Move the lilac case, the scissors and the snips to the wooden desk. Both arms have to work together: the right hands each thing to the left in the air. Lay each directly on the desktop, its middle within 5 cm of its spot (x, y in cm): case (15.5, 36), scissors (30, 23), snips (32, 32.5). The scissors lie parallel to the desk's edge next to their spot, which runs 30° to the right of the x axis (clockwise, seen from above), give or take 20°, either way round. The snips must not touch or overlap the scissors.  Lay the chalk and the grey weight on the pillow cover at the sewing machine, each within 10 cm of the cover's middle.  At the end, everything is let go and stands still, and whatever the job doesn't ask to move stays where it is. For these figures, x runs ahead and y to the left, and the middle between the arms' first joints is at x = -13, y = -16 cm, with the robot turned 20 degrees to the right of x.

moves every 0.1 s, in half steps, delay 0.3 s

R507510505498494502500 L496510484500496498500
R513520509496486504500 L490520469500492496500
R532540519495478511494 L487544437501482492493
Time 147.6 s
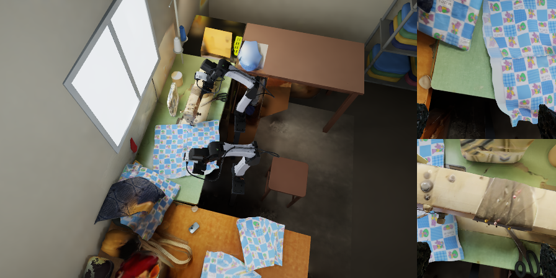C562 R485857531454588505509499600094 L475858395456590506508498600094

R547546523496472519494 L482562413503474488493
R560562530499466526491 L479584388504468485491
R558576532502458532494 L478592376504464483495
R553592538506454534490 L479600367504462483493
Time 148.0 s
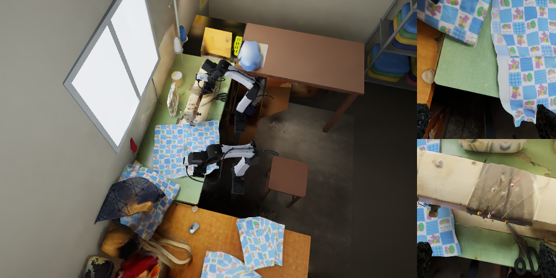C562 R491866536457590501508502600089 L475864386461592502497497600088

R545600543508450533493 L479600364504462483500
R542600548512448535490 L482602361502462482494
R542598552514450537493 L484604359502460482500
R542596552512452537490 L491604362502460482493
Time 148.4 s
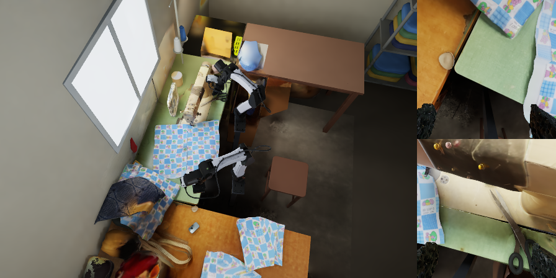C562 R505884544451587494500507600077 L473881365473596498472494596079

R542592552510456539493 L493598362500458482495
R525578547510460539488 L492580372498460486493
R513566541510464537491 L488566379497464488500
R494550533510468533489 L491552402495470491495
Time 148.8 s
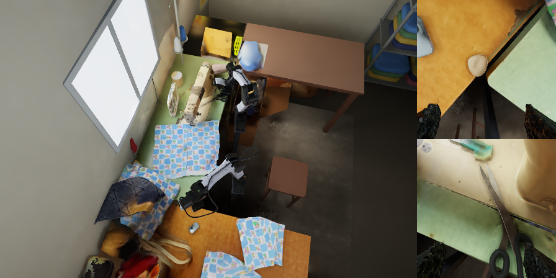C562 R516904555443581486485507599065 L473901345488599500452494587071

R487540526507474529493 L495546418497474492500
R484524518503482524493 L498532444497480492500
R485510514500490520500 L499520458497486494500
R487494510500494518500 L501508474498490496500
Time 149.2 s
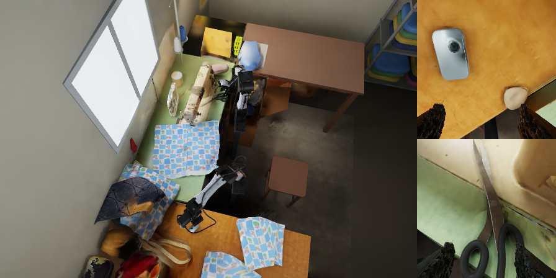C562 R519917561438575477470504595050 L472912328494600498438497578064

R489486505500498516500 L500500482498494498500
R488482501498500514500 L500498486
R488482499495500513500 L501498488
R490482497493502511500 L503500488
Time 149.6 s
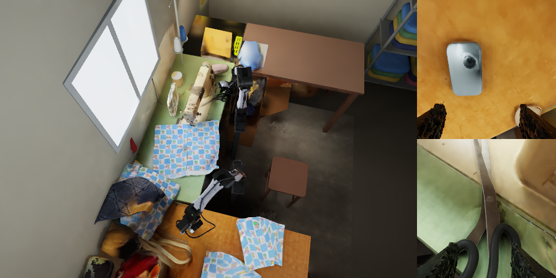C562 R519920563436573476465501594047 L472915325495600498434498575064

R490482497493502511500 L503498488
R491484495493502509500 L503500492
R495488491491502507500 L504500496
R499492488492500503500
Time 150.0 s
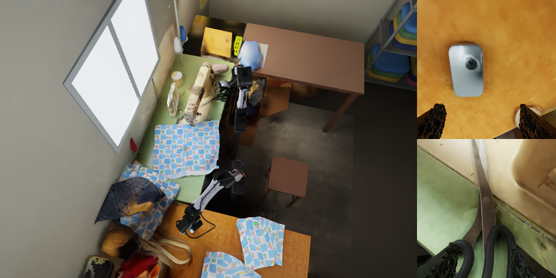C562 R518919564434572477465499594047 L471915324495600497434499575064

R499496490494500501500
R501498494
hold
hold
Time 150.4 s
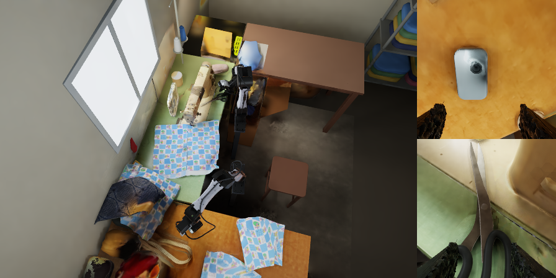C562 R517918563432569475466500594047 L471915323495600496433500574064

hold
hold
hold
hold
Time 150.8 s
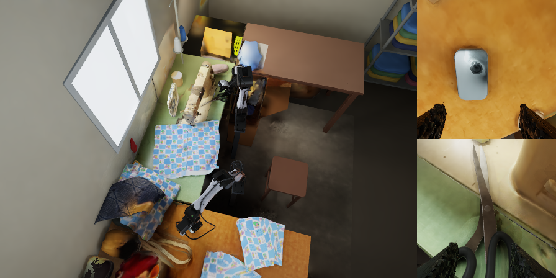C562 R517918562432569474466501594047 L471915323495600496433500574064

L499514492500500500500
L498530482498498502500
L501546476
L501554474
L500556480498498502500
L499554490
L495548494
L498546498
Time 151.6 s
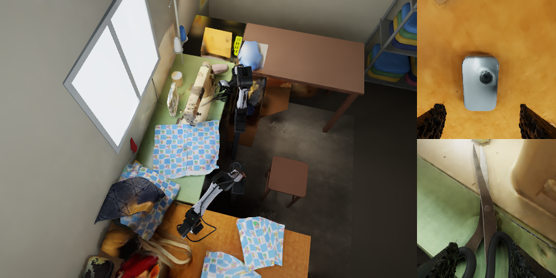C562 R517918562432569474466501594047 L473921319496600497431500572064

L498542500
L502542502500502500500
L500532502
L500524500
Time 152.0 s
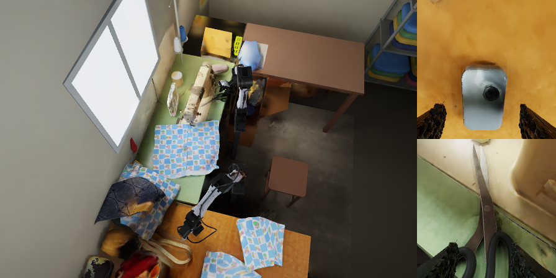C562 R517918562432569474466501594047 L473926319496600497431499572064

L500518502
L500514502
L502514502
L502514504
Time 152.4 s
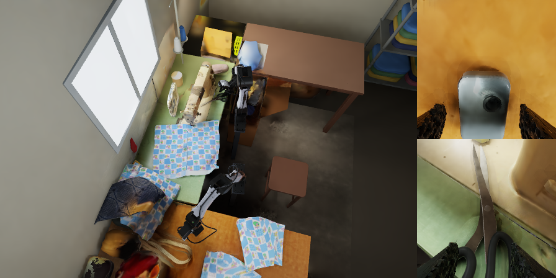C562 R517918562432569474466501594047 L472929319496600497431499572064

L502512504
L500506500
hold
hold
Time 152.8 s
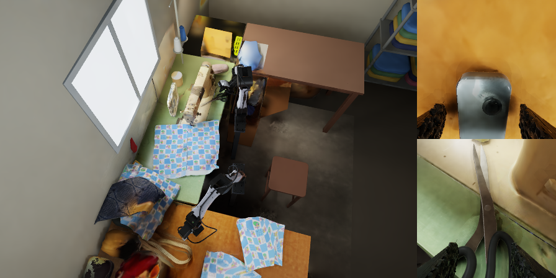C562 R517918562432569474466502594047 L473930319497600498431499572064

L498502498498502500460
L498502498498502500460
L498502502500502500473
L498502504502502502480
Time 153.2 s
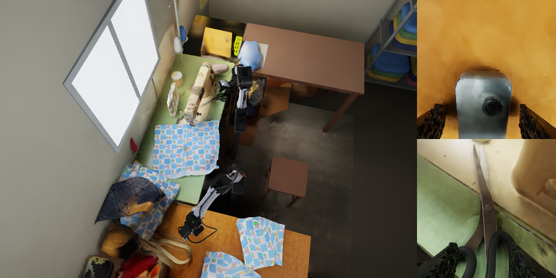C562 R517918562432569474466502594047 L473930319497600497431501572045

L498502504502502502480
L498502504502502502480
hold
hold
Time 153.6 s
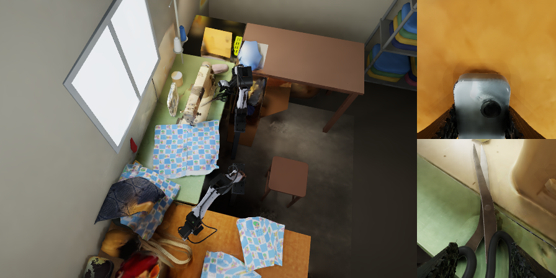C562 R517918562432569474466502594047 L473930319497600496431501572039

L503484508504500498490
L508468513506500495490
L503442524504502498490
L500416532
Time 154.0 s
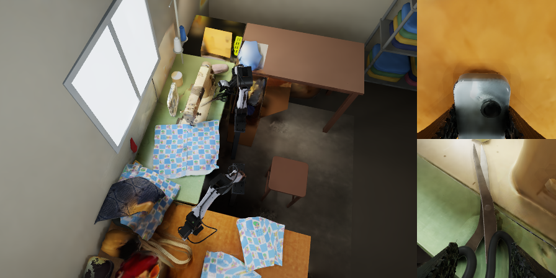C562 R517918562432569474466502594047 L473930319497600496431501573039

L493394563502508500490
L482370591498514502490
L470358624495520507490
L473362650495522507490
L484388667498522502490
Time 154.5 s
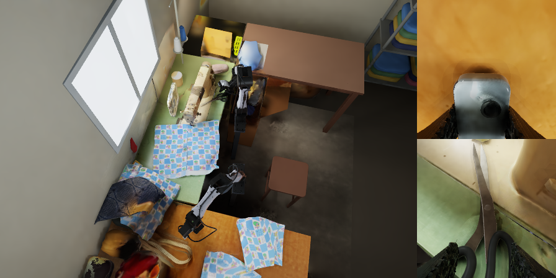C562 R517918562432569474466501594047 L473926325500600500434500575039

L493408668500520500490
L497424667500518500490
L496430665500518502490
L498438665498518504490
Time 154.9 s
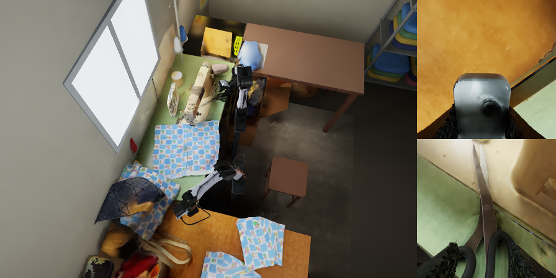C562 R517918562432569474466501594047 L466911349497600498449500586039

L500442663498516504490
L504452665498516504490
L506456662499514506490
L514464661499514506490
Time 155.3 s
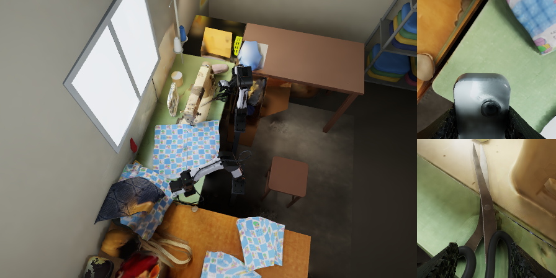C562 R517918562432569474466501594047 L463907377497600499465500594039

L516466659501514508490
L513472655501516508490
L507480654501516510490
L501492649501514510490
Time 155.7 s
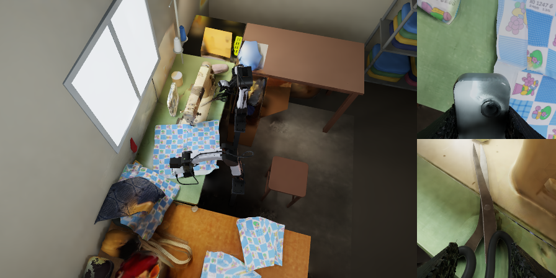C562 R517918562432569474466501594047 L464907406498600500482500598039

L490506646499514510490
L479518633499512510490
L469516622501510512490
L467510596502504516490
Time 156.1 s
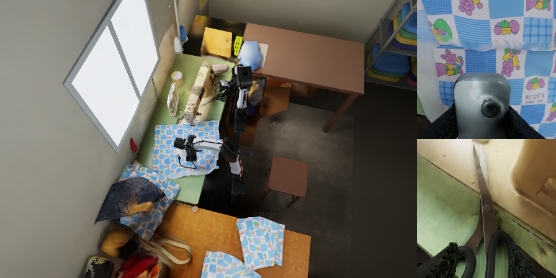C562 R517918562432569474466501594047 L468910431499600500499500600039

L466508576502502516490
L470506552502498516490
L470506538504498514490
L473508527504496514490
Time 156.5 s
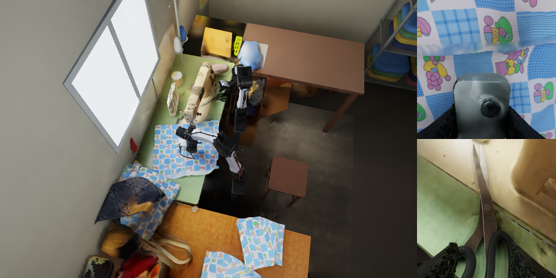C562 R517918562432569474466501594047 L468919447500600500508500600039

L478514519501496512490
L489516511499496508490
L498516504496496504490
L496504504496494504490
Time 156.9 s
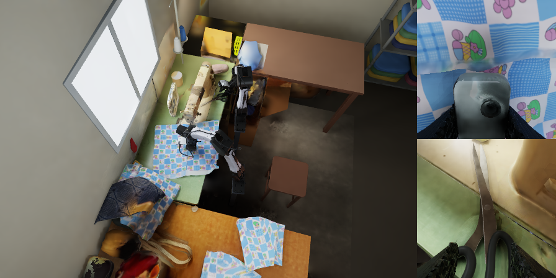C562 R517918562432569474466501594047 L466923451497600501509499600039

L494496505496494504490
L496494502496494504490
L496494502496496504490
L496494502496496504490
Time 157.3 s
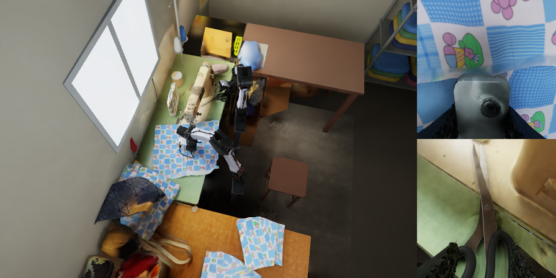C562 R517918562432569474466501594047 L466926451497600501509500600039

L496494502496496504490
L496494502
L496494502
L496496502
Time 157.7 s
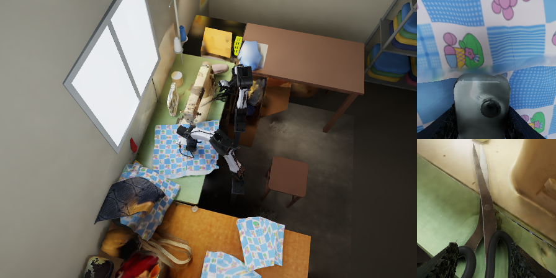C562 R517918562432569474466501594047 L466926451496600500509501600039

L496496502
L496496502
L498496502
L496496502
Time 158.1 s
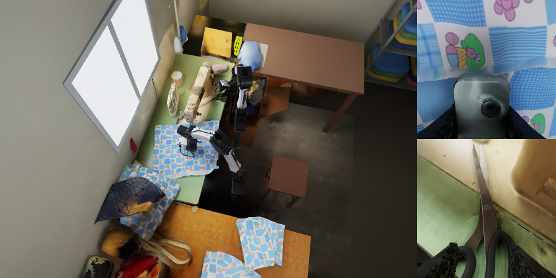C562 R517918562432569474466501594047 L466926451496600499507502600039

L496496502502500500525
L496496502502500502525
L496496502502500502519
hold
hold
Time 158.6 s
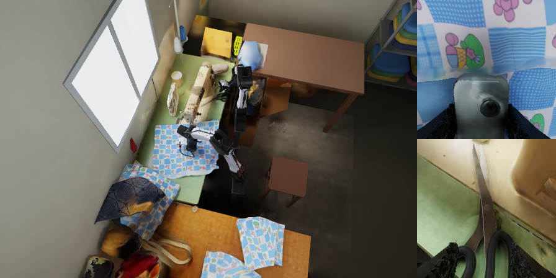C562 R517918562432569474466501594047 L466926452495600499507501600062

hold
L506480495500500496500
L513464492497500492500
L512434485497496494500
L517412474497492494500
L524402443499476494500
L525394419504464498500
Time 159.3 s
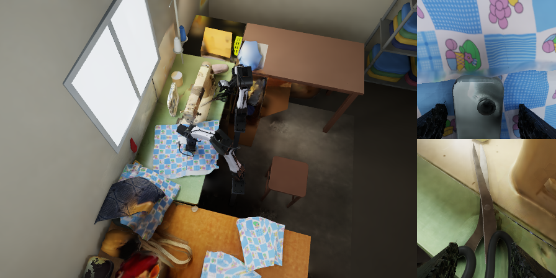C562 R517918562432569474466501594047 L464922452494600499507501600062

L520402377504448500500
L520418351504438498500
L526450334503436492500
L531474329501436488500
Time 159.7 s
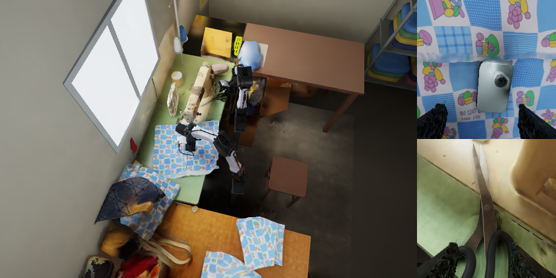C562 R517918562432569474466501594047 L463909444492600500493499600062

L538490335502436486500
L539492341503438488500
L541496344503436490500
L541500346505434491500
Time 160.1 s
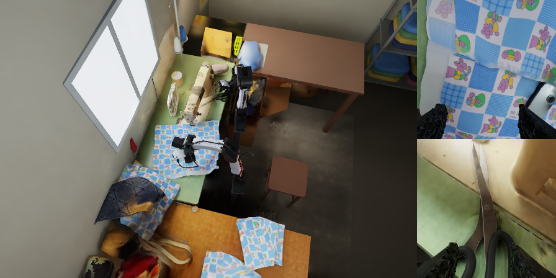C562 R517918562432569474466501594047 L462902416492600498458498591062

L542510350505432491500
L542516354505432493500
L537528365505436493500
L532540374505440493500
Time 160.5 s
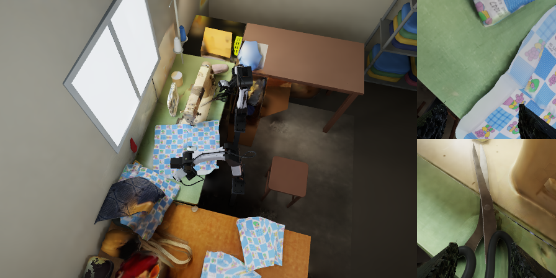C562 R517918562432569474466501594047 L463902388494600495427499569062

L526550388507448493505
L519552401506454495505
L511540420504464500500
L507532433504470502500
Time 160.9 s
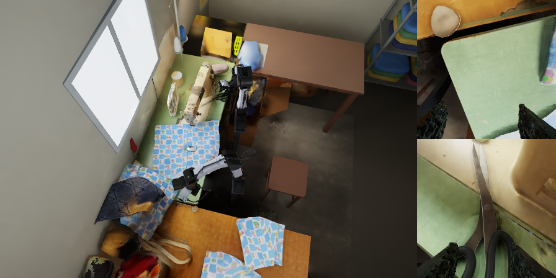C562 R517918562432569474466501594047 L469906365499600495408501540064

L503522453504478502500
L502514466502484502500
L500508484502490502500
L499504494502494502500
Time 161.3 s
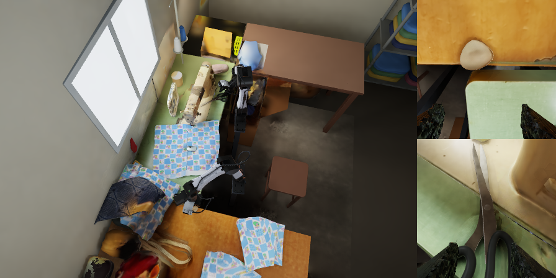C562 R517918562432569474466501594047 L471913353502600497403502523067

L500502496
hold
hold
hold
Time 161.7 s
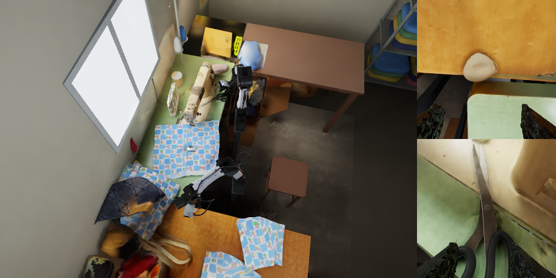C562 R517918562432569474466501594047 L471913351501600496402502520067

hold
hold
hold
hold
hold
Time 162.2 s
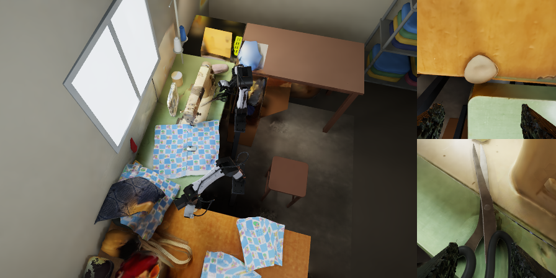C562 R517918562432569474466501594047 L471914350501600497402502519067

L496518496500496502500
L491534489499492506500
L495558489498490504500
L505576493500488500500
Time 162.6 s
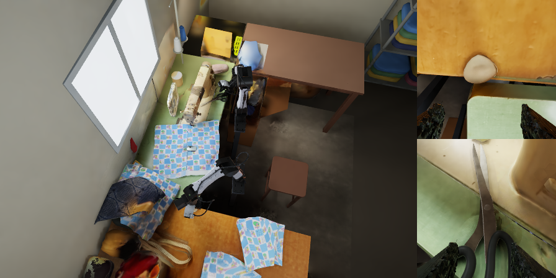C562 R517918562432569474466501594047 L471914350501600497402501518067

L514574500502492498500
L512560503502494498500
L508542501
L506534501
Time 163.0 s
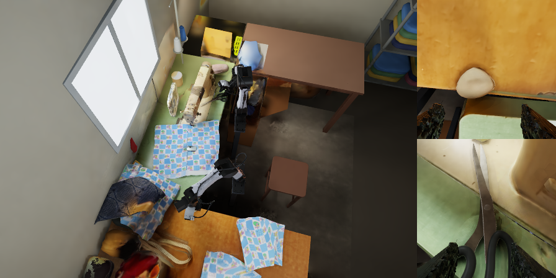C562 R517918562432569474466501594047 L471922349500600497401500513067

L509536505
L513538507
L513538509502498496500
L515536508501498494500
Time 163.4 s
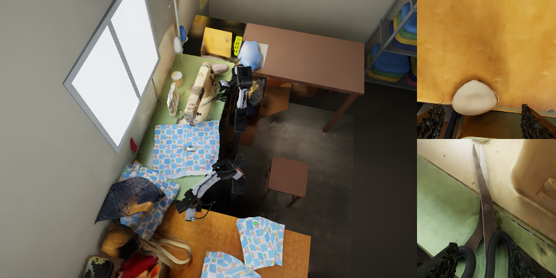C562 R517918562432569474466501594047 L471926348499600496401499512067

L515528508501500494500
L515522508
L515516510
L515514510
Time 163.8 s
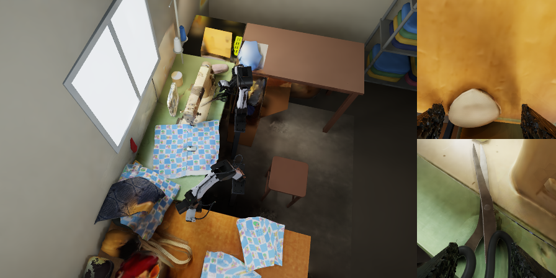C562 R517918562432569474466501594047 L471930348499600497401500511067

L517516512
L517516512
L515514510
L515512510
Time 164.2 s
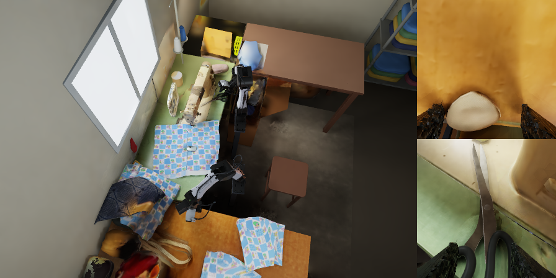C562 R517918562432569474466501594047 L471930348499600497401499511067

L515512510
L515514510
L515512510
L515514510
L515514510
L517504508
L517496508503500494500
L517496506
L515498504502500496500
L515500506
L515502506
L515502506
L515502506
L515502506
L515502506
L515502506
L515502506
L515502504
L513502505
L513502505
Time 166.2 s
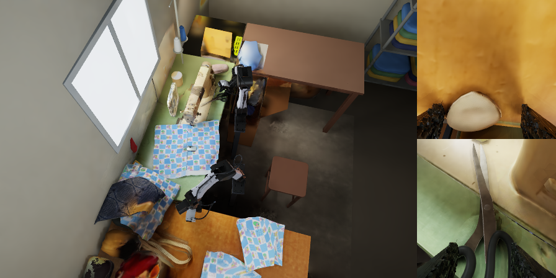C562 R517918562432569474466501594047 L471930348499600497401499511067

L511502505
L510502503
L508502503
L508502503
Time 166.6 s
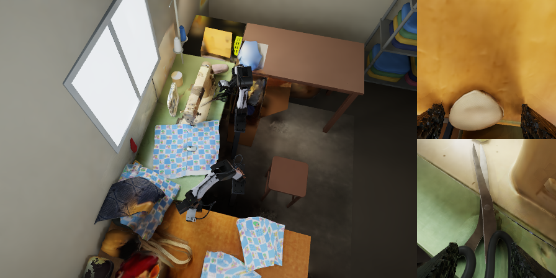C562 R517918562432569474466501594047 L471930348499600497401499511067

L508502503
L508502503
L508502503
L508502503
L506502503
L506502503
L506502503
L506502501
L504502502
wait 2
R484510502504498498500 L502500500502500498460
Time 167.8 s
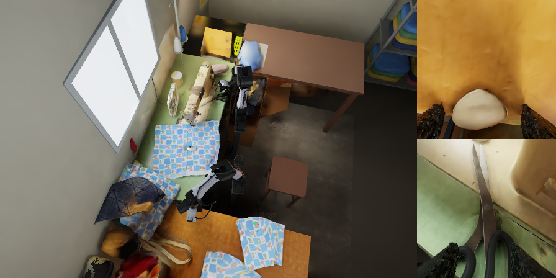C562 R517918562432569474466501594047 L472930349500600497401500511067

R470520503505496493500 L502500500502500498460
R455528497507492491500 L496500498500502500475
R448536486505490489500 L494500499500502500479
R460538482503494490500 L500482502502502498479
R472534487501496492500 L507466507504502496479
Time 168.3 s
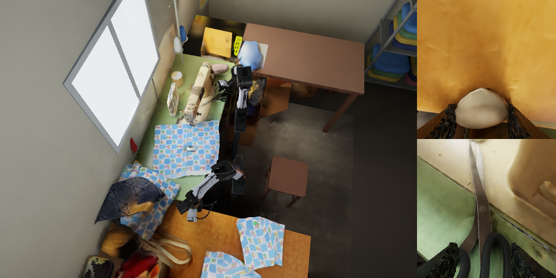C562 R514919563434570475463499593047 L473930349501600498401501510044

R483530494501500494500 L499438512504506496490
R485530496 L486414516500510502490
R487534491 L465398544499522506490
R489534489 L446392570497534512490
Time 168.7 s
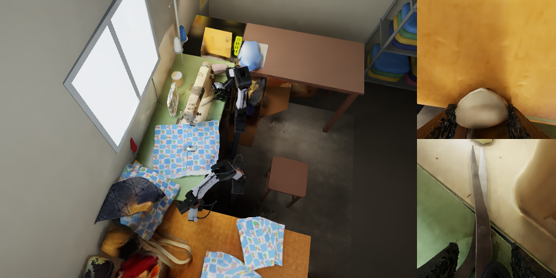C562 R508922561437573473460499592047 L475929349505600500401505510044

R489536489 L428392613498546516490
R491538489 L414398632496552523490
R492540487495498494500 L417404642497554525490
R494540483493498495500 L422406646499554526490
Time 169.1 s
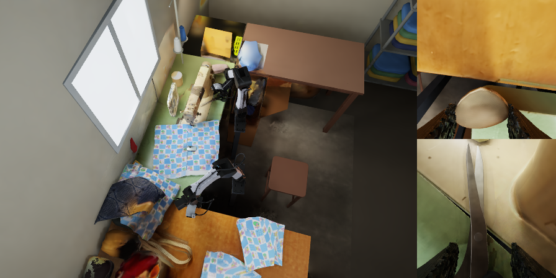C562 R506925561437573474460497592047 L473919358510600499403510523044

R496536482491498495500 L426412651501556528490
R498530484493498495500 L429418655503556528490
R501526488493498495500 L429428661503558526490
R501524488493498495500 L430436663505560524490
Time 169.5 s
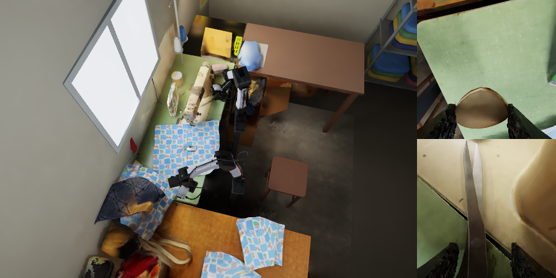C562 R505927560437573474460497592047 L465911382507600497415508551044

R500524486493498495500 L430458665506562519490
R500524486493498495500 L434482664508560513490
R501520488495498494500 L440510664507558509490
R503514494 L442518663507558507490
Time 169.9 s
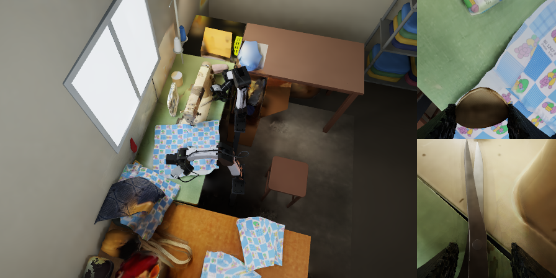C562 R505928560437573474460498591047 L457904407500600495436503576044

R502508498 L442522651509552509490
R502508498 L443526641509548511490
R502508498 L454528614509536511490
R502508498 L458528595511528513490
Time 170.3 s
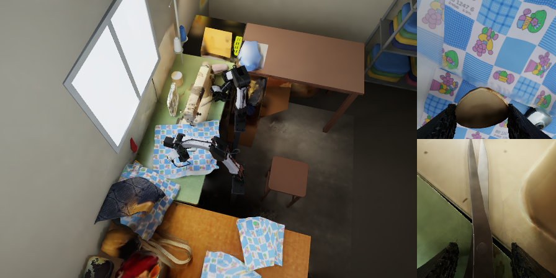C562 R505929559438573472459500591047 L452910431502600494462506592044

R502508498 L460524575514520515490
R502508498 L453520566516514518490
R502508498 L450522558516510520490
R502508498 L454526555516510520490
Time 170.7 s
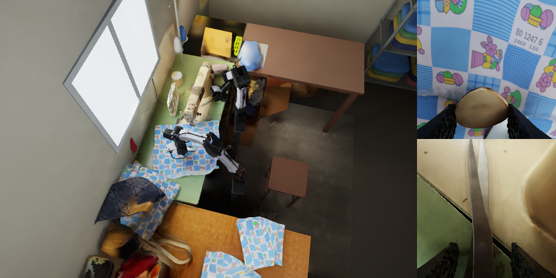C562 R505929559438573472459500591047 L452918442506600492477509597044

R502508498 L463526548514508517490
R502508498 L474526541511506513490
R502508498 L474516539511506513490
R502508498 L472508539514506515490
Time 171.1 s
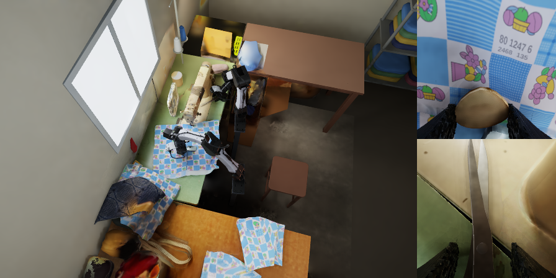C562 R505929559438573472459500591047 L450923444504600493479507597044

R502508498 L468500540514506515490
R502508498 L470498540514506515490
R502508498 L470496540514504515490
R502508498 L470496540514504515490
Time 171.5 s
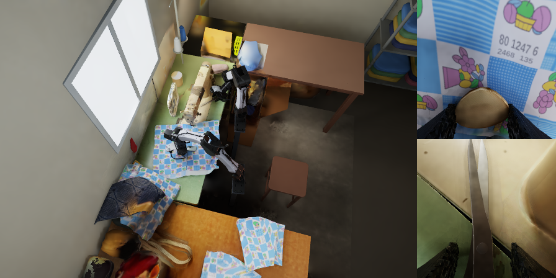C562 R505929559438573472459500591047 L450926444505600493479508598044

R502508498 L470496536512504515490
R502508498 L473496531511504513490
R502508498 L480496520507502509490
R502508498 L487496508505500506490
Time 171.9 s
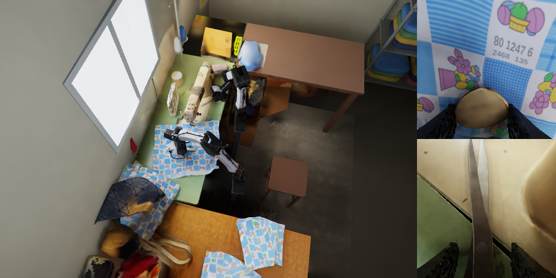C562 R505929559438573472459500591047 L449926446502600495480505598044

R502508498 L490496501
R502508498 L496496498
R502508498 L498496498
R502508498 L498496496
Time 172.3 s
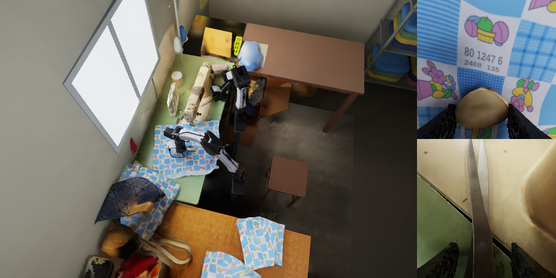C562 R505929559438573472459500591047 L447926449498600498481501598044

R502508498 L498496496
R502508498 L498496496
R502508498
R502508498
R502508498
R502508498
R502508498500500498460 L502498500498500500524
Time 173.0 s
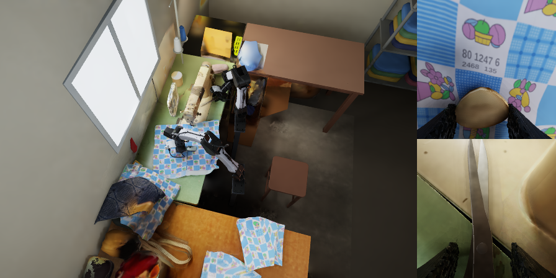C562 R505929559438573472459500591047 L447925449498600499481501598044

R502508498500500498460 L502498500498500500524
R506508495498500496481 L502500498498500498518
R505506493498500496483
R505506493498500496483 L504502498
R505506493498500496483 L508504497
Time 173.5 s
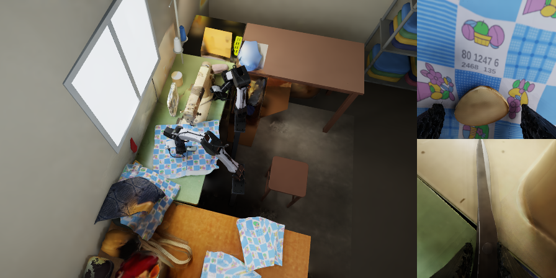C562 R504929559438573473459499591023 L446925449498600499481501598067

R505506493 L511486495497502494500
R505506493 L515466492499504492500
R519492490493498495490 L513428492506516499500
R530476485489498493490 L511402493513528505500
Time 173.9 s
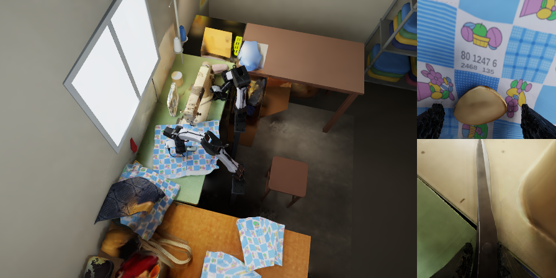C562 R504929559438573473459499591023 L446925449498600499481501598067

R544448477489494493490 L524372481524552519500
R553422472491490493490 L527338469536570536500
R551394450501482494490 L547336456540586548492
R541370431512472499490 L556358458540596556492
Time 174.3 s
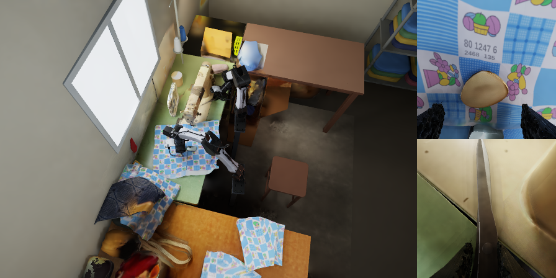C562 R506929557440574470458503591023 L448918449500600501493499600067

R525362397516460498490 L566400460538604556492
R518368369515452492490 L570428464538608554500
R495382352513442487490 L567438466542608556492
R481394347514440484490 L565436469547608559494
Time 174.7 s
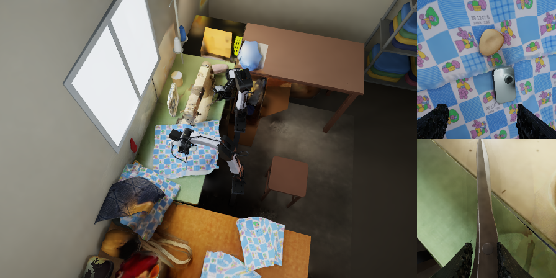C562 R514917550449580467449503586023 L460895438487597522533483593058

R461404349512446485490 L563436473547604563491
R448410355513456489490 L568438474548600565493
R445412353507466493490 L566448482541588558491
R447410353502472500490 L563456487536576552494
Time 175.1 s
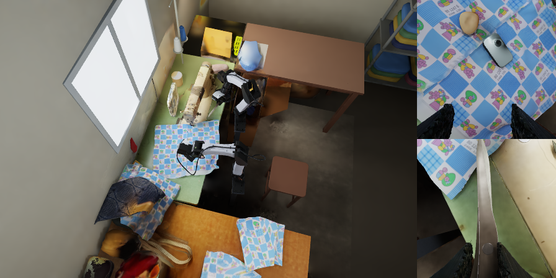C562 R510905526471587460419500559023 L469888427482586547574479564048

R451410351496474504490 L548466497529556541495
R451410347489474507490 L536474502522540534500
R446416343481472510490 L527480511517526522500
R440418340475470513490 L522486516513516513500
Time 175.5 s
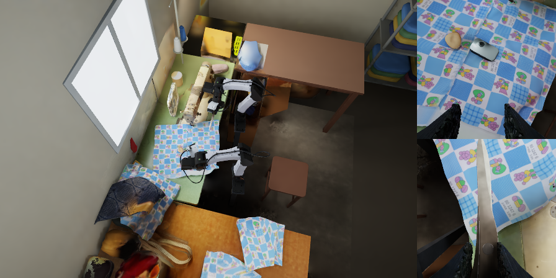C562 R503896499489590459405503531023 L475883420483574565594492533038

R424426339467466514490 L520488516513510507500
R412432339459464513490 L518490514512504503500
R394450359455466513490 L515492512512502501500
R387464376451468515490 L515492510510502501500
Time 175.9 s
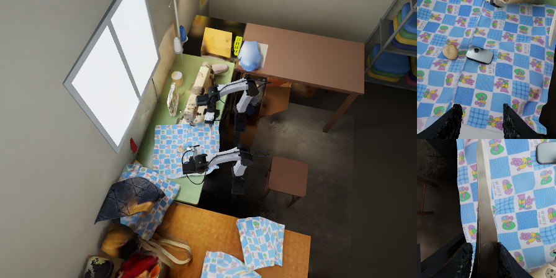C562 R497890475503589455401508509023 L477882419484571569597500523037

R391472404454474517490 L513492509508500501500
R398476417454476521490 L509490507
R429464423460482521490 L507492505
R451456425466486520490 L502494502
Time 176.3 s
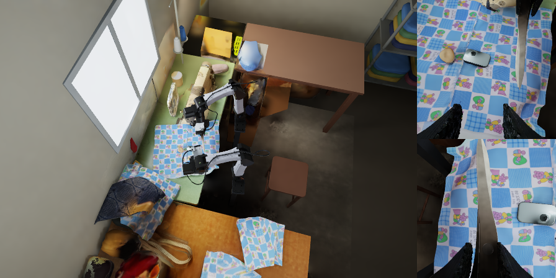C562 R481895458512584446401511495023 L478882420485568571598499522037

R477442434472490519490
R489436439474492517490
R489436455475494513490
R486436467475498511490
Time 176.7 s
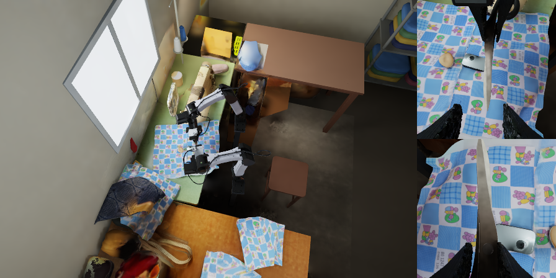C562 R474900450514580442401508488023 L479880421484567573598500522037

R483438474477498511490
R483438476477498511490
R483438476477498511490
R483438476477498513490
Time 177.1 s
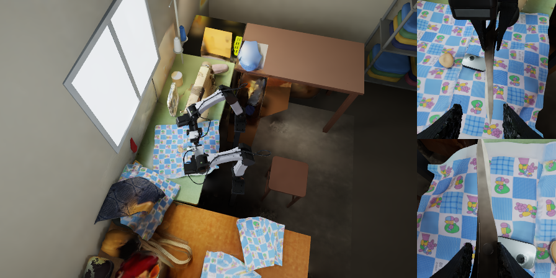C562 R475899448514580442401508487023 L479880421484567573598500522037

R486446479479498510490
R492458487485498508490
R499470492489500505490
R502476496492500505490
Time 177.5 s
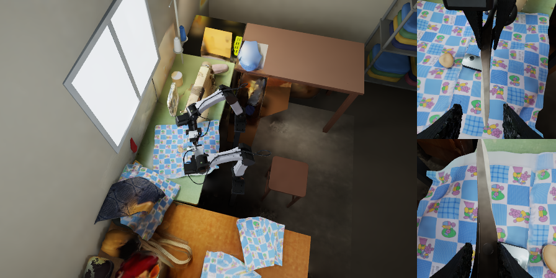C562 R473896446513577438401504486023 L479880421484567573598500522037

R502482498
R502486502
R502490502
R502496502
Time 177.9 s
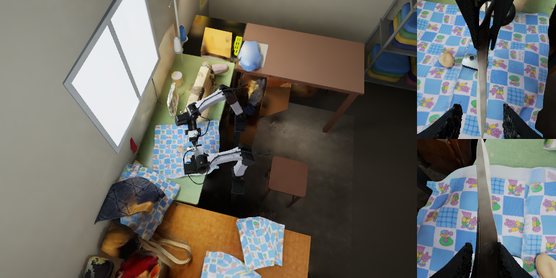C562 R473893444512574434401503485023 L479880421484567573598499522037

hold
R500506502
R500508502
R502508502
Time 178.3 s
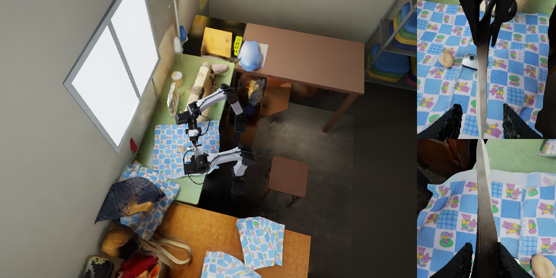C562 R473891444511574433401501485023 L479880421484567573598499522037

R502508502
R502508504
R502506502
R500504502
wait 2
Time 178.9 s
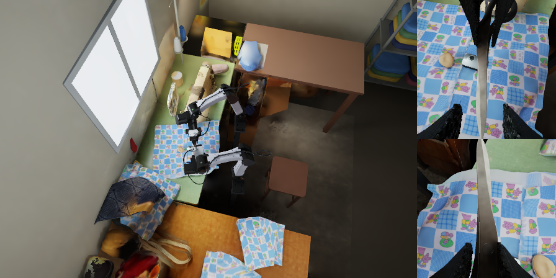C562 R473891444511574433401501485023 L479881421484567573598499522037

L487514511498502504500
L474526523499502508500
L470540538499504508500
L467544548499504510500
L469538546499504508500
L470532538499502508500
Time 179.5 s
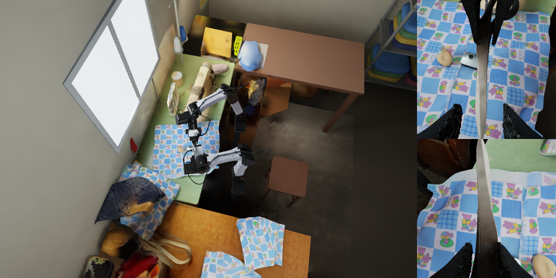C562 R473891444511574433401501485023 L478884423485567572598498522037

L473524531499500508500
L479524529499500506500
L484518520
L485508512
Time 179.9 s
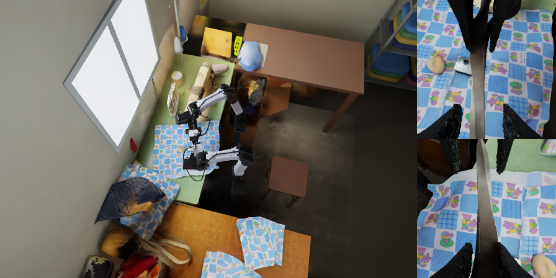C562 R473891444511574433401501485023 L477890429487568572598498520037

L485502508501500506500
L485500508501502508500
L487500508501502508500
L487500508501502508500
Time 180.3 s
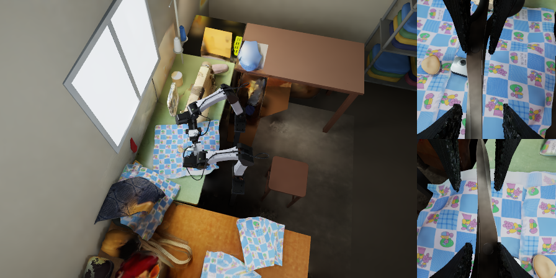C562 R473891444511574433401501485023 L477892431488568572598496520037

L487500508501502508463
L489498507501502506463
L494500505500502504485
L496500504500502502488
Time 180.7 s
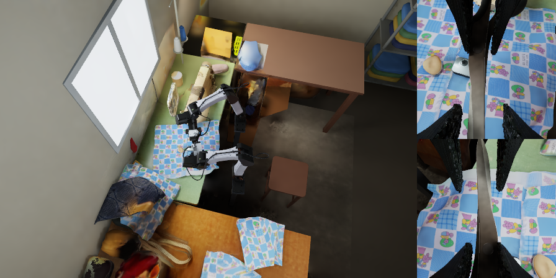C562 R473891444511574434401501485023 L476892431486568572598498521015

L498500504502502502488
L498500504502502502488
hold
hold
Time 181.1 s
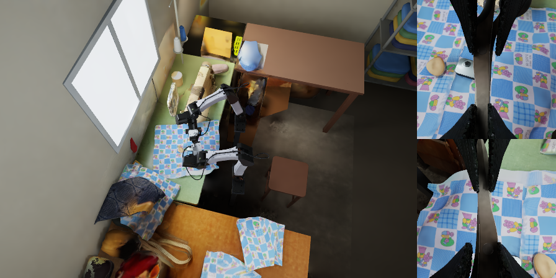C562 R473892445511574434401502486023 L476892431486568572598499521012

hold
hold
R500500498500498500524
R500500498500498500524
R500500498500498500519
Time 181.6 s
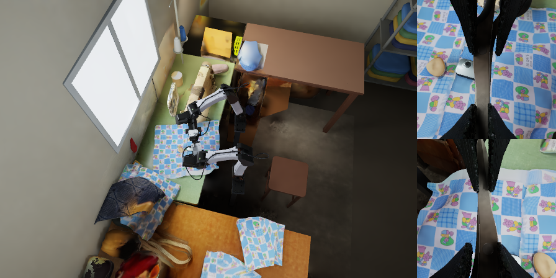C562 R473892445511574434401502486023 L476893432486568572598499521012

L498492498
L498492498
L498492498
R503488512502500496500 L498492498
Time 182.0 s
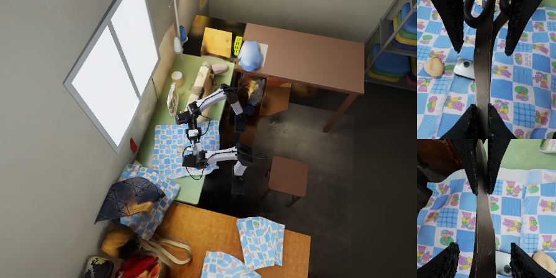C562 R473892445511574434401502486045 L476893432487568572598499520012

R507478527503500492500 L498492498
R515454547505506493500 L498492500
R519440566505512493500 L500492502
R547438577508526497500 L506494485500502500490
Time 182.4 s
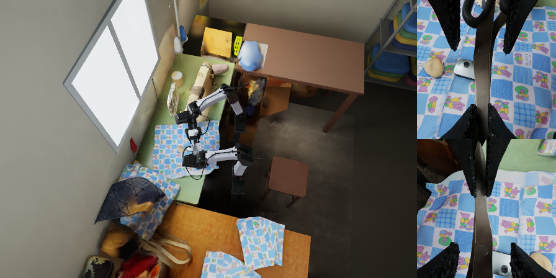C562 R472889445510574434401500485045 L476893432487568572598499519012

R571430581506536503500 L515496468500502498490
R603452597507550505500 L510498430502492500490
R607482613506562503500 L509498402502484500490
R587530633504572500505 L504504371502466502490
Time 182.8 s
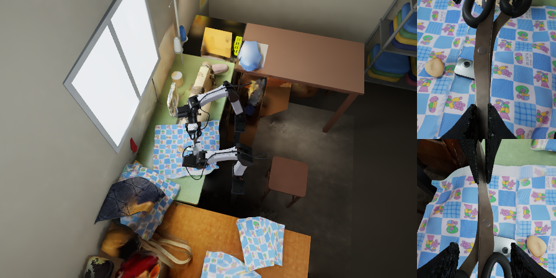C562 R476881454505575434400500494045 L476894430486569571598500519012

R562556642502576500505 L504508357504456502490
R540580644500574500500 L507516350504448502490
R528588644496572500500 L516526353506446499490
R518584645493570507500 L518536357506444497490
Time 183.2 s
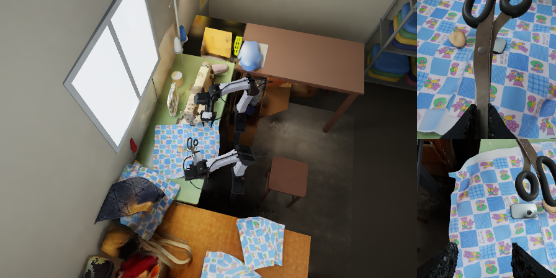C562 R495880474483575436403499525050 L473894408469569566592504538012

R516578643489566511500 L514542354506444497490
R508562646489566523505 L509548350506444499490
R503552651490566533505 L507554346504444502490
R490538648494562537505 L505558346504444502490
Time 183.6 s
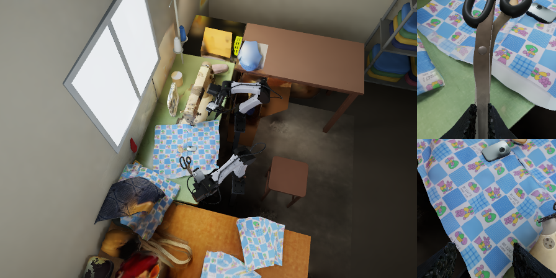C562 R500894500457574448424502565050 L475897381448568551574505567012

R482528641498556538500 L503560347506444501490
R471518622500542534500 L504560357508446499490
R468518610495536527500 L505558363508450501490
R468512588494528523500 L504546377504456502490
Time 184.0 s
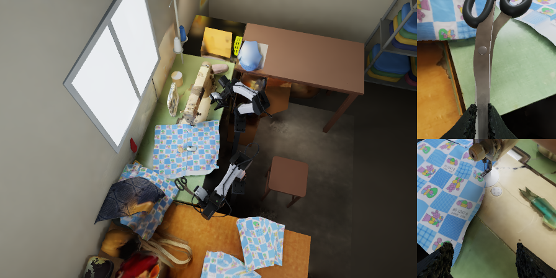C562 R501901527429564470459497591056 L477906355435568534550505586012

R470512570492524517500 L505538387502460502490
R479510543489516511500 L504530411500468502490
R487514526487512508500 L502530431500474500490
R493512511489508505500 L499536456498484500490
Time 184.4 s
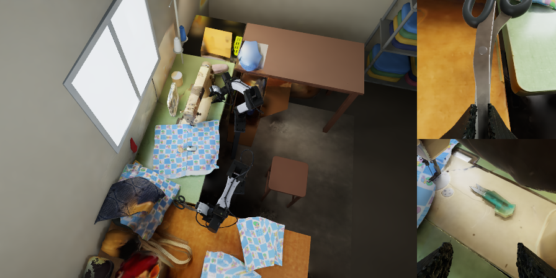C562 R496904542420556481474497597056 L480916338429567521528500596012

R498508504492506503500 L499542470498490500490
R500508500492504503500 L500550482500492498490
R502510496492504501500 L505558491502494498490
R504510496492504501500 L508556503506494495490
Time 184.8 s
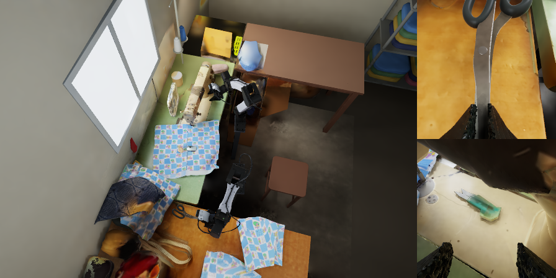C562 R494904546418554482478498598056 L479920330427566515521501598012

R504510496494504501500 L511552507508494495490
R504508496494504501500 L511536505506494495490
R502506498 L508526501506494495490
L508520501506494495490
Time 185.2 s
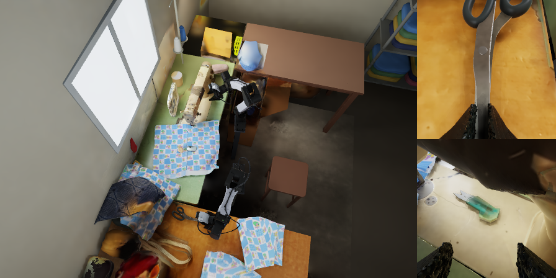C562 R494905546417553482479500598056 L479927330427566515520501598012

L508518501506494495490
L508518501506494495490
L508518501506494495490
L508518503506494495490
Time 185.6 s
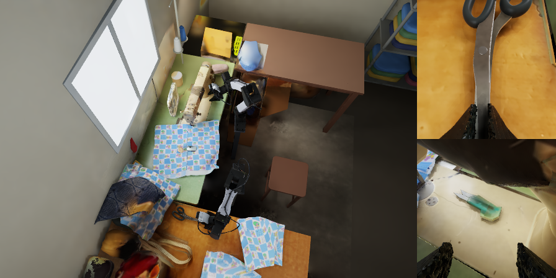C562 R495905546417553482480502598056 L479927330426566514520501598012

L508514503504496496490
L504508502
L502504500
L502504500
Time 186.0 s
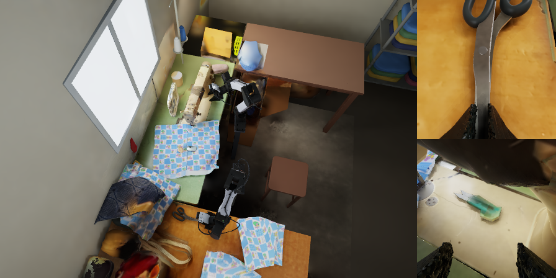C562 R495905546417553482480502598056 L480929330427567514518499598012

L502504500
L502504500
L502504500
L502504500
L502504500
L502504500
L502504500
L502504500
R487508511509500507500 L502504500500500498525
R472516523516500516500 L502504500500500498525
R460538523514500521500 L507488507504500498519
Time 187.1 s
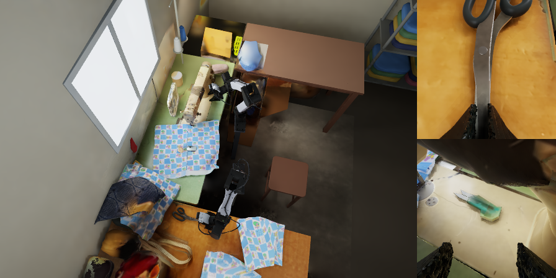C562 R495905546417553482480502598056 L480929330427567514518499598012

R452552521511500525500 L514474515509500495500
R451554512507498523500 L516446514509500495500
R451542510506500521500 L520416514509500495500
R453520513508500521500 L515396504502502498500
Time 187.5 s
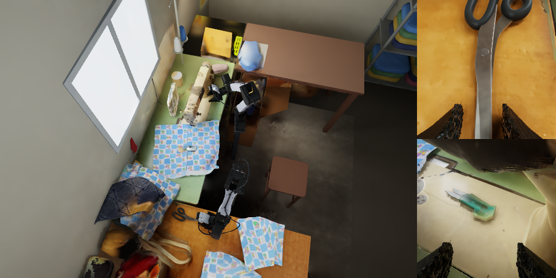C562 R492913547414549485482499598056 L480929330427567514518499598036

R459508511506502519500 L508386495494502503500
R463500510506502517500 L505406493492504503500
R465498508506502517500 L504426498494504503500
R464498506506502515500 L502446502
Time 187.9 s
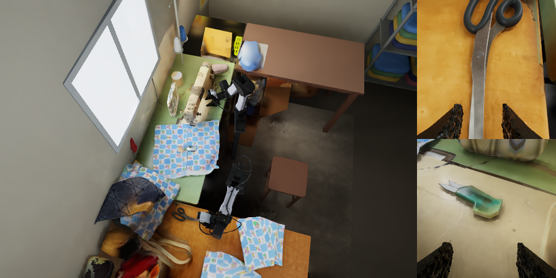C562 R488922546411543484482500598056 L482920330428568514516496599036

R466498504506502515500 L500454504
R466496504506504513500 L500458502496504502500
R467496508506506513500 L498456500494504505500
R467500510506506513500 L498456498492504505500
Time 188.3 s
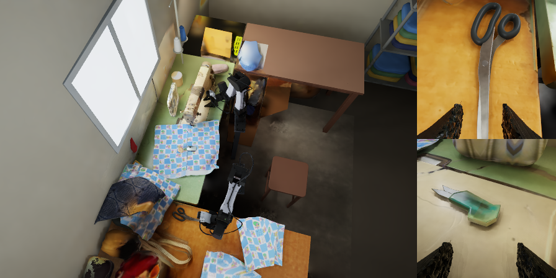C562 R484924545409538484483501599056 L483917330428568515516496599036

R469502512505508511500 L498456498492504505500
R473510507503508508500 L498462498494502505500
R476514503500508504500 L498476500
R482512504500508502500 L498492504
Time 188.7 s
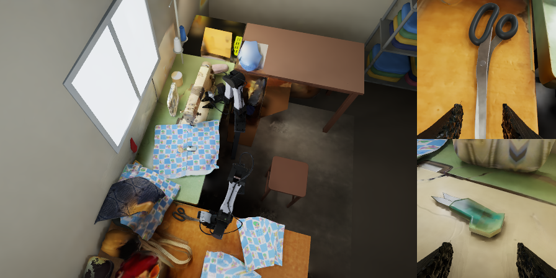C562 R481926544407533483483502598056 L483914329428568514517497599036

R487504508504508502500 L498500504
R491502509504508500500
R493504509504506500500
R493506509504506500500
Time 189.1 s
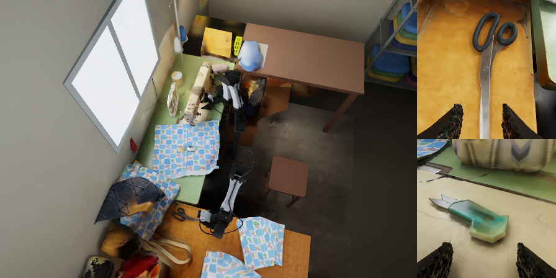C562 R479927543406531483483503599056 L483911329428568514517499598036

R493506509504506500500
R495506507
R497502506
R498502504
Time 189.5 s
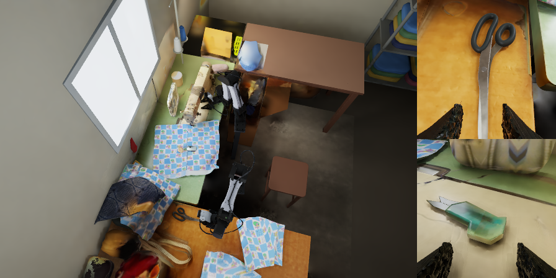C562 R479927543406531484484503599056 L483911330427567514518498598036

hold
hold
hold
hold
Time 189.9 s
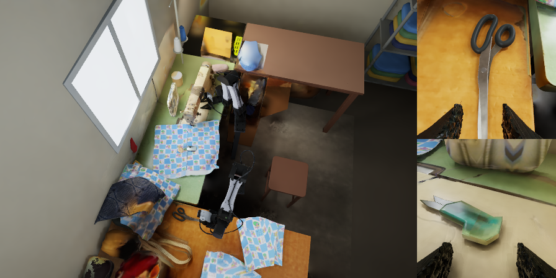C562 R478928544406531487486501599056 L483911330427567514518498598036

R494502499
R488500497
R484502498
R482504498
R480504502
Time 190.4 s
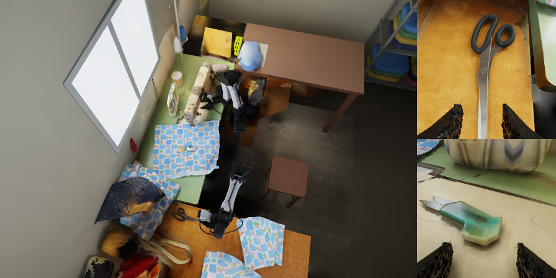C562 R478927544406531486486501599056 L483911330427567514518498598036

R480506500
R482508500
R484510498
R490510501
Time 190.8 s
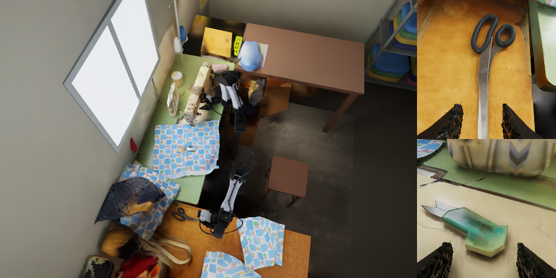C562 R475927542406531485485501599056 L483911330427567514518498598036

R494510505
R497510506
R499510506
R499510506
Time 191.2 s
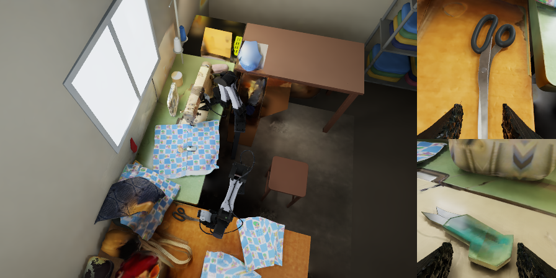C562 R473927541406530485484501599056 L483911330427567514518498598036

R499510506
R499510506
R498510504
R500510502
R502510502
R502510500
R502510500
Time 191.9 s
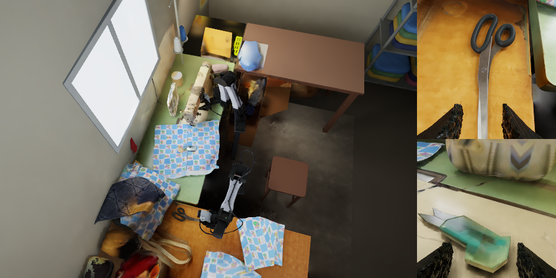C562 R473927542406530486485501599056 L483911330427567514518498598036

R502510500
R502510500
R506514499499500492500
R510520499497500488500
R510516501499500488500
R510514501501500488500
R508512501501502490500
R508508501501502492500
R508508501501502494500
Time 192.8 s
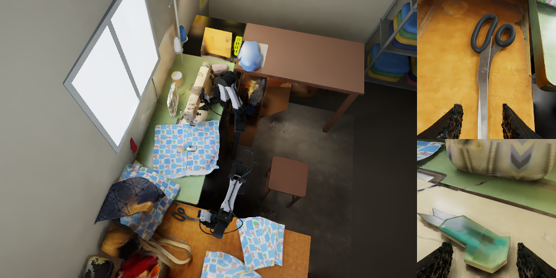C562 R473927542406531485485501599057 L483911330427567514518498598036

R508508501501502494500
R508506501501502494460
R508506501501502494460
R508506503499502494479
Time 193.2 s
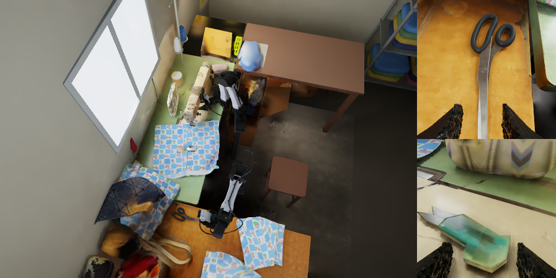C562 R473928542406532485485501599057 L483911330427567514518498598036

R508508503499502494479
R508508503499502494479
R506508499
R506508499
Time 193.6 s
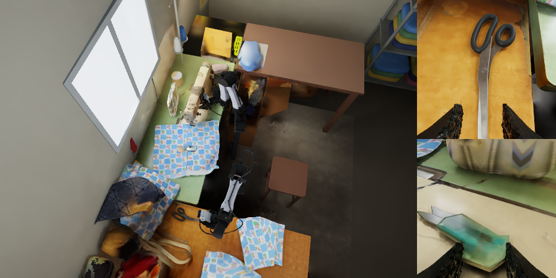C562 R473928542407532485484501599038 L483911330427567514518498598036

R522508496495498494490
R539510492493496491490
R551506490491496491490
R553502488491494491490
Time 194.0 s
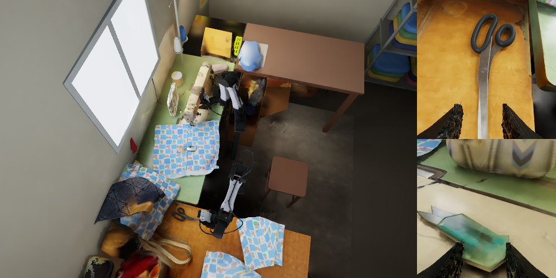C562 R473927542407533485484501599038 L483911330427567514518498598036

R550498482489492491490
R546496479487490489490
R543490475487488491490
R539484473487486491490
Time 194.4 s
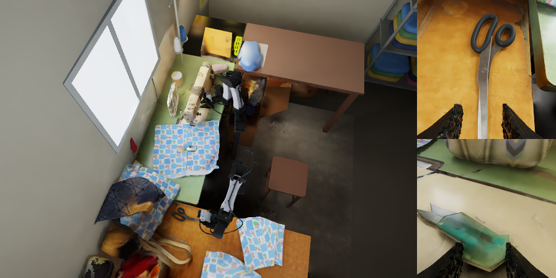C562 R480928544409539487486501599038 L483911330427567514518498598036

R535476474487486495490
R528466481490486499490
R515456492497486506490
R503444506506488513490
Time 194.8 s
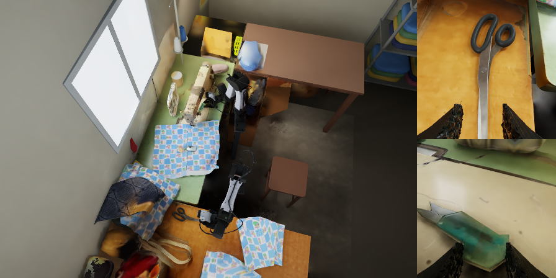C562 R487927544413546486486504599038 L483911330427567514518498598036

R493446507506488517490
R485446508506490521490
R479450506504490522490
R477450509507490523490
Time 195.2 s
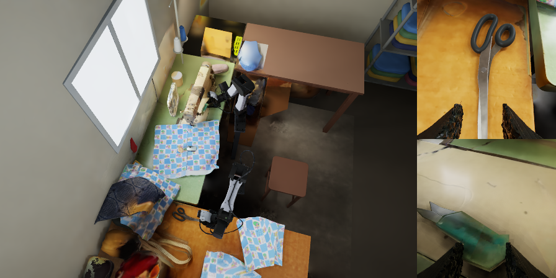C562 R491926543416552484485506599038 L483911330427567514518498598036

R473446513507492525490
R473446513507492525490
R475452511507492525490
R481460508504494522490
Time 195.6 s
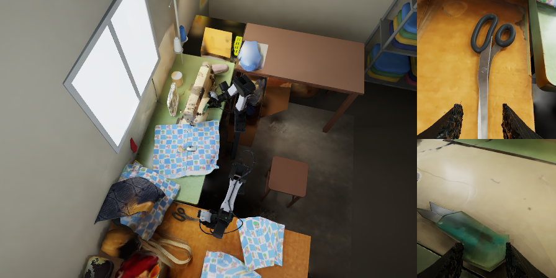C562 R492926543417553483484507598038 L483911330427567514518498598036

R484470504504494516490
R490480503503496512490
R492486503503498508490
R496494500
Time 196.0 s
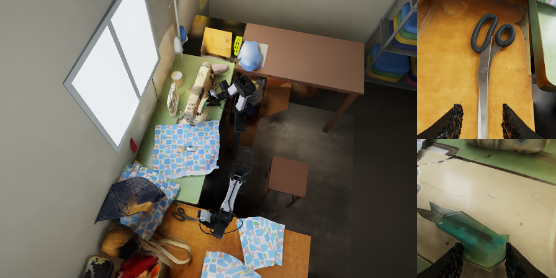C562 R490922544413546482481503598038 L483911330427567514518498598036

hold
R502504498
R502506498
R504506498
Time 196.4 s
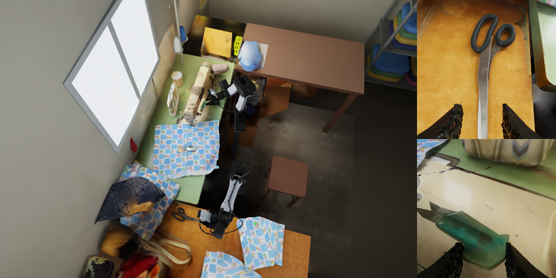C562 R488920545412543481480501598038 L483911330427567514518498598036

R504506496
R504506496
R504506496
R504506496
R504506498
R515498488491500493490 L501492524502506500500
R526490479483498488490 L503484546504510498500
R541468469482496486490 L504466586504518500500
R548452462484494484490 L506450624504526500500
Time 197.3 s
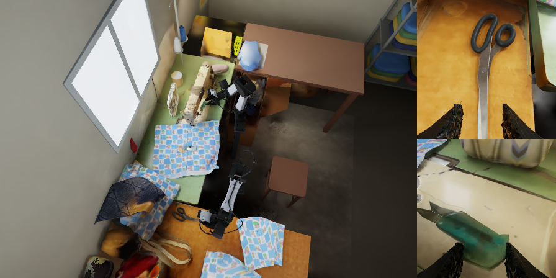C562 R489919544412543481480501598038 L483911330427567514518498598036

R562436439490486483490 L505434669504534502505
R575432411492478481490 L503430689506540501505
R565436382496466478490 L506436699508542501505
R553440361497458476490 L508442700510542501500
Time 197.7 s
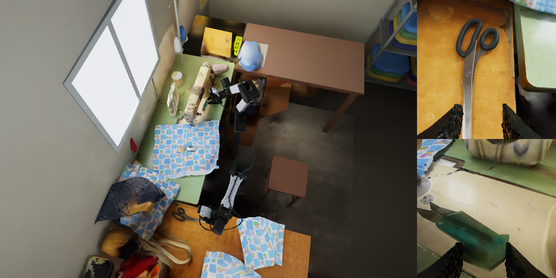C562 R494912542414547481480503598038 L482905341429567520526499597038

R519450347501448476490 L515450702512542501500
R493458346503442475490 L518452697512542501500
R470458344500442482490 L521458689514540498505
R455454354494452487490 L524462682514538496505
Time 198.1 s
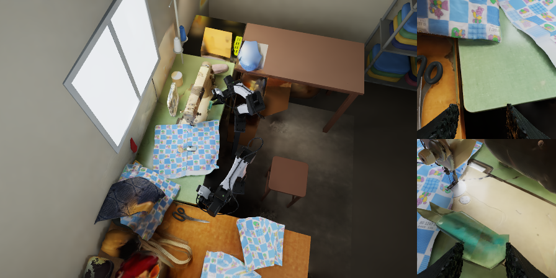C562 R500900526421553469461496592038 L481894369434566534547502588042

R444444361490462497490 L527468666514534496505
R431430367487468508490 L527472648513530494500
R419422368483474514490 L527478618511524493500
R408420365480476518490 L525484596509518493500
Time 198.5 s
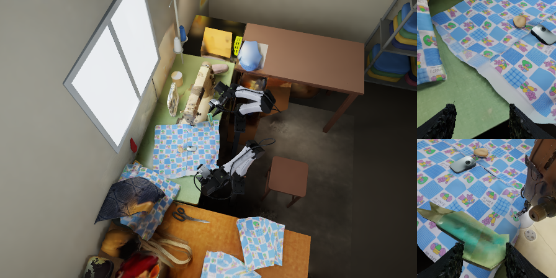C562 R497894496444556440427499568037 L481886397442564550568505573048

R400426364476478523490 L521490564506510495500
R394430361473480527490 L517492544502506500500
R391450371475482527490 L510498521
R388462378475484531490 L507502509
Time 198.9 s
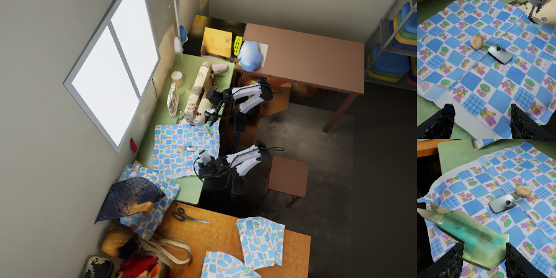C562 R490888472460550423413505549037 L485882415453562563579498561049

R398482397479490527490 L504506502
R413496407483492524490 L504506502
R443494420488496519490 L504506502
R464490428492500517490 L504506502
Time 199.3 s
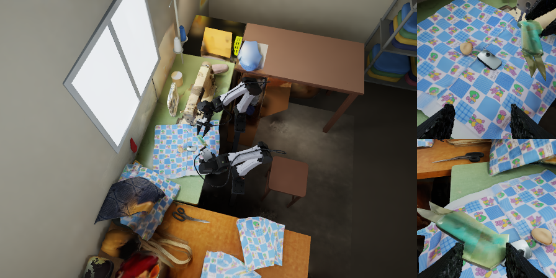C562 R478890453468541415408506538037 L486881418454562564579497561049

R478482444494502515490 L502506502
R481482456495504511490 L502504500
R475486475497506508490
R474488483499508508490
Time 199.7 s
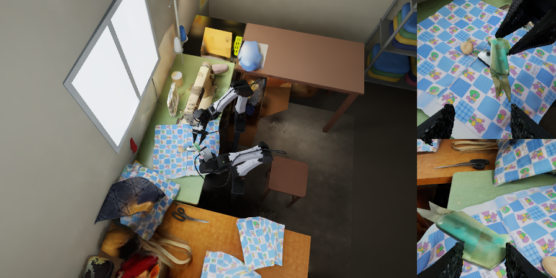C562 R476893442472537411405505532037 L486881418453562563579498561049

R473488489499508508490
R473488489499506508490
R475488489499506508490
R475488489499506508490
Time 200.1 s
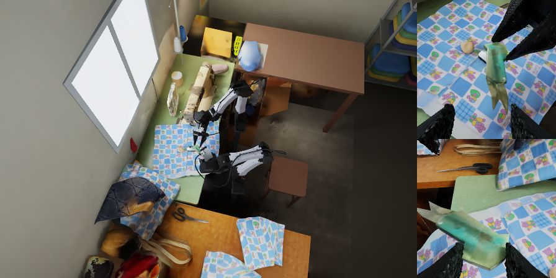C562 R476892440471536411406505532037 L486881418453562562579499561049

R479490490499504508490
R485492494
R492496497
hold
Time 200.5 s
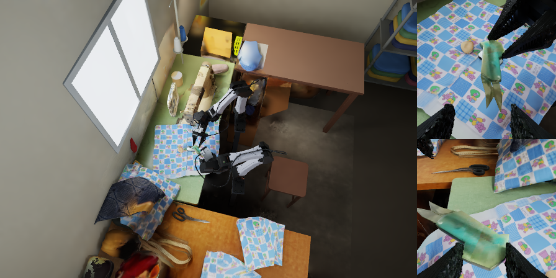C562 R473891439469535412406502534037 L486881418453562562579499561049

hold
hold
hold
L485506508500500502500
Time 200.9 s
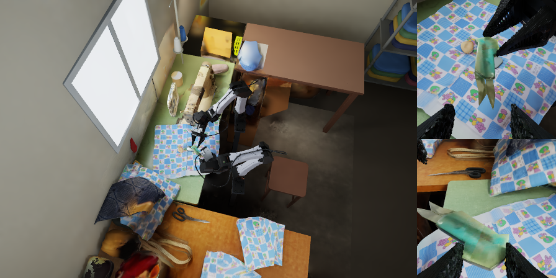C562 R472891439468534412406501535037 L486881418453562562579499561049

L467510514499498506500
L459522527499498506500
L452530536499496506500
L455532533500496504500
L457530527500494502500
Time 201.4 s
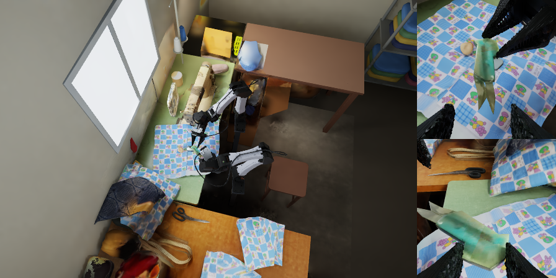C562 R472891439468534412406501535037 L484883420453562563580501560049

L460524521500492502500
L464520520500494500500
L472518517
L475518515500496500500
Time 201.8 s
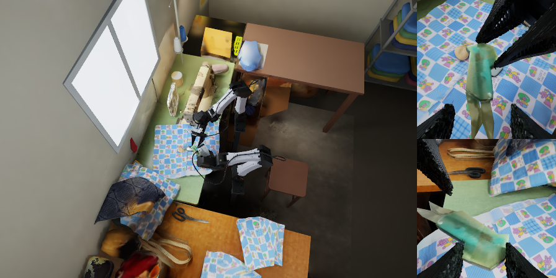C562 R472891439468534412406501535037 L481889426454562563581501559049

L483514508500496498500
L486508504
L488504501
L490502501
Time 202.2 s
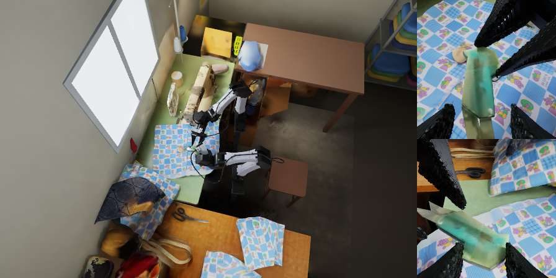C562 R472891439468534412406501535037 L479892429454562563581500559049

L490502501
L490502501
L490502501500498500460
L492502501500498500460
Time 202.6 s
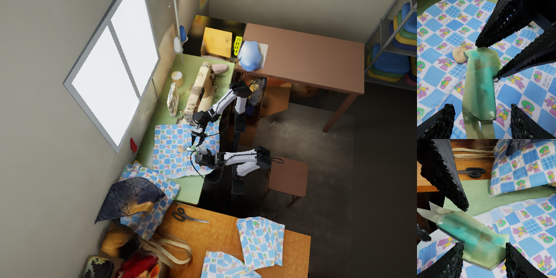C562 R472891439468534412406501535037 L479892429454562563581500559049

L494500501500498500478
L496500502502500500481
L496498502502500500481
L496498502502500500481
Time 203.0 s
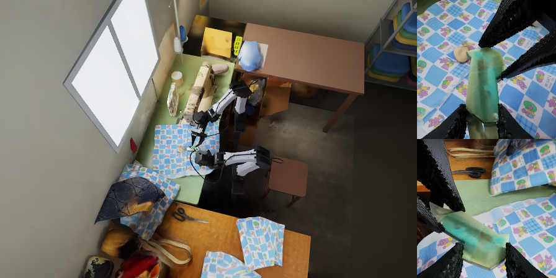C562 R472891439468535412406501535037 L478893429453563562580500560028

hold
hold
L498496500
L498496500
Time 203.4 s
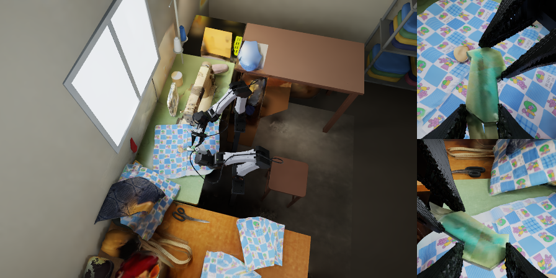C562 R472891439468535412406501535037 L478893429454563563580500560028

L498496500
L498496500
hold
L498496500
hold
hold
L500496500
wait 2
R502498500498498500521
R502498500500500500521
R502498500500500500517
R496500502
R492500505 L504502502
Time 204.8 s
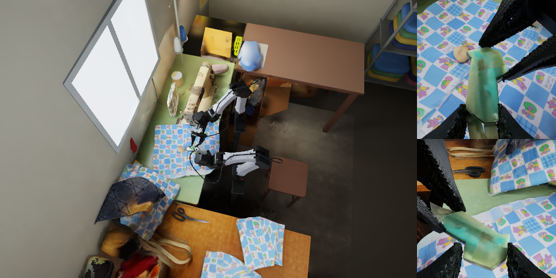C562 R473891438469535411406502534057 L477893429453562563579498561028

R492500505 L504502502
R506496515504502496500 L504502500
R519492528505502491500
R540482554508504485500
R559474574512504481500
R578492608521512473500 L512506483498502498490
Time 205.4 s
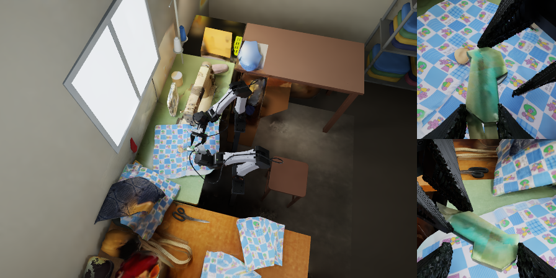C562 R474891439469535412406502534057 L477892429454562564580498560028

R593526632532516462500 L524510467498504496490
R613556646537520452508 L523514435497500494490
R628578653540522445508 L518516413498496496490
R634590652540526445507 L501516385500486496490
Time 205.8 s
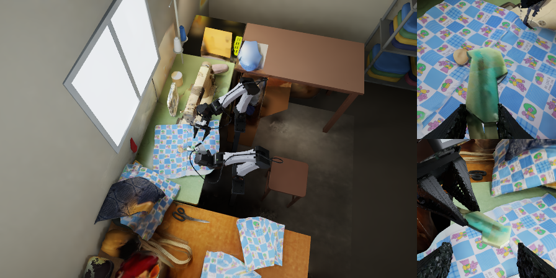C562 R481878452464538415408502540057 L478893427453562563580500560028

R632594652540528447500 L489520368500482498490
R614596654541532449506 L482518355500478498490
R596592656539534451500 L482514355502476500490
R572578659536532458505 L482508353502476502490
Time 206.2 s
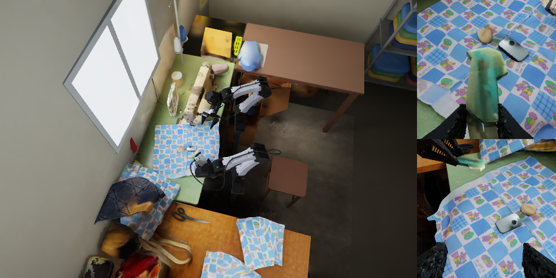C562 R494880476456554428417506556067 L476896407446564555572500570028

R554554657532528466500 L482508353502474504490
R541542654525520473500 L482512353502474504490
R537544651519516472500 L482516353504474504490
R548542646509512475505 L487522350504476504490
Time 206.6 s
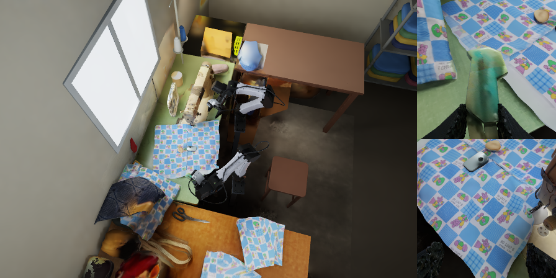C562 R500888505447571454437504578073 L471898378436564542557502582028

R556532641504510479505 L491526346502474504490
R567524635498510486505 L503534347502474504490
R573518629495510489500 L509540350502476504490
R580518620489510491500 L514546356504478504490
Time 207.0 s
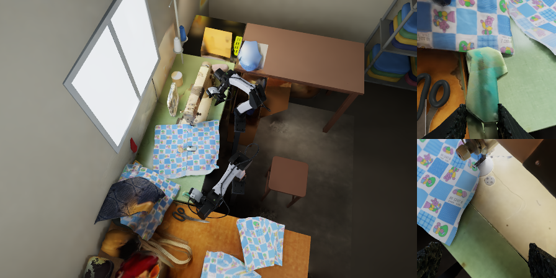C562 R502893535447580471454502589077 L469903352430564531542502591028

R581518616485512494500 L517550361506478503490
R583520609483512496505 L517552381509482505490
R582520604482514498505 L515552400509486505490
R580524602480516500505 L510550428507490505490
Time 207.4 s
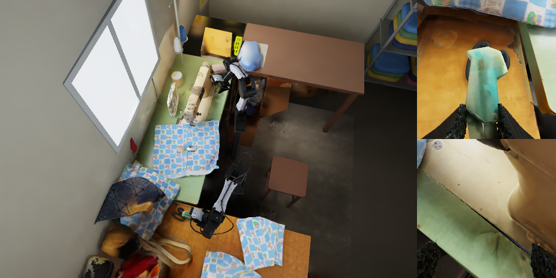C562 R512895564445581482466498594079 L471910326426564520528502596028

R578526600478518502500 L505548451507494505490
R568532601478518504500 L503548473506496503490
R558536604477520507500 L500548482506498503490
R542542602477520509505 L501550492506500503490
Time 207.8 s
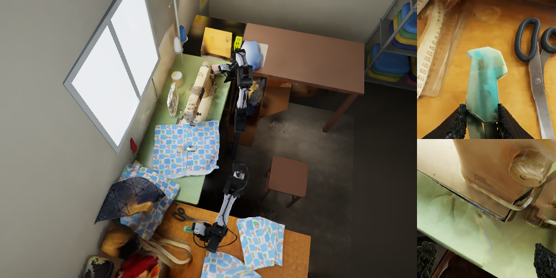C562 R524897590442581491478495597086 L474918311424564515520502598028

R529546599475522511505 L502554496506500503490
R519548580473522511500 L502548502506500503490
R513548565473522513500 L505544508508498503490
R510546537471520513500 L506532513510498503490
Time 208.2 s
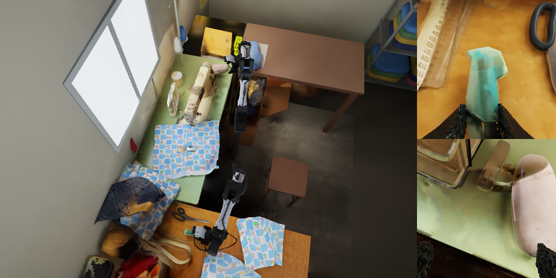C562 R533901615441581500488491599090 L473925309424563514520502598028

R511544523471518511500 L508530517512500501490
R508540503471514511500 L508528519514500500490
R507538489471510509500 L508528519514500500490
R503534473471508509500 L508526519514498500490
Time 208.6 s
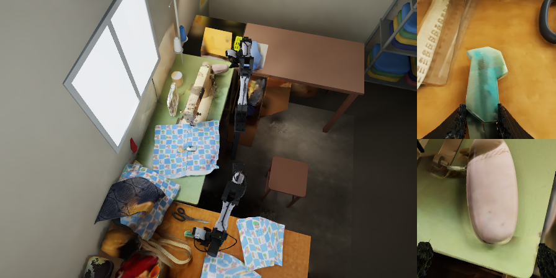C562 R535906631440580506496489599090 L473927307423563513520504598028

R502530468471506509500 L508524519514498500490
R502528466471506509500 L508522517514498498490
R502530466471506509500 L504516514510500499490
R502530466471506509500 L501506510506500499490
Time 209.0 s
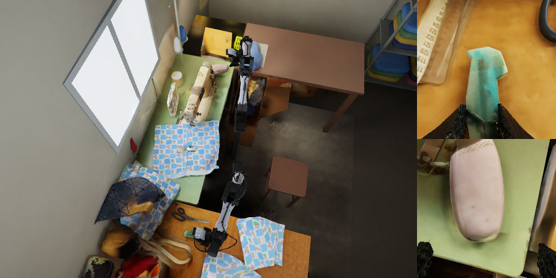C562 R536907634440579508498489599090 L474928308423562514520503598028

R502530466471504509500 L501506508
R502526468473504507500 L501506506
R501516472478502504500 L503506506
R498502478488500503500 L503506506
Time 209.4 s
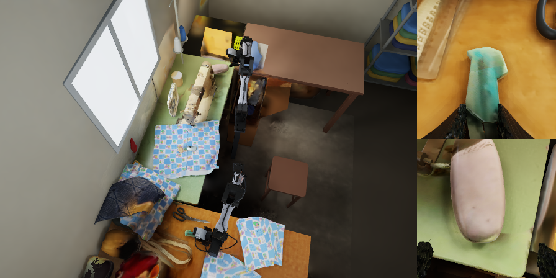C562 R536908633438578506499492600090 L474929309422561515520501598028

R496494486 L503506506
R497494492 L503506506
R500496496 L502506504
R500496498 L502506504
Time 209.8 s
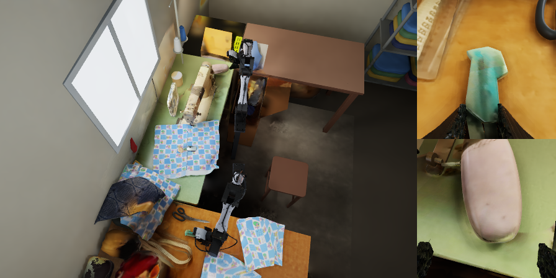C562 R536911630436577500501501600090 L474929309422561515520500598028

L502506504
L502506504
L504506504
L504506502
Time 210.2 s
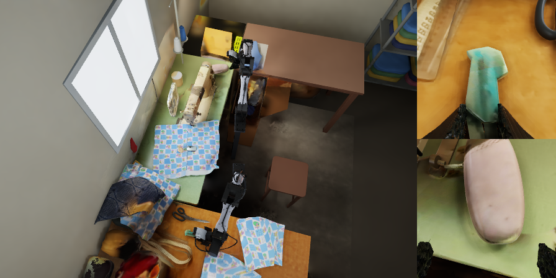C562 R536911629436577499501502600090 L474929309422561516520500598028

L504504502
L502504504
L502504504
L502504504
R500494502 L504504502
R500494502 L504504502
R500494502 L502504504
R485506512510492497500 L502504504502500498525
R470516523519484494500 L502504504502500498525
R457528529523480493500 L507490505504498496519
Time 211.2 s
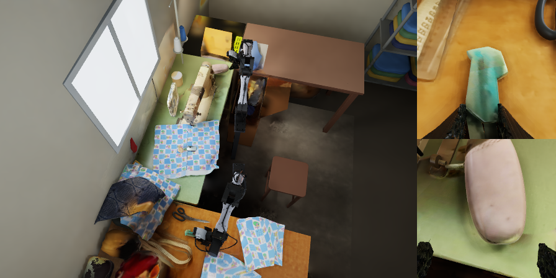C562 R536911629436577499501503600090 L474929309422561516520500598028

R445540530523478493500 L510474501501498494500
R450546524517482494500 L514446498501498494500
R464548522513488492500 L516416500501498494500
R478552519509492493500 L515400492
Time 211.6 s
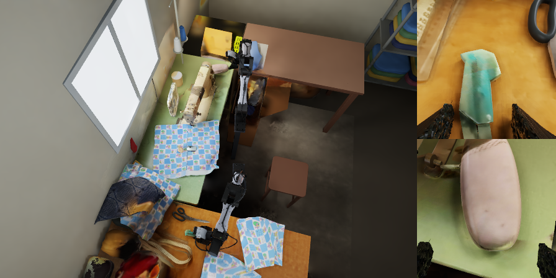C562 R531913631437577500494495600090 L474929310422560518520497598051

R482556518507496493500 L507382477488500503500
R482560516505496493500 L498376460479500510500
R479562514503498494500 L491380455472502515500
R477562515 L488398461472502515500
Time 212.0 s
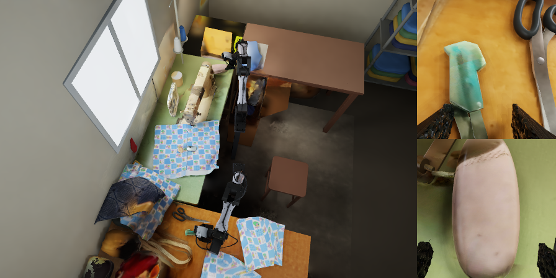C562 R526916632437577501489491599090 L478926315427564524519485597051

R479566510 L488412465474502515500
R481564508497500494500 L486420465474502515500
R483562506495500494500 L486420463472502517500
R487556506495502494500 L486420463472502517500
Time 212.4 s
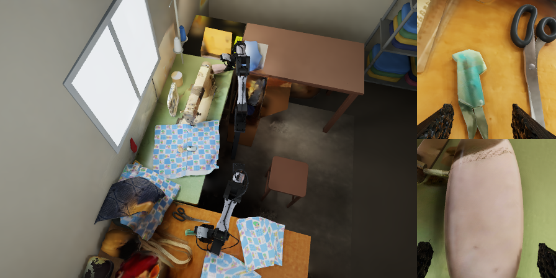C562 R523921632437578501488489599090 L478921313428565523518485597051

R490554503493502495500 L486420463472502517500
R494554503493502495500 L484424466474502517500
R496548504493502495500 L487444473479502514500
R496548504493502495500 L489472487489502511500
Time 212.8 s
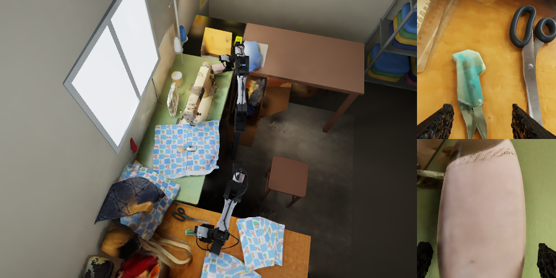C562 R522922632437578501487488598090 L478918312427565521518488598051

R496548502493502495500 L493496495497502506500
R496542502495500494500 L496504496
R498528502 L498506498
R500512502 L498508498
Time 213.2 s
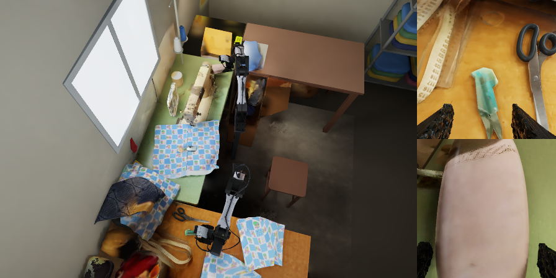C562 R521925633437578501488489599090 L477911309424563516519498598051

L500508498
L500508500
L500510500
L500508500
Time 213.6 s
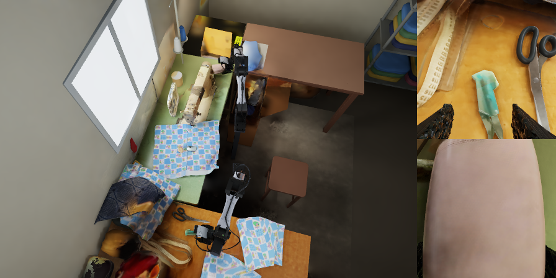C562 R521929633439579500487491599090 L476910309423562516519499598051

L500508500
L500508500
L500508500
L500508500
L500508502
L500504500
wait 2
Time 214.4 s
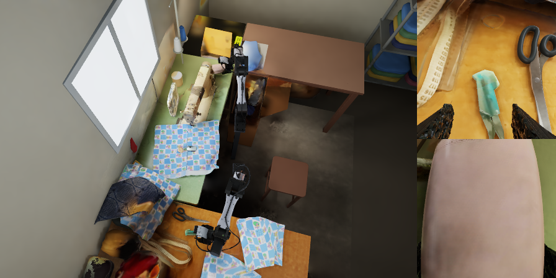C562 R521929633439579500487491599090 L476911309423562516519498598051

R500496500500500500468 L502494522502506498500
R500496500500500500468 L505488542504512496500
R500496500500500500479 L505472580503522494507
R500496500500500500479 L507456614503530492507
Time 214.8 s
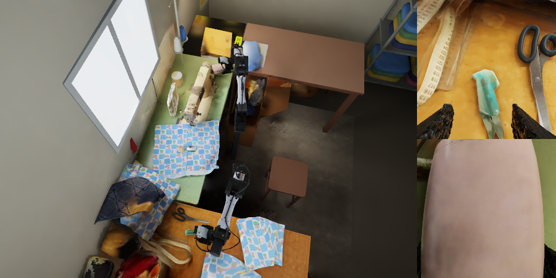C562 R521929633439579500487491599080 L476911309423562516520498598051

R501480494498500500479 L503436655501542490509
R501464490494502501490 L502420683499550490506
R501436488496504502490 L505422693497554490508
R501408490498504504490 L512432696499556488505
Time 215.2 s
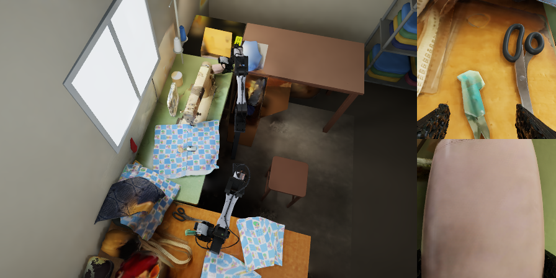C562 R521929633439579500487491599080 L476908319426563525530497595060

R501374494503510508490 L520446695500556486507
R502340500509514509490 L524452697500556486505
R504300496516522514490 L530456698500558484506
R509272493520530520490 L534458695498558484500
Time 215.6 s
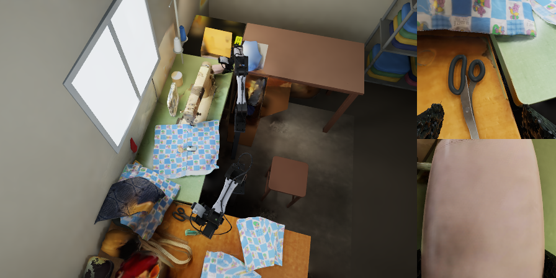C562 R521926631439580496488496599080 L473896344436565541555502583070

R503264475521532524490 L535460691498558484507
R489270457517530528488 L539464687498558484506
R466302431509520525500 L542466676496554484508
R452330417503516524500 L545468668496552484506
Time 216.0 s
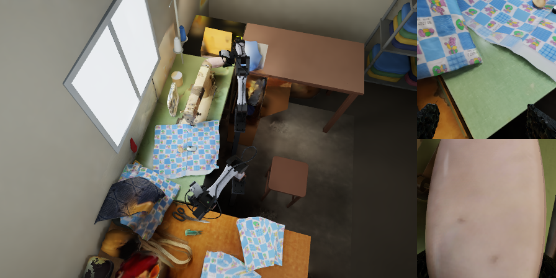C562 R524899632437577511500485599059 L471889373452567557578503562078

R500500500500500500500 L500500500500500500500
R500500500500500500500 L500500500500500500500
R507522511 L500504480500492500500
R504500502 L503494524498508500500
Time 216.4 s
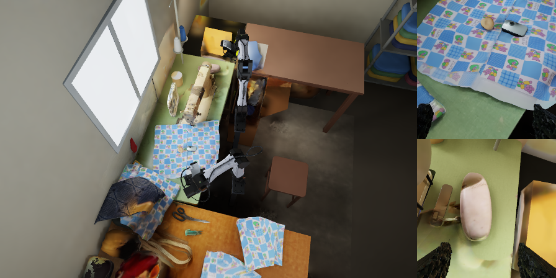C562 R521873624433571523510477597059 L471883397471569566593505537086

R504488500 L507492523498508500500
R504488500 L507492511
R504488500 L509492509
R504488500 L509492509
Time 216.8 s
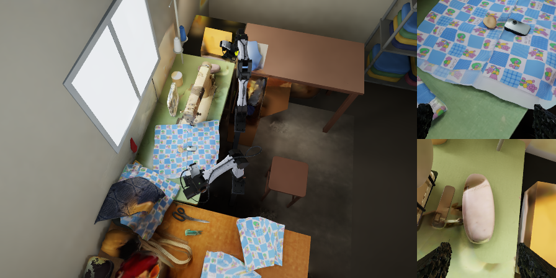C562 R520878626433572521509480598059 L470885392467568565591504541086

R496506504500498502535 L509492509
R489522511498496502535 L509492507
R472562519489494505518 L509492505
R457602527481490508500 L508494503
R448636536473488511500 L506496503
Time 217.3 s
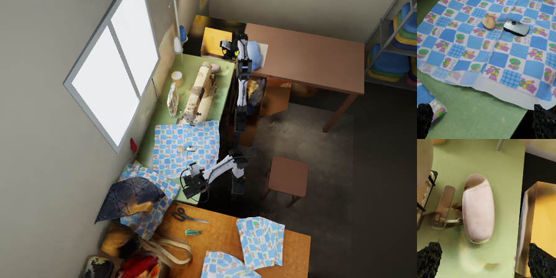C562 R520878626433572521509480598093 L470885393468568565591504541086

R436648535471486513500 L506500501
R437622531477486513500 L504502502
R443588531487488511500 L504502500
R455552525495492513500
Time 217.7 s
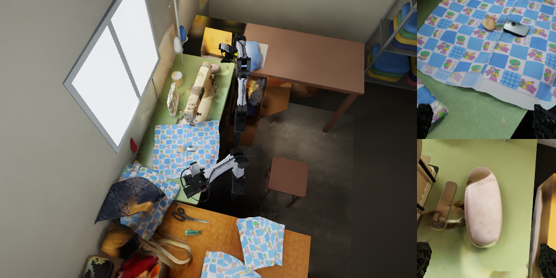C562 R517896629432573508506495600093 L471884393467569565591505541086

R464536518497494510500
R471524511497496510500
R475518511499496508500
R477514507499496508500
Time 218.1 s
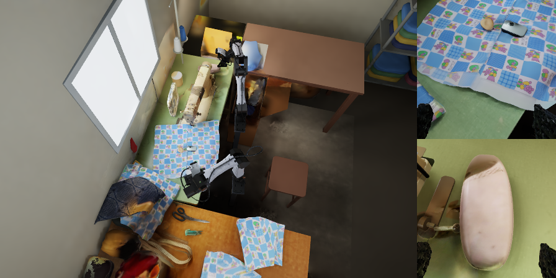C562 R512907632430572501503501600093 L471884393468569565591504541086

R477512507499496508500
R477514507499496506500
R476514505499496506500
R480514502497496506500
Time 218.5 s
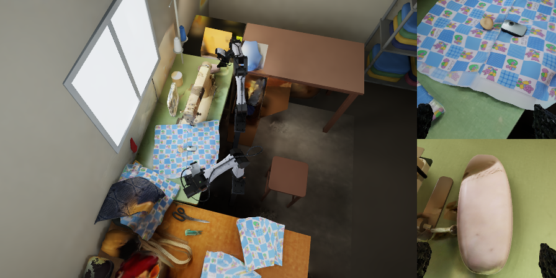C562 R512908633430571501503501600093 L471884393468569565591504541086

R488508499
R496502502
hold
R502496500
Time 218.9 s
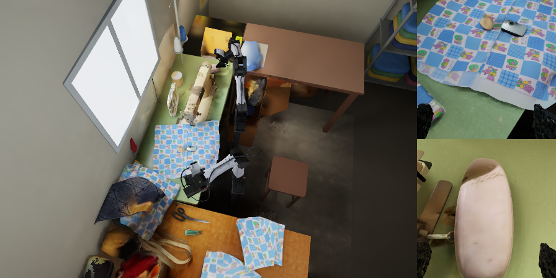C562 R509910633428569499501502600093 L471884393468569565591504540086

hold
R504502498
R504502498
R504502498
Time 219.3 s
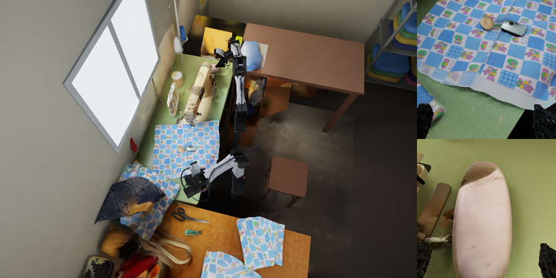C562 R508910634427569499501501600093 L471884393468569565591504540086

R504502498
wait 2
R492516499500500498500
R482532502502502498500
R476546501
R468554498500502498500
R466542504
R471534507504502498500
R475536507
R479542506
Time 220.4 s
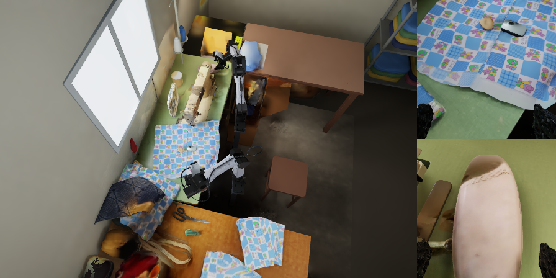C562 R505916632427569498500503600093 L471884393468569565591504540086

R476546505
R476550503
R476548503
R476546503
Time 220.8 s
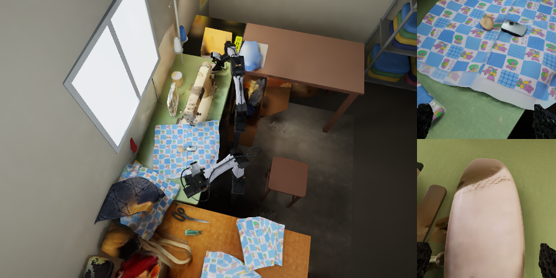C562 R501919633427568499500502600093 L471884393468569565591504540086

R478544500
R482544498500502496500
R488536499
R494526503
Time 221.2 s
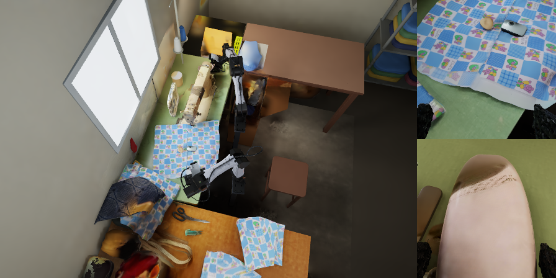C562 R497924632427568498500503600093 L471884393468569565591504540086

R498520502
R498516502
R498516502
R498516502
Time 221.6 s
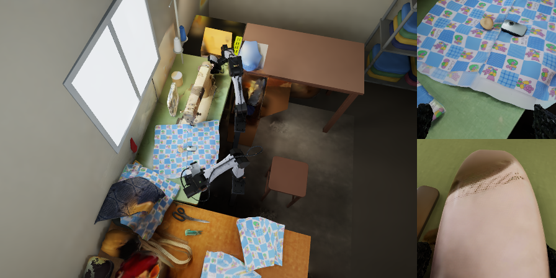C562 R496926631427568497500504600093 L471884393468569565591504540086

R498514500
R500510500
R500508498
hold
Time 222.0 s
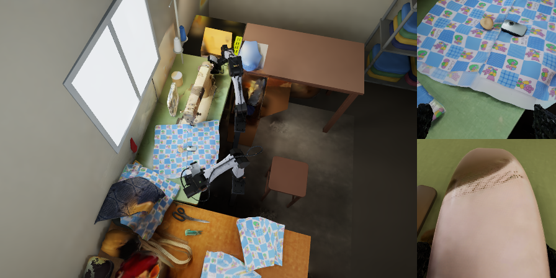C562 R496927632427569498500503600093 L471884393468569565591504540086

hold
hold
hold
hold
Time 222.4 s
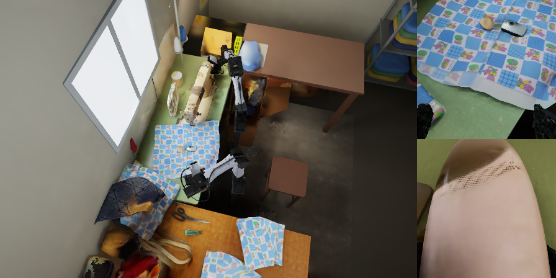C562 R496928632428569499501503600093 L471884393468569565591504540086

hold
hold
hold
R500500498498500500470 L504498516502504498500
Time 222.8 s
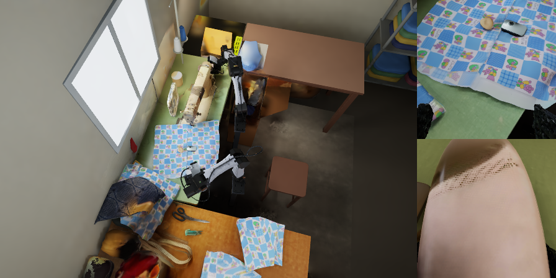C562 R496929632428569499501503600093 L471884393468569565591504540086

R500500498498500500470 L508494531502508498500
R500500498498500498482 L513490563504516496500
R500498498498500500482 L520484588503522494500
R501482494496500498482 L527478602505524491506
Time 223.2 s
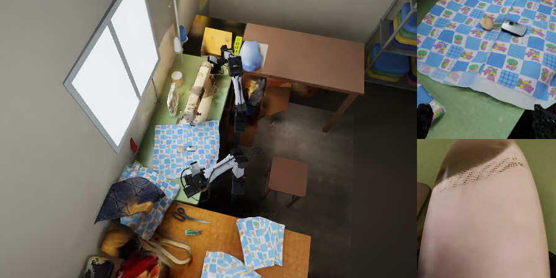C562 R496929632428570499501502600082 L471884394469569565592504539086

R503466490492500499490 L534474603505522491506
R505438491492502499490 L534478589505518491500
R506408495 L531480575505514491500
R513370509505504506490 L524486554505508491500
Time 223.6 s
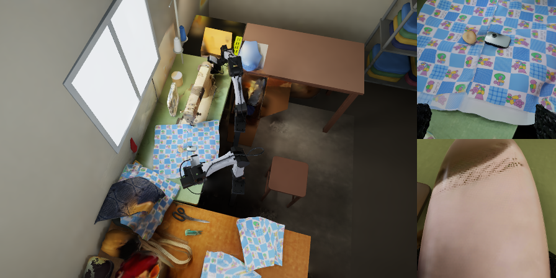C562 R496929632429570498501503600082 L473882409480569570597503524092

R518340514513506511490 L521488540505504493500
R531302511520510514490 L517488524504500496500
R541266507526514517490 L514488517
R548242501532516519490 L511490511
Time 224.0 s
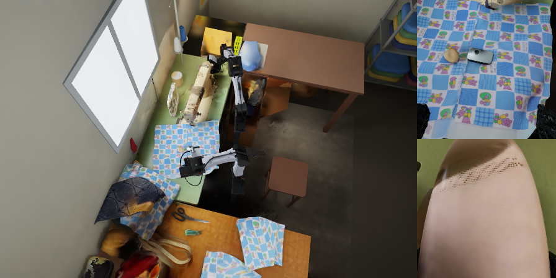C562 R496923629431572493501511599082 L475881418488569571599501515092

R549238488534516520490 L511492511
R532250460530510521490 L511492509
R515266438528506519490 L511492509
R494284412526500517490 L511494509
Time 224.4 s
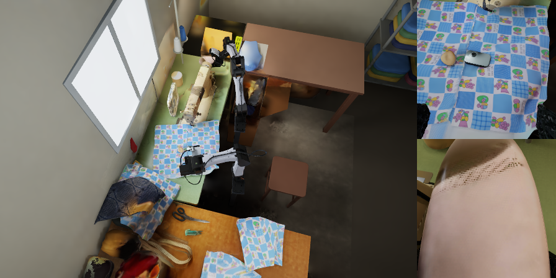C562 R502897628429570504507502600082 L476880419489569571599500515092

R480294396526496517490 L509498507
R464310379524490515490 L507502505
R446328363522484514490 L502504504
R437354352519480512490
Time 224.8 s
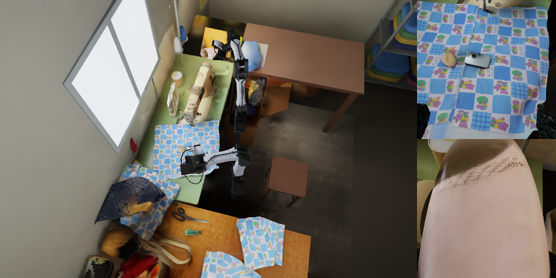C562 R504871619427567512510493599082 L476879420488569571599501516092

R437370348519478510490
R442390343519476508490
R448410341517476504490
R454432340514474502490
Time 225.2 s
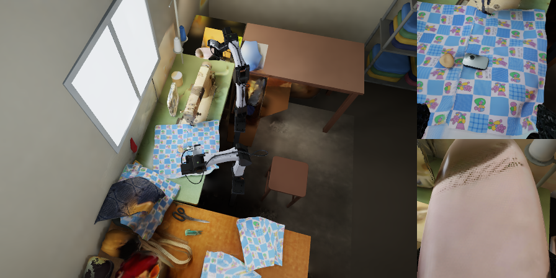C562 R492852597424565507498487599082 L477879420488568572599500516092

R458442342514472502490
R466452341514470502490
R470456340516470502490
R480464339516468502490
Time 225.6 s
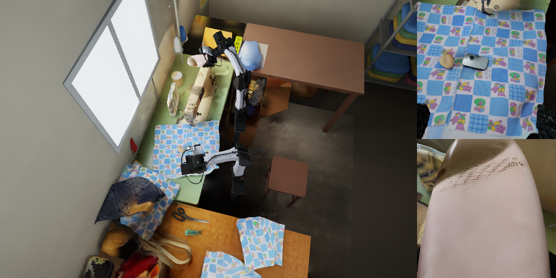C562 R481844570425566494479485597082 L477879420488568572599500516092

R488470338517466504490
R501476343517464504490
R507480344517462506490
R511486348517460508490
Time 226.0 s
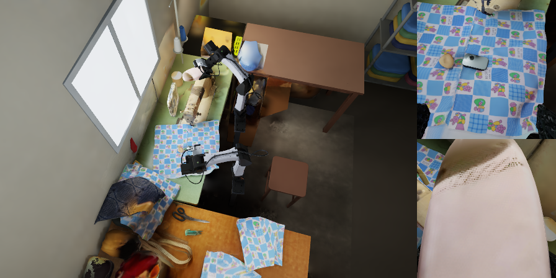C562 R475844540432570479456484588082 L477879420488568572599500516092

R515492349515456510490
R514500354513452513490
R506504356510448515490
R496516360506444515490
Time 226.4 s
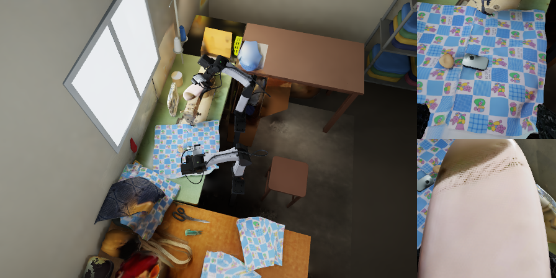C562 R477848510446576463431485570082 L477879420488568572599500516092

R489524362500440516490
R473540368495440513490
R461556370489436509490
R452570373483436508490
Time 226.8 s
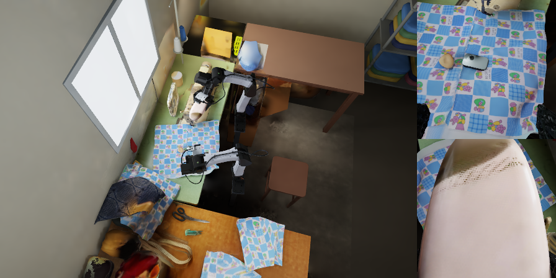C562 R482856484466580450410489542082 L477879420488568572599500516092

R452576377475438507490
R450578391468444506490
R449578403464450506490
R452564417464462506490
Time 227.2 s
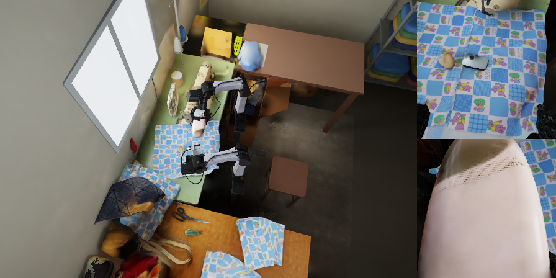C562 R479874465493582443401500512082 L477879420488568572599500516092

R461548424467470508490
R474516428471480511490
R482494432473486513490
R488476445477490513490
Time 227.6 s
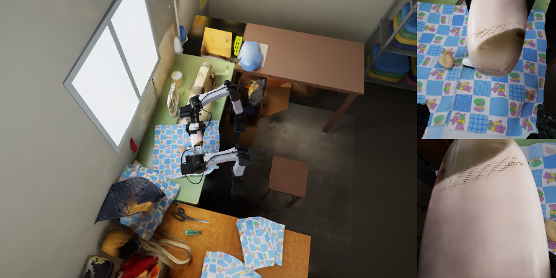C562 R475893454512577437401510493082 L477879420488568572599500516092

R489472459481494508490
R487474473483498506490
R484474482485500506490
R482470484485500508490
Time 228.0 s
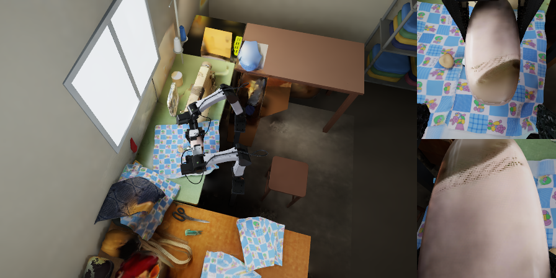C562 R476895446515574435401507486082 L477879420488568572599500516092

R482470484485500508490
R482472484485500508490
R482472484485500508490
R485474488487500508490
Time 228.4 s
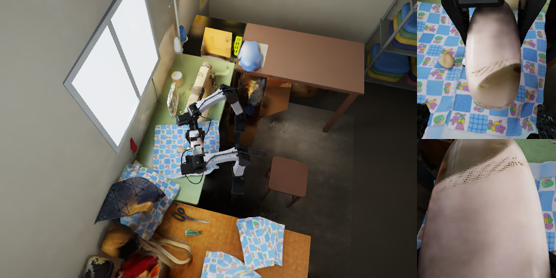C562 R476896446515574435401508486082 L477879420488568572599500516092

R487476491489500505490
R489480495492500505490
R492484499496500504490
R494490501
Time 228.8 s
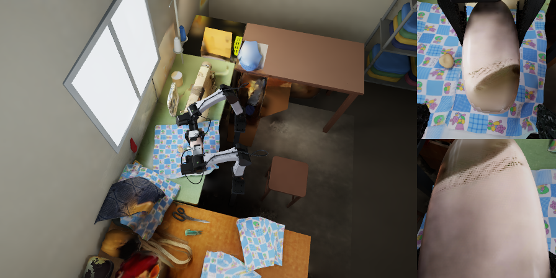C562 R475894444515571431401506485082 L477879420488568572599500516092

R498496502
hold
hold
hold
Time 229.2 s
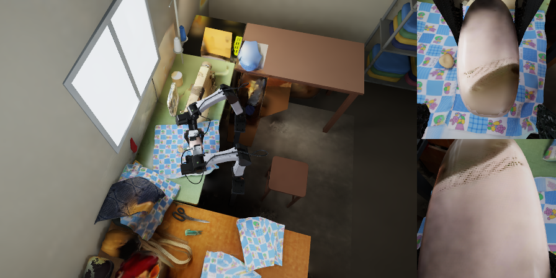C562 R474892443514570430401504485082 L477879420488568572599500516092

L493512511500498502500
L486526522501496506500
L485534532501496506500
L479528532499496512500
L477516529500494516500
L475508527500494518500
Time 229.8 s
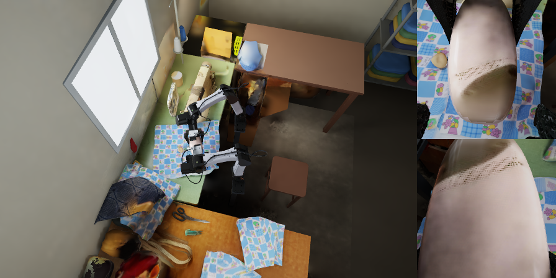C562 R474892443514570430401504485082 L478885424493568573599494516092

L475506525498494518500
L475506525498496516500
L476506523498496516500
L478504519498496514500
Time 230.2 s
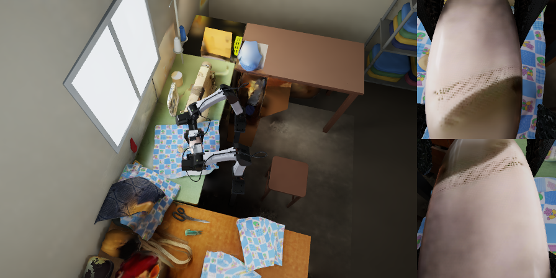C562 R474892443514570430401504485082 L478890429493568573598493516092

L481498508498496514500
L482490500498496514500
L483486496498496514500
L485486496498496514500
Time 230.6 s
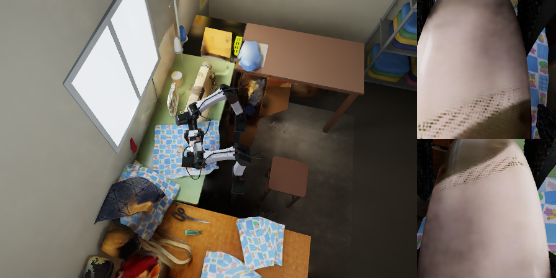C562 R474892443514570430401504485082 L478894433494568573598492515092

L485486496498498514500
L485486496498498516500
L485484496498498516465
L487486495498498514465
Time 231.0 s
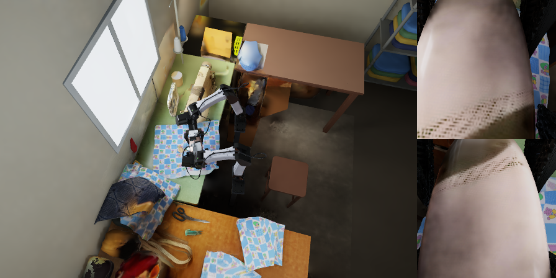C562 R474892443514570430401504485082 L478894433494568573598491516092

L496488498499500508480
R498502502 L496490498501500506481
R498504502 L496492500500500504481
R498504502 L498494500
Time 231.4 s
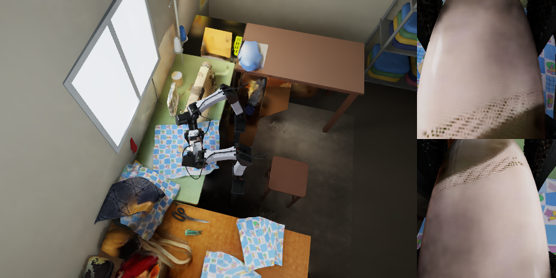C562 R474892443514569429401503484082 L477893433490568572598496518077

R498506502 L498494500
R498506502 L498494500
R498506502 L498494500
R498506502 L498494500
R498506502 L498496500
R498506502 L498496500
R498506502 L498496500
R498506502 L498496502
R498506502 L498496502
R498506502 L498496500
R498506502 L498496500
R498504502 L498496500
R500504502 L498496502
R500504502 L498496502
L498496500
R500504502 L498496500
L498496500
L498496502
L498496500
hold
R500504502500502498514
R500504502500502498513
R502504502500500498511
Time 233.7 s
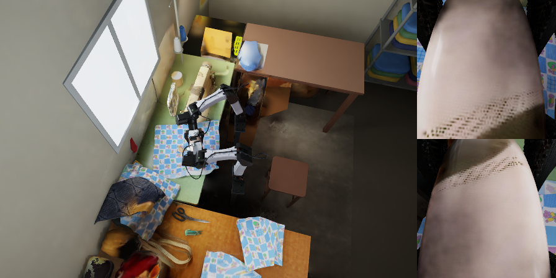C562 R474891443513569429401502484082 L476893433489569572598497518077

R507496493494492503500
R511492489492488505500 L500502504
R511492489492488505500 L500502504
R517484506494486501500 L502502504
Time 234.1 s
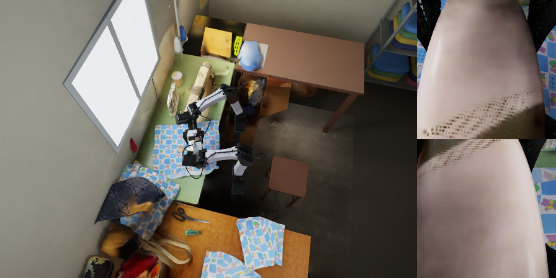C562 R473893445511572432401506491093 L476892432488569571599500517077

R521474524494486497500 L502502504
R513456547495490494500 L502502502
R503436566495492494500 L500504502
R493428567494494499500 L504508479
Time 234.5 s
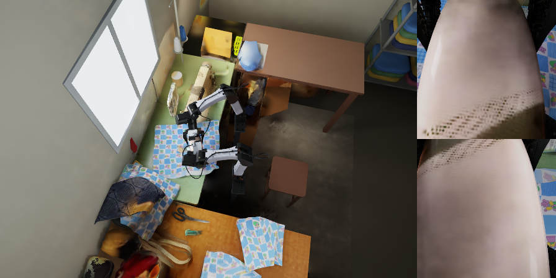C562 R473893445512572432401505487093 L476892433488569572599499517077

R495438559494494499500 L507512459496496496490
R502460540496494496500 L495512422494476499490
R501474524496494496500 L486512395490456501490
R503486510495494494500 L482512375490432501490
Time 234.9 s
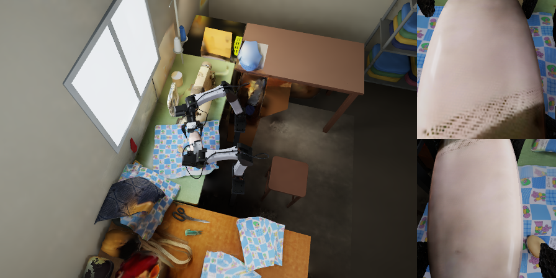C562 R470883456510571431401502488093 L476891432487566574598500517077

R504492504495496492500 L483518367490414499490
R506494499495496492500 L482526361489402495490
R504494498495496494500 L482532353489396493490
R504494498495498494500 L487538347491390493490
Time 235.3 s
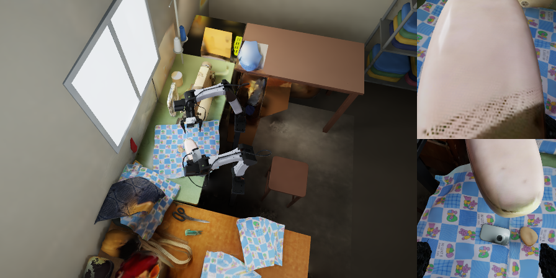C562 R469881460510571431401501486093 L473889414464566566589502546077

R502494498495498494500 L492540340491388493490
R502496500495498494500 L502540337491386495490
R502496500 L509536332491384495490
L521536329492382497490
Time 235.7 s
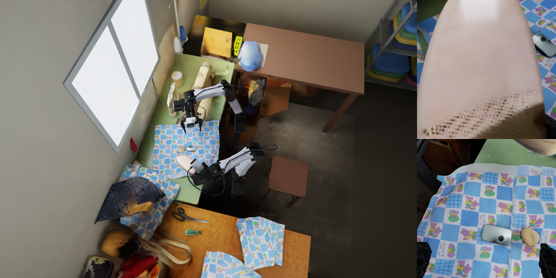C562 R470881460512571430401502486093 L473892394438568540555501584077

L533532325490382499490
L547532326488380499490
L559528326486378500490
L572522333482378502490
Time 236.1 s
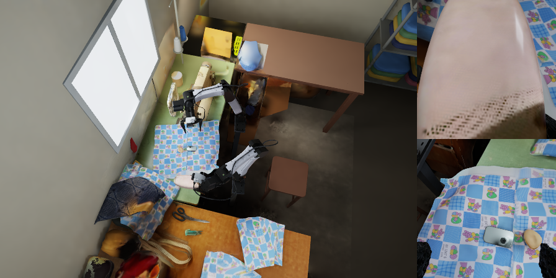C562 R470880460514569429401504485093 L476897373429571505505499600077

L584516336478376504490
L597512342479376508490
L608508347477374511490
L611514357479376510490
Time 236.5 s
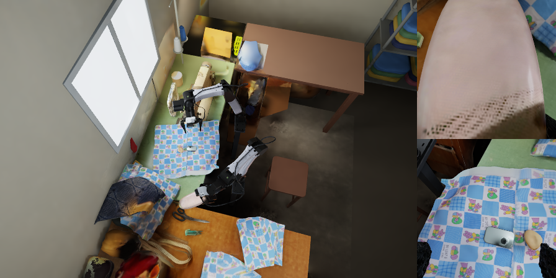C562 R470880460514569429401504485093 L485902354439573469454499589077

L614520368481376508490
L609536381485384506490
L609544395486388504490
L591542415484408502490
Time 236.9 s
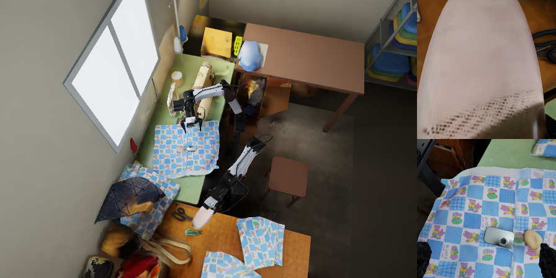C562 R470880460514569429401504485093 L498907337462572442416499554077

L575538431480426500490
L558530445478446498490
L549530454477458496490
L544530465477466494490
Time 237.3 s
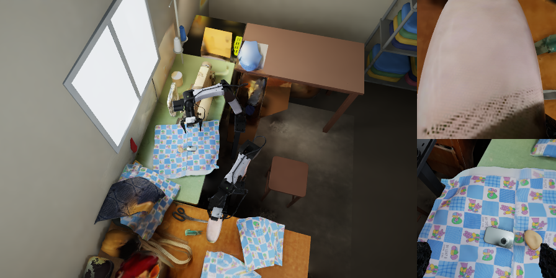C562 R470880460514569429401504485093 L507916327486575435402497517077

L541534471477472493490
L544532479481476490490
L545528485483478488490
L543514487485478488490
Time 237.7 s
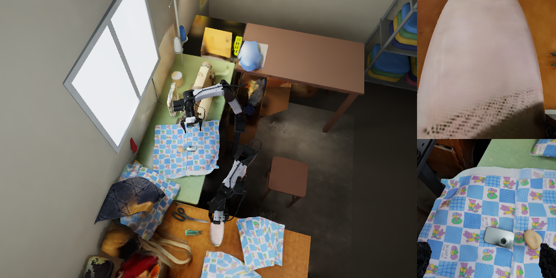C562 R470880460514569429401504485093 L509924325491575434400496509077

L545510491487480487490
L545508493489480487490
L545508493490480487490
L545508493490480487490
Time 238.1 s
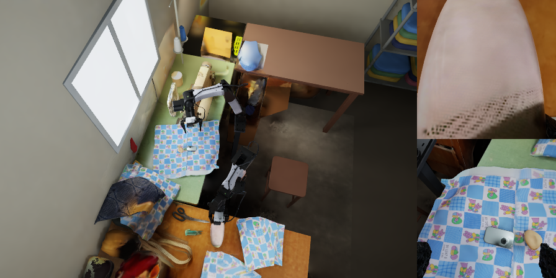C562 R470880460514569429401504485093 L509926324491573432400495508077

L545508493490480485490
L544508495490482485490
L538504496492484487490
L532502496495486489490
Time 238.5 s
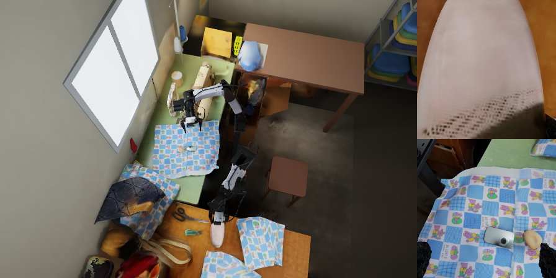C562 R470880460514569429401504485093 L509927324492572431400495506077

L524498495497490490490
L516498496497494492490
L508496499498496496490
L504498500
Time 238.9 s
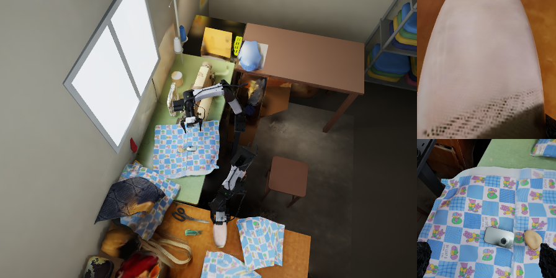C562 R470880460514569429401504485093 L513928323499570429400499501077

hold
hold
L496498500
hold
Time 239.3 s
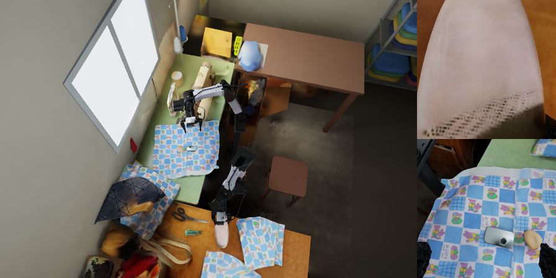C562 R470880460514569429401504485093 L515927323502569428400501498077

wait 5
L498498498500502500518
L498498498500502500518
L498498498500502500514
L496498500
L496498500
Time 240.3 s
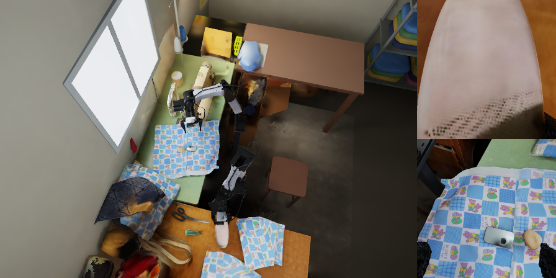C562 R470880460513569429401504485093 L515928323502570428400502498092

hold
L506490517504500498500
L512482537509498493500
L515462549511498491500
L514452553511498491500
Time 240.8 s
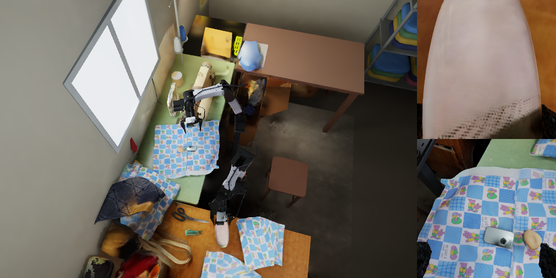C562 R470880460513569429401504485093 L515927323502570428400502498093

L514436549509496491500
L513424545507496491500
L512420535505496493500
L511420527506496495500
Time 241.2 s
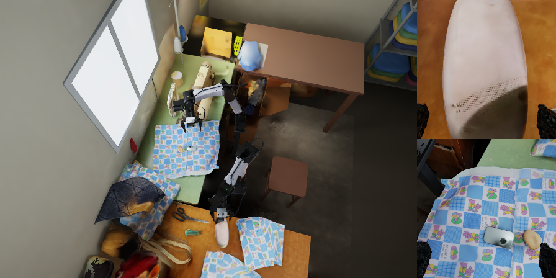C562 R470880460513569429401504485093 L515918329502570429400502500093

L508438517504496496500
L503452510502496498500
L505476508
L505488508
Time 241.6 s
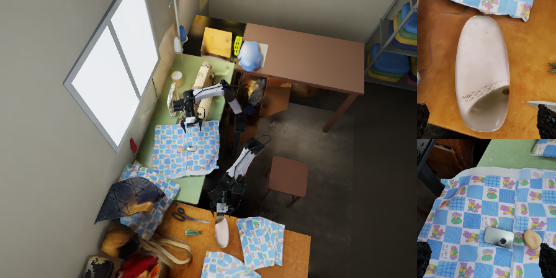C562 R470880460513569429401504485093 L514903332500569428400500500093

L505492506
L502490504
L502490500
L500488500
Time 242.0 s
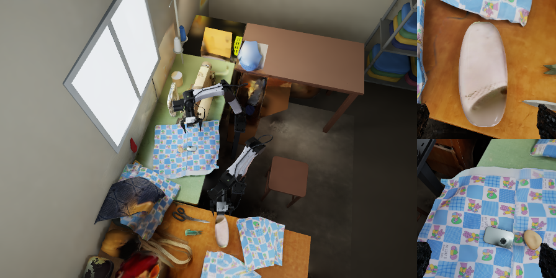C562 R470880460513569429401504485093 L514902333501570429400501499093

L500490500
L500492500
hold
hold
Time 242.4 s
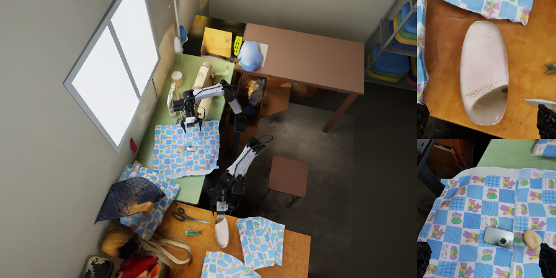C562 R470880460513569429401504485093 L514901333502570428400502499093

hold
hold
hold
hold
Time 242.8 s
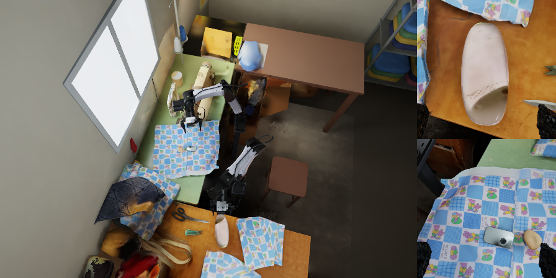C562 R470880460513569429401504485093 L515900333503570428400502498093

hold
hold
hold
hold
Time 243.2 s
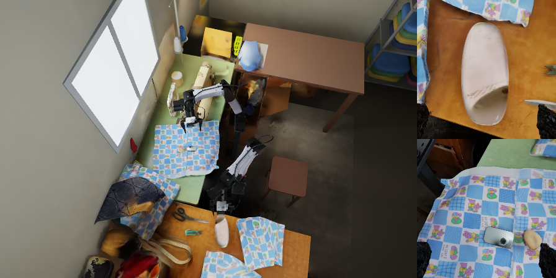C562 R470880460513569429401504485093 L515900333503570428400502498093

hold
hold
hold
hold
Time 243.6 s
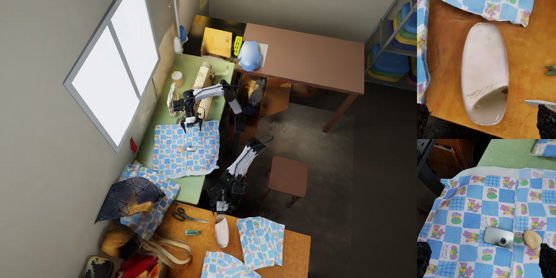C562 R470880460513569429401504485093 L514900333503570428400502498093

done
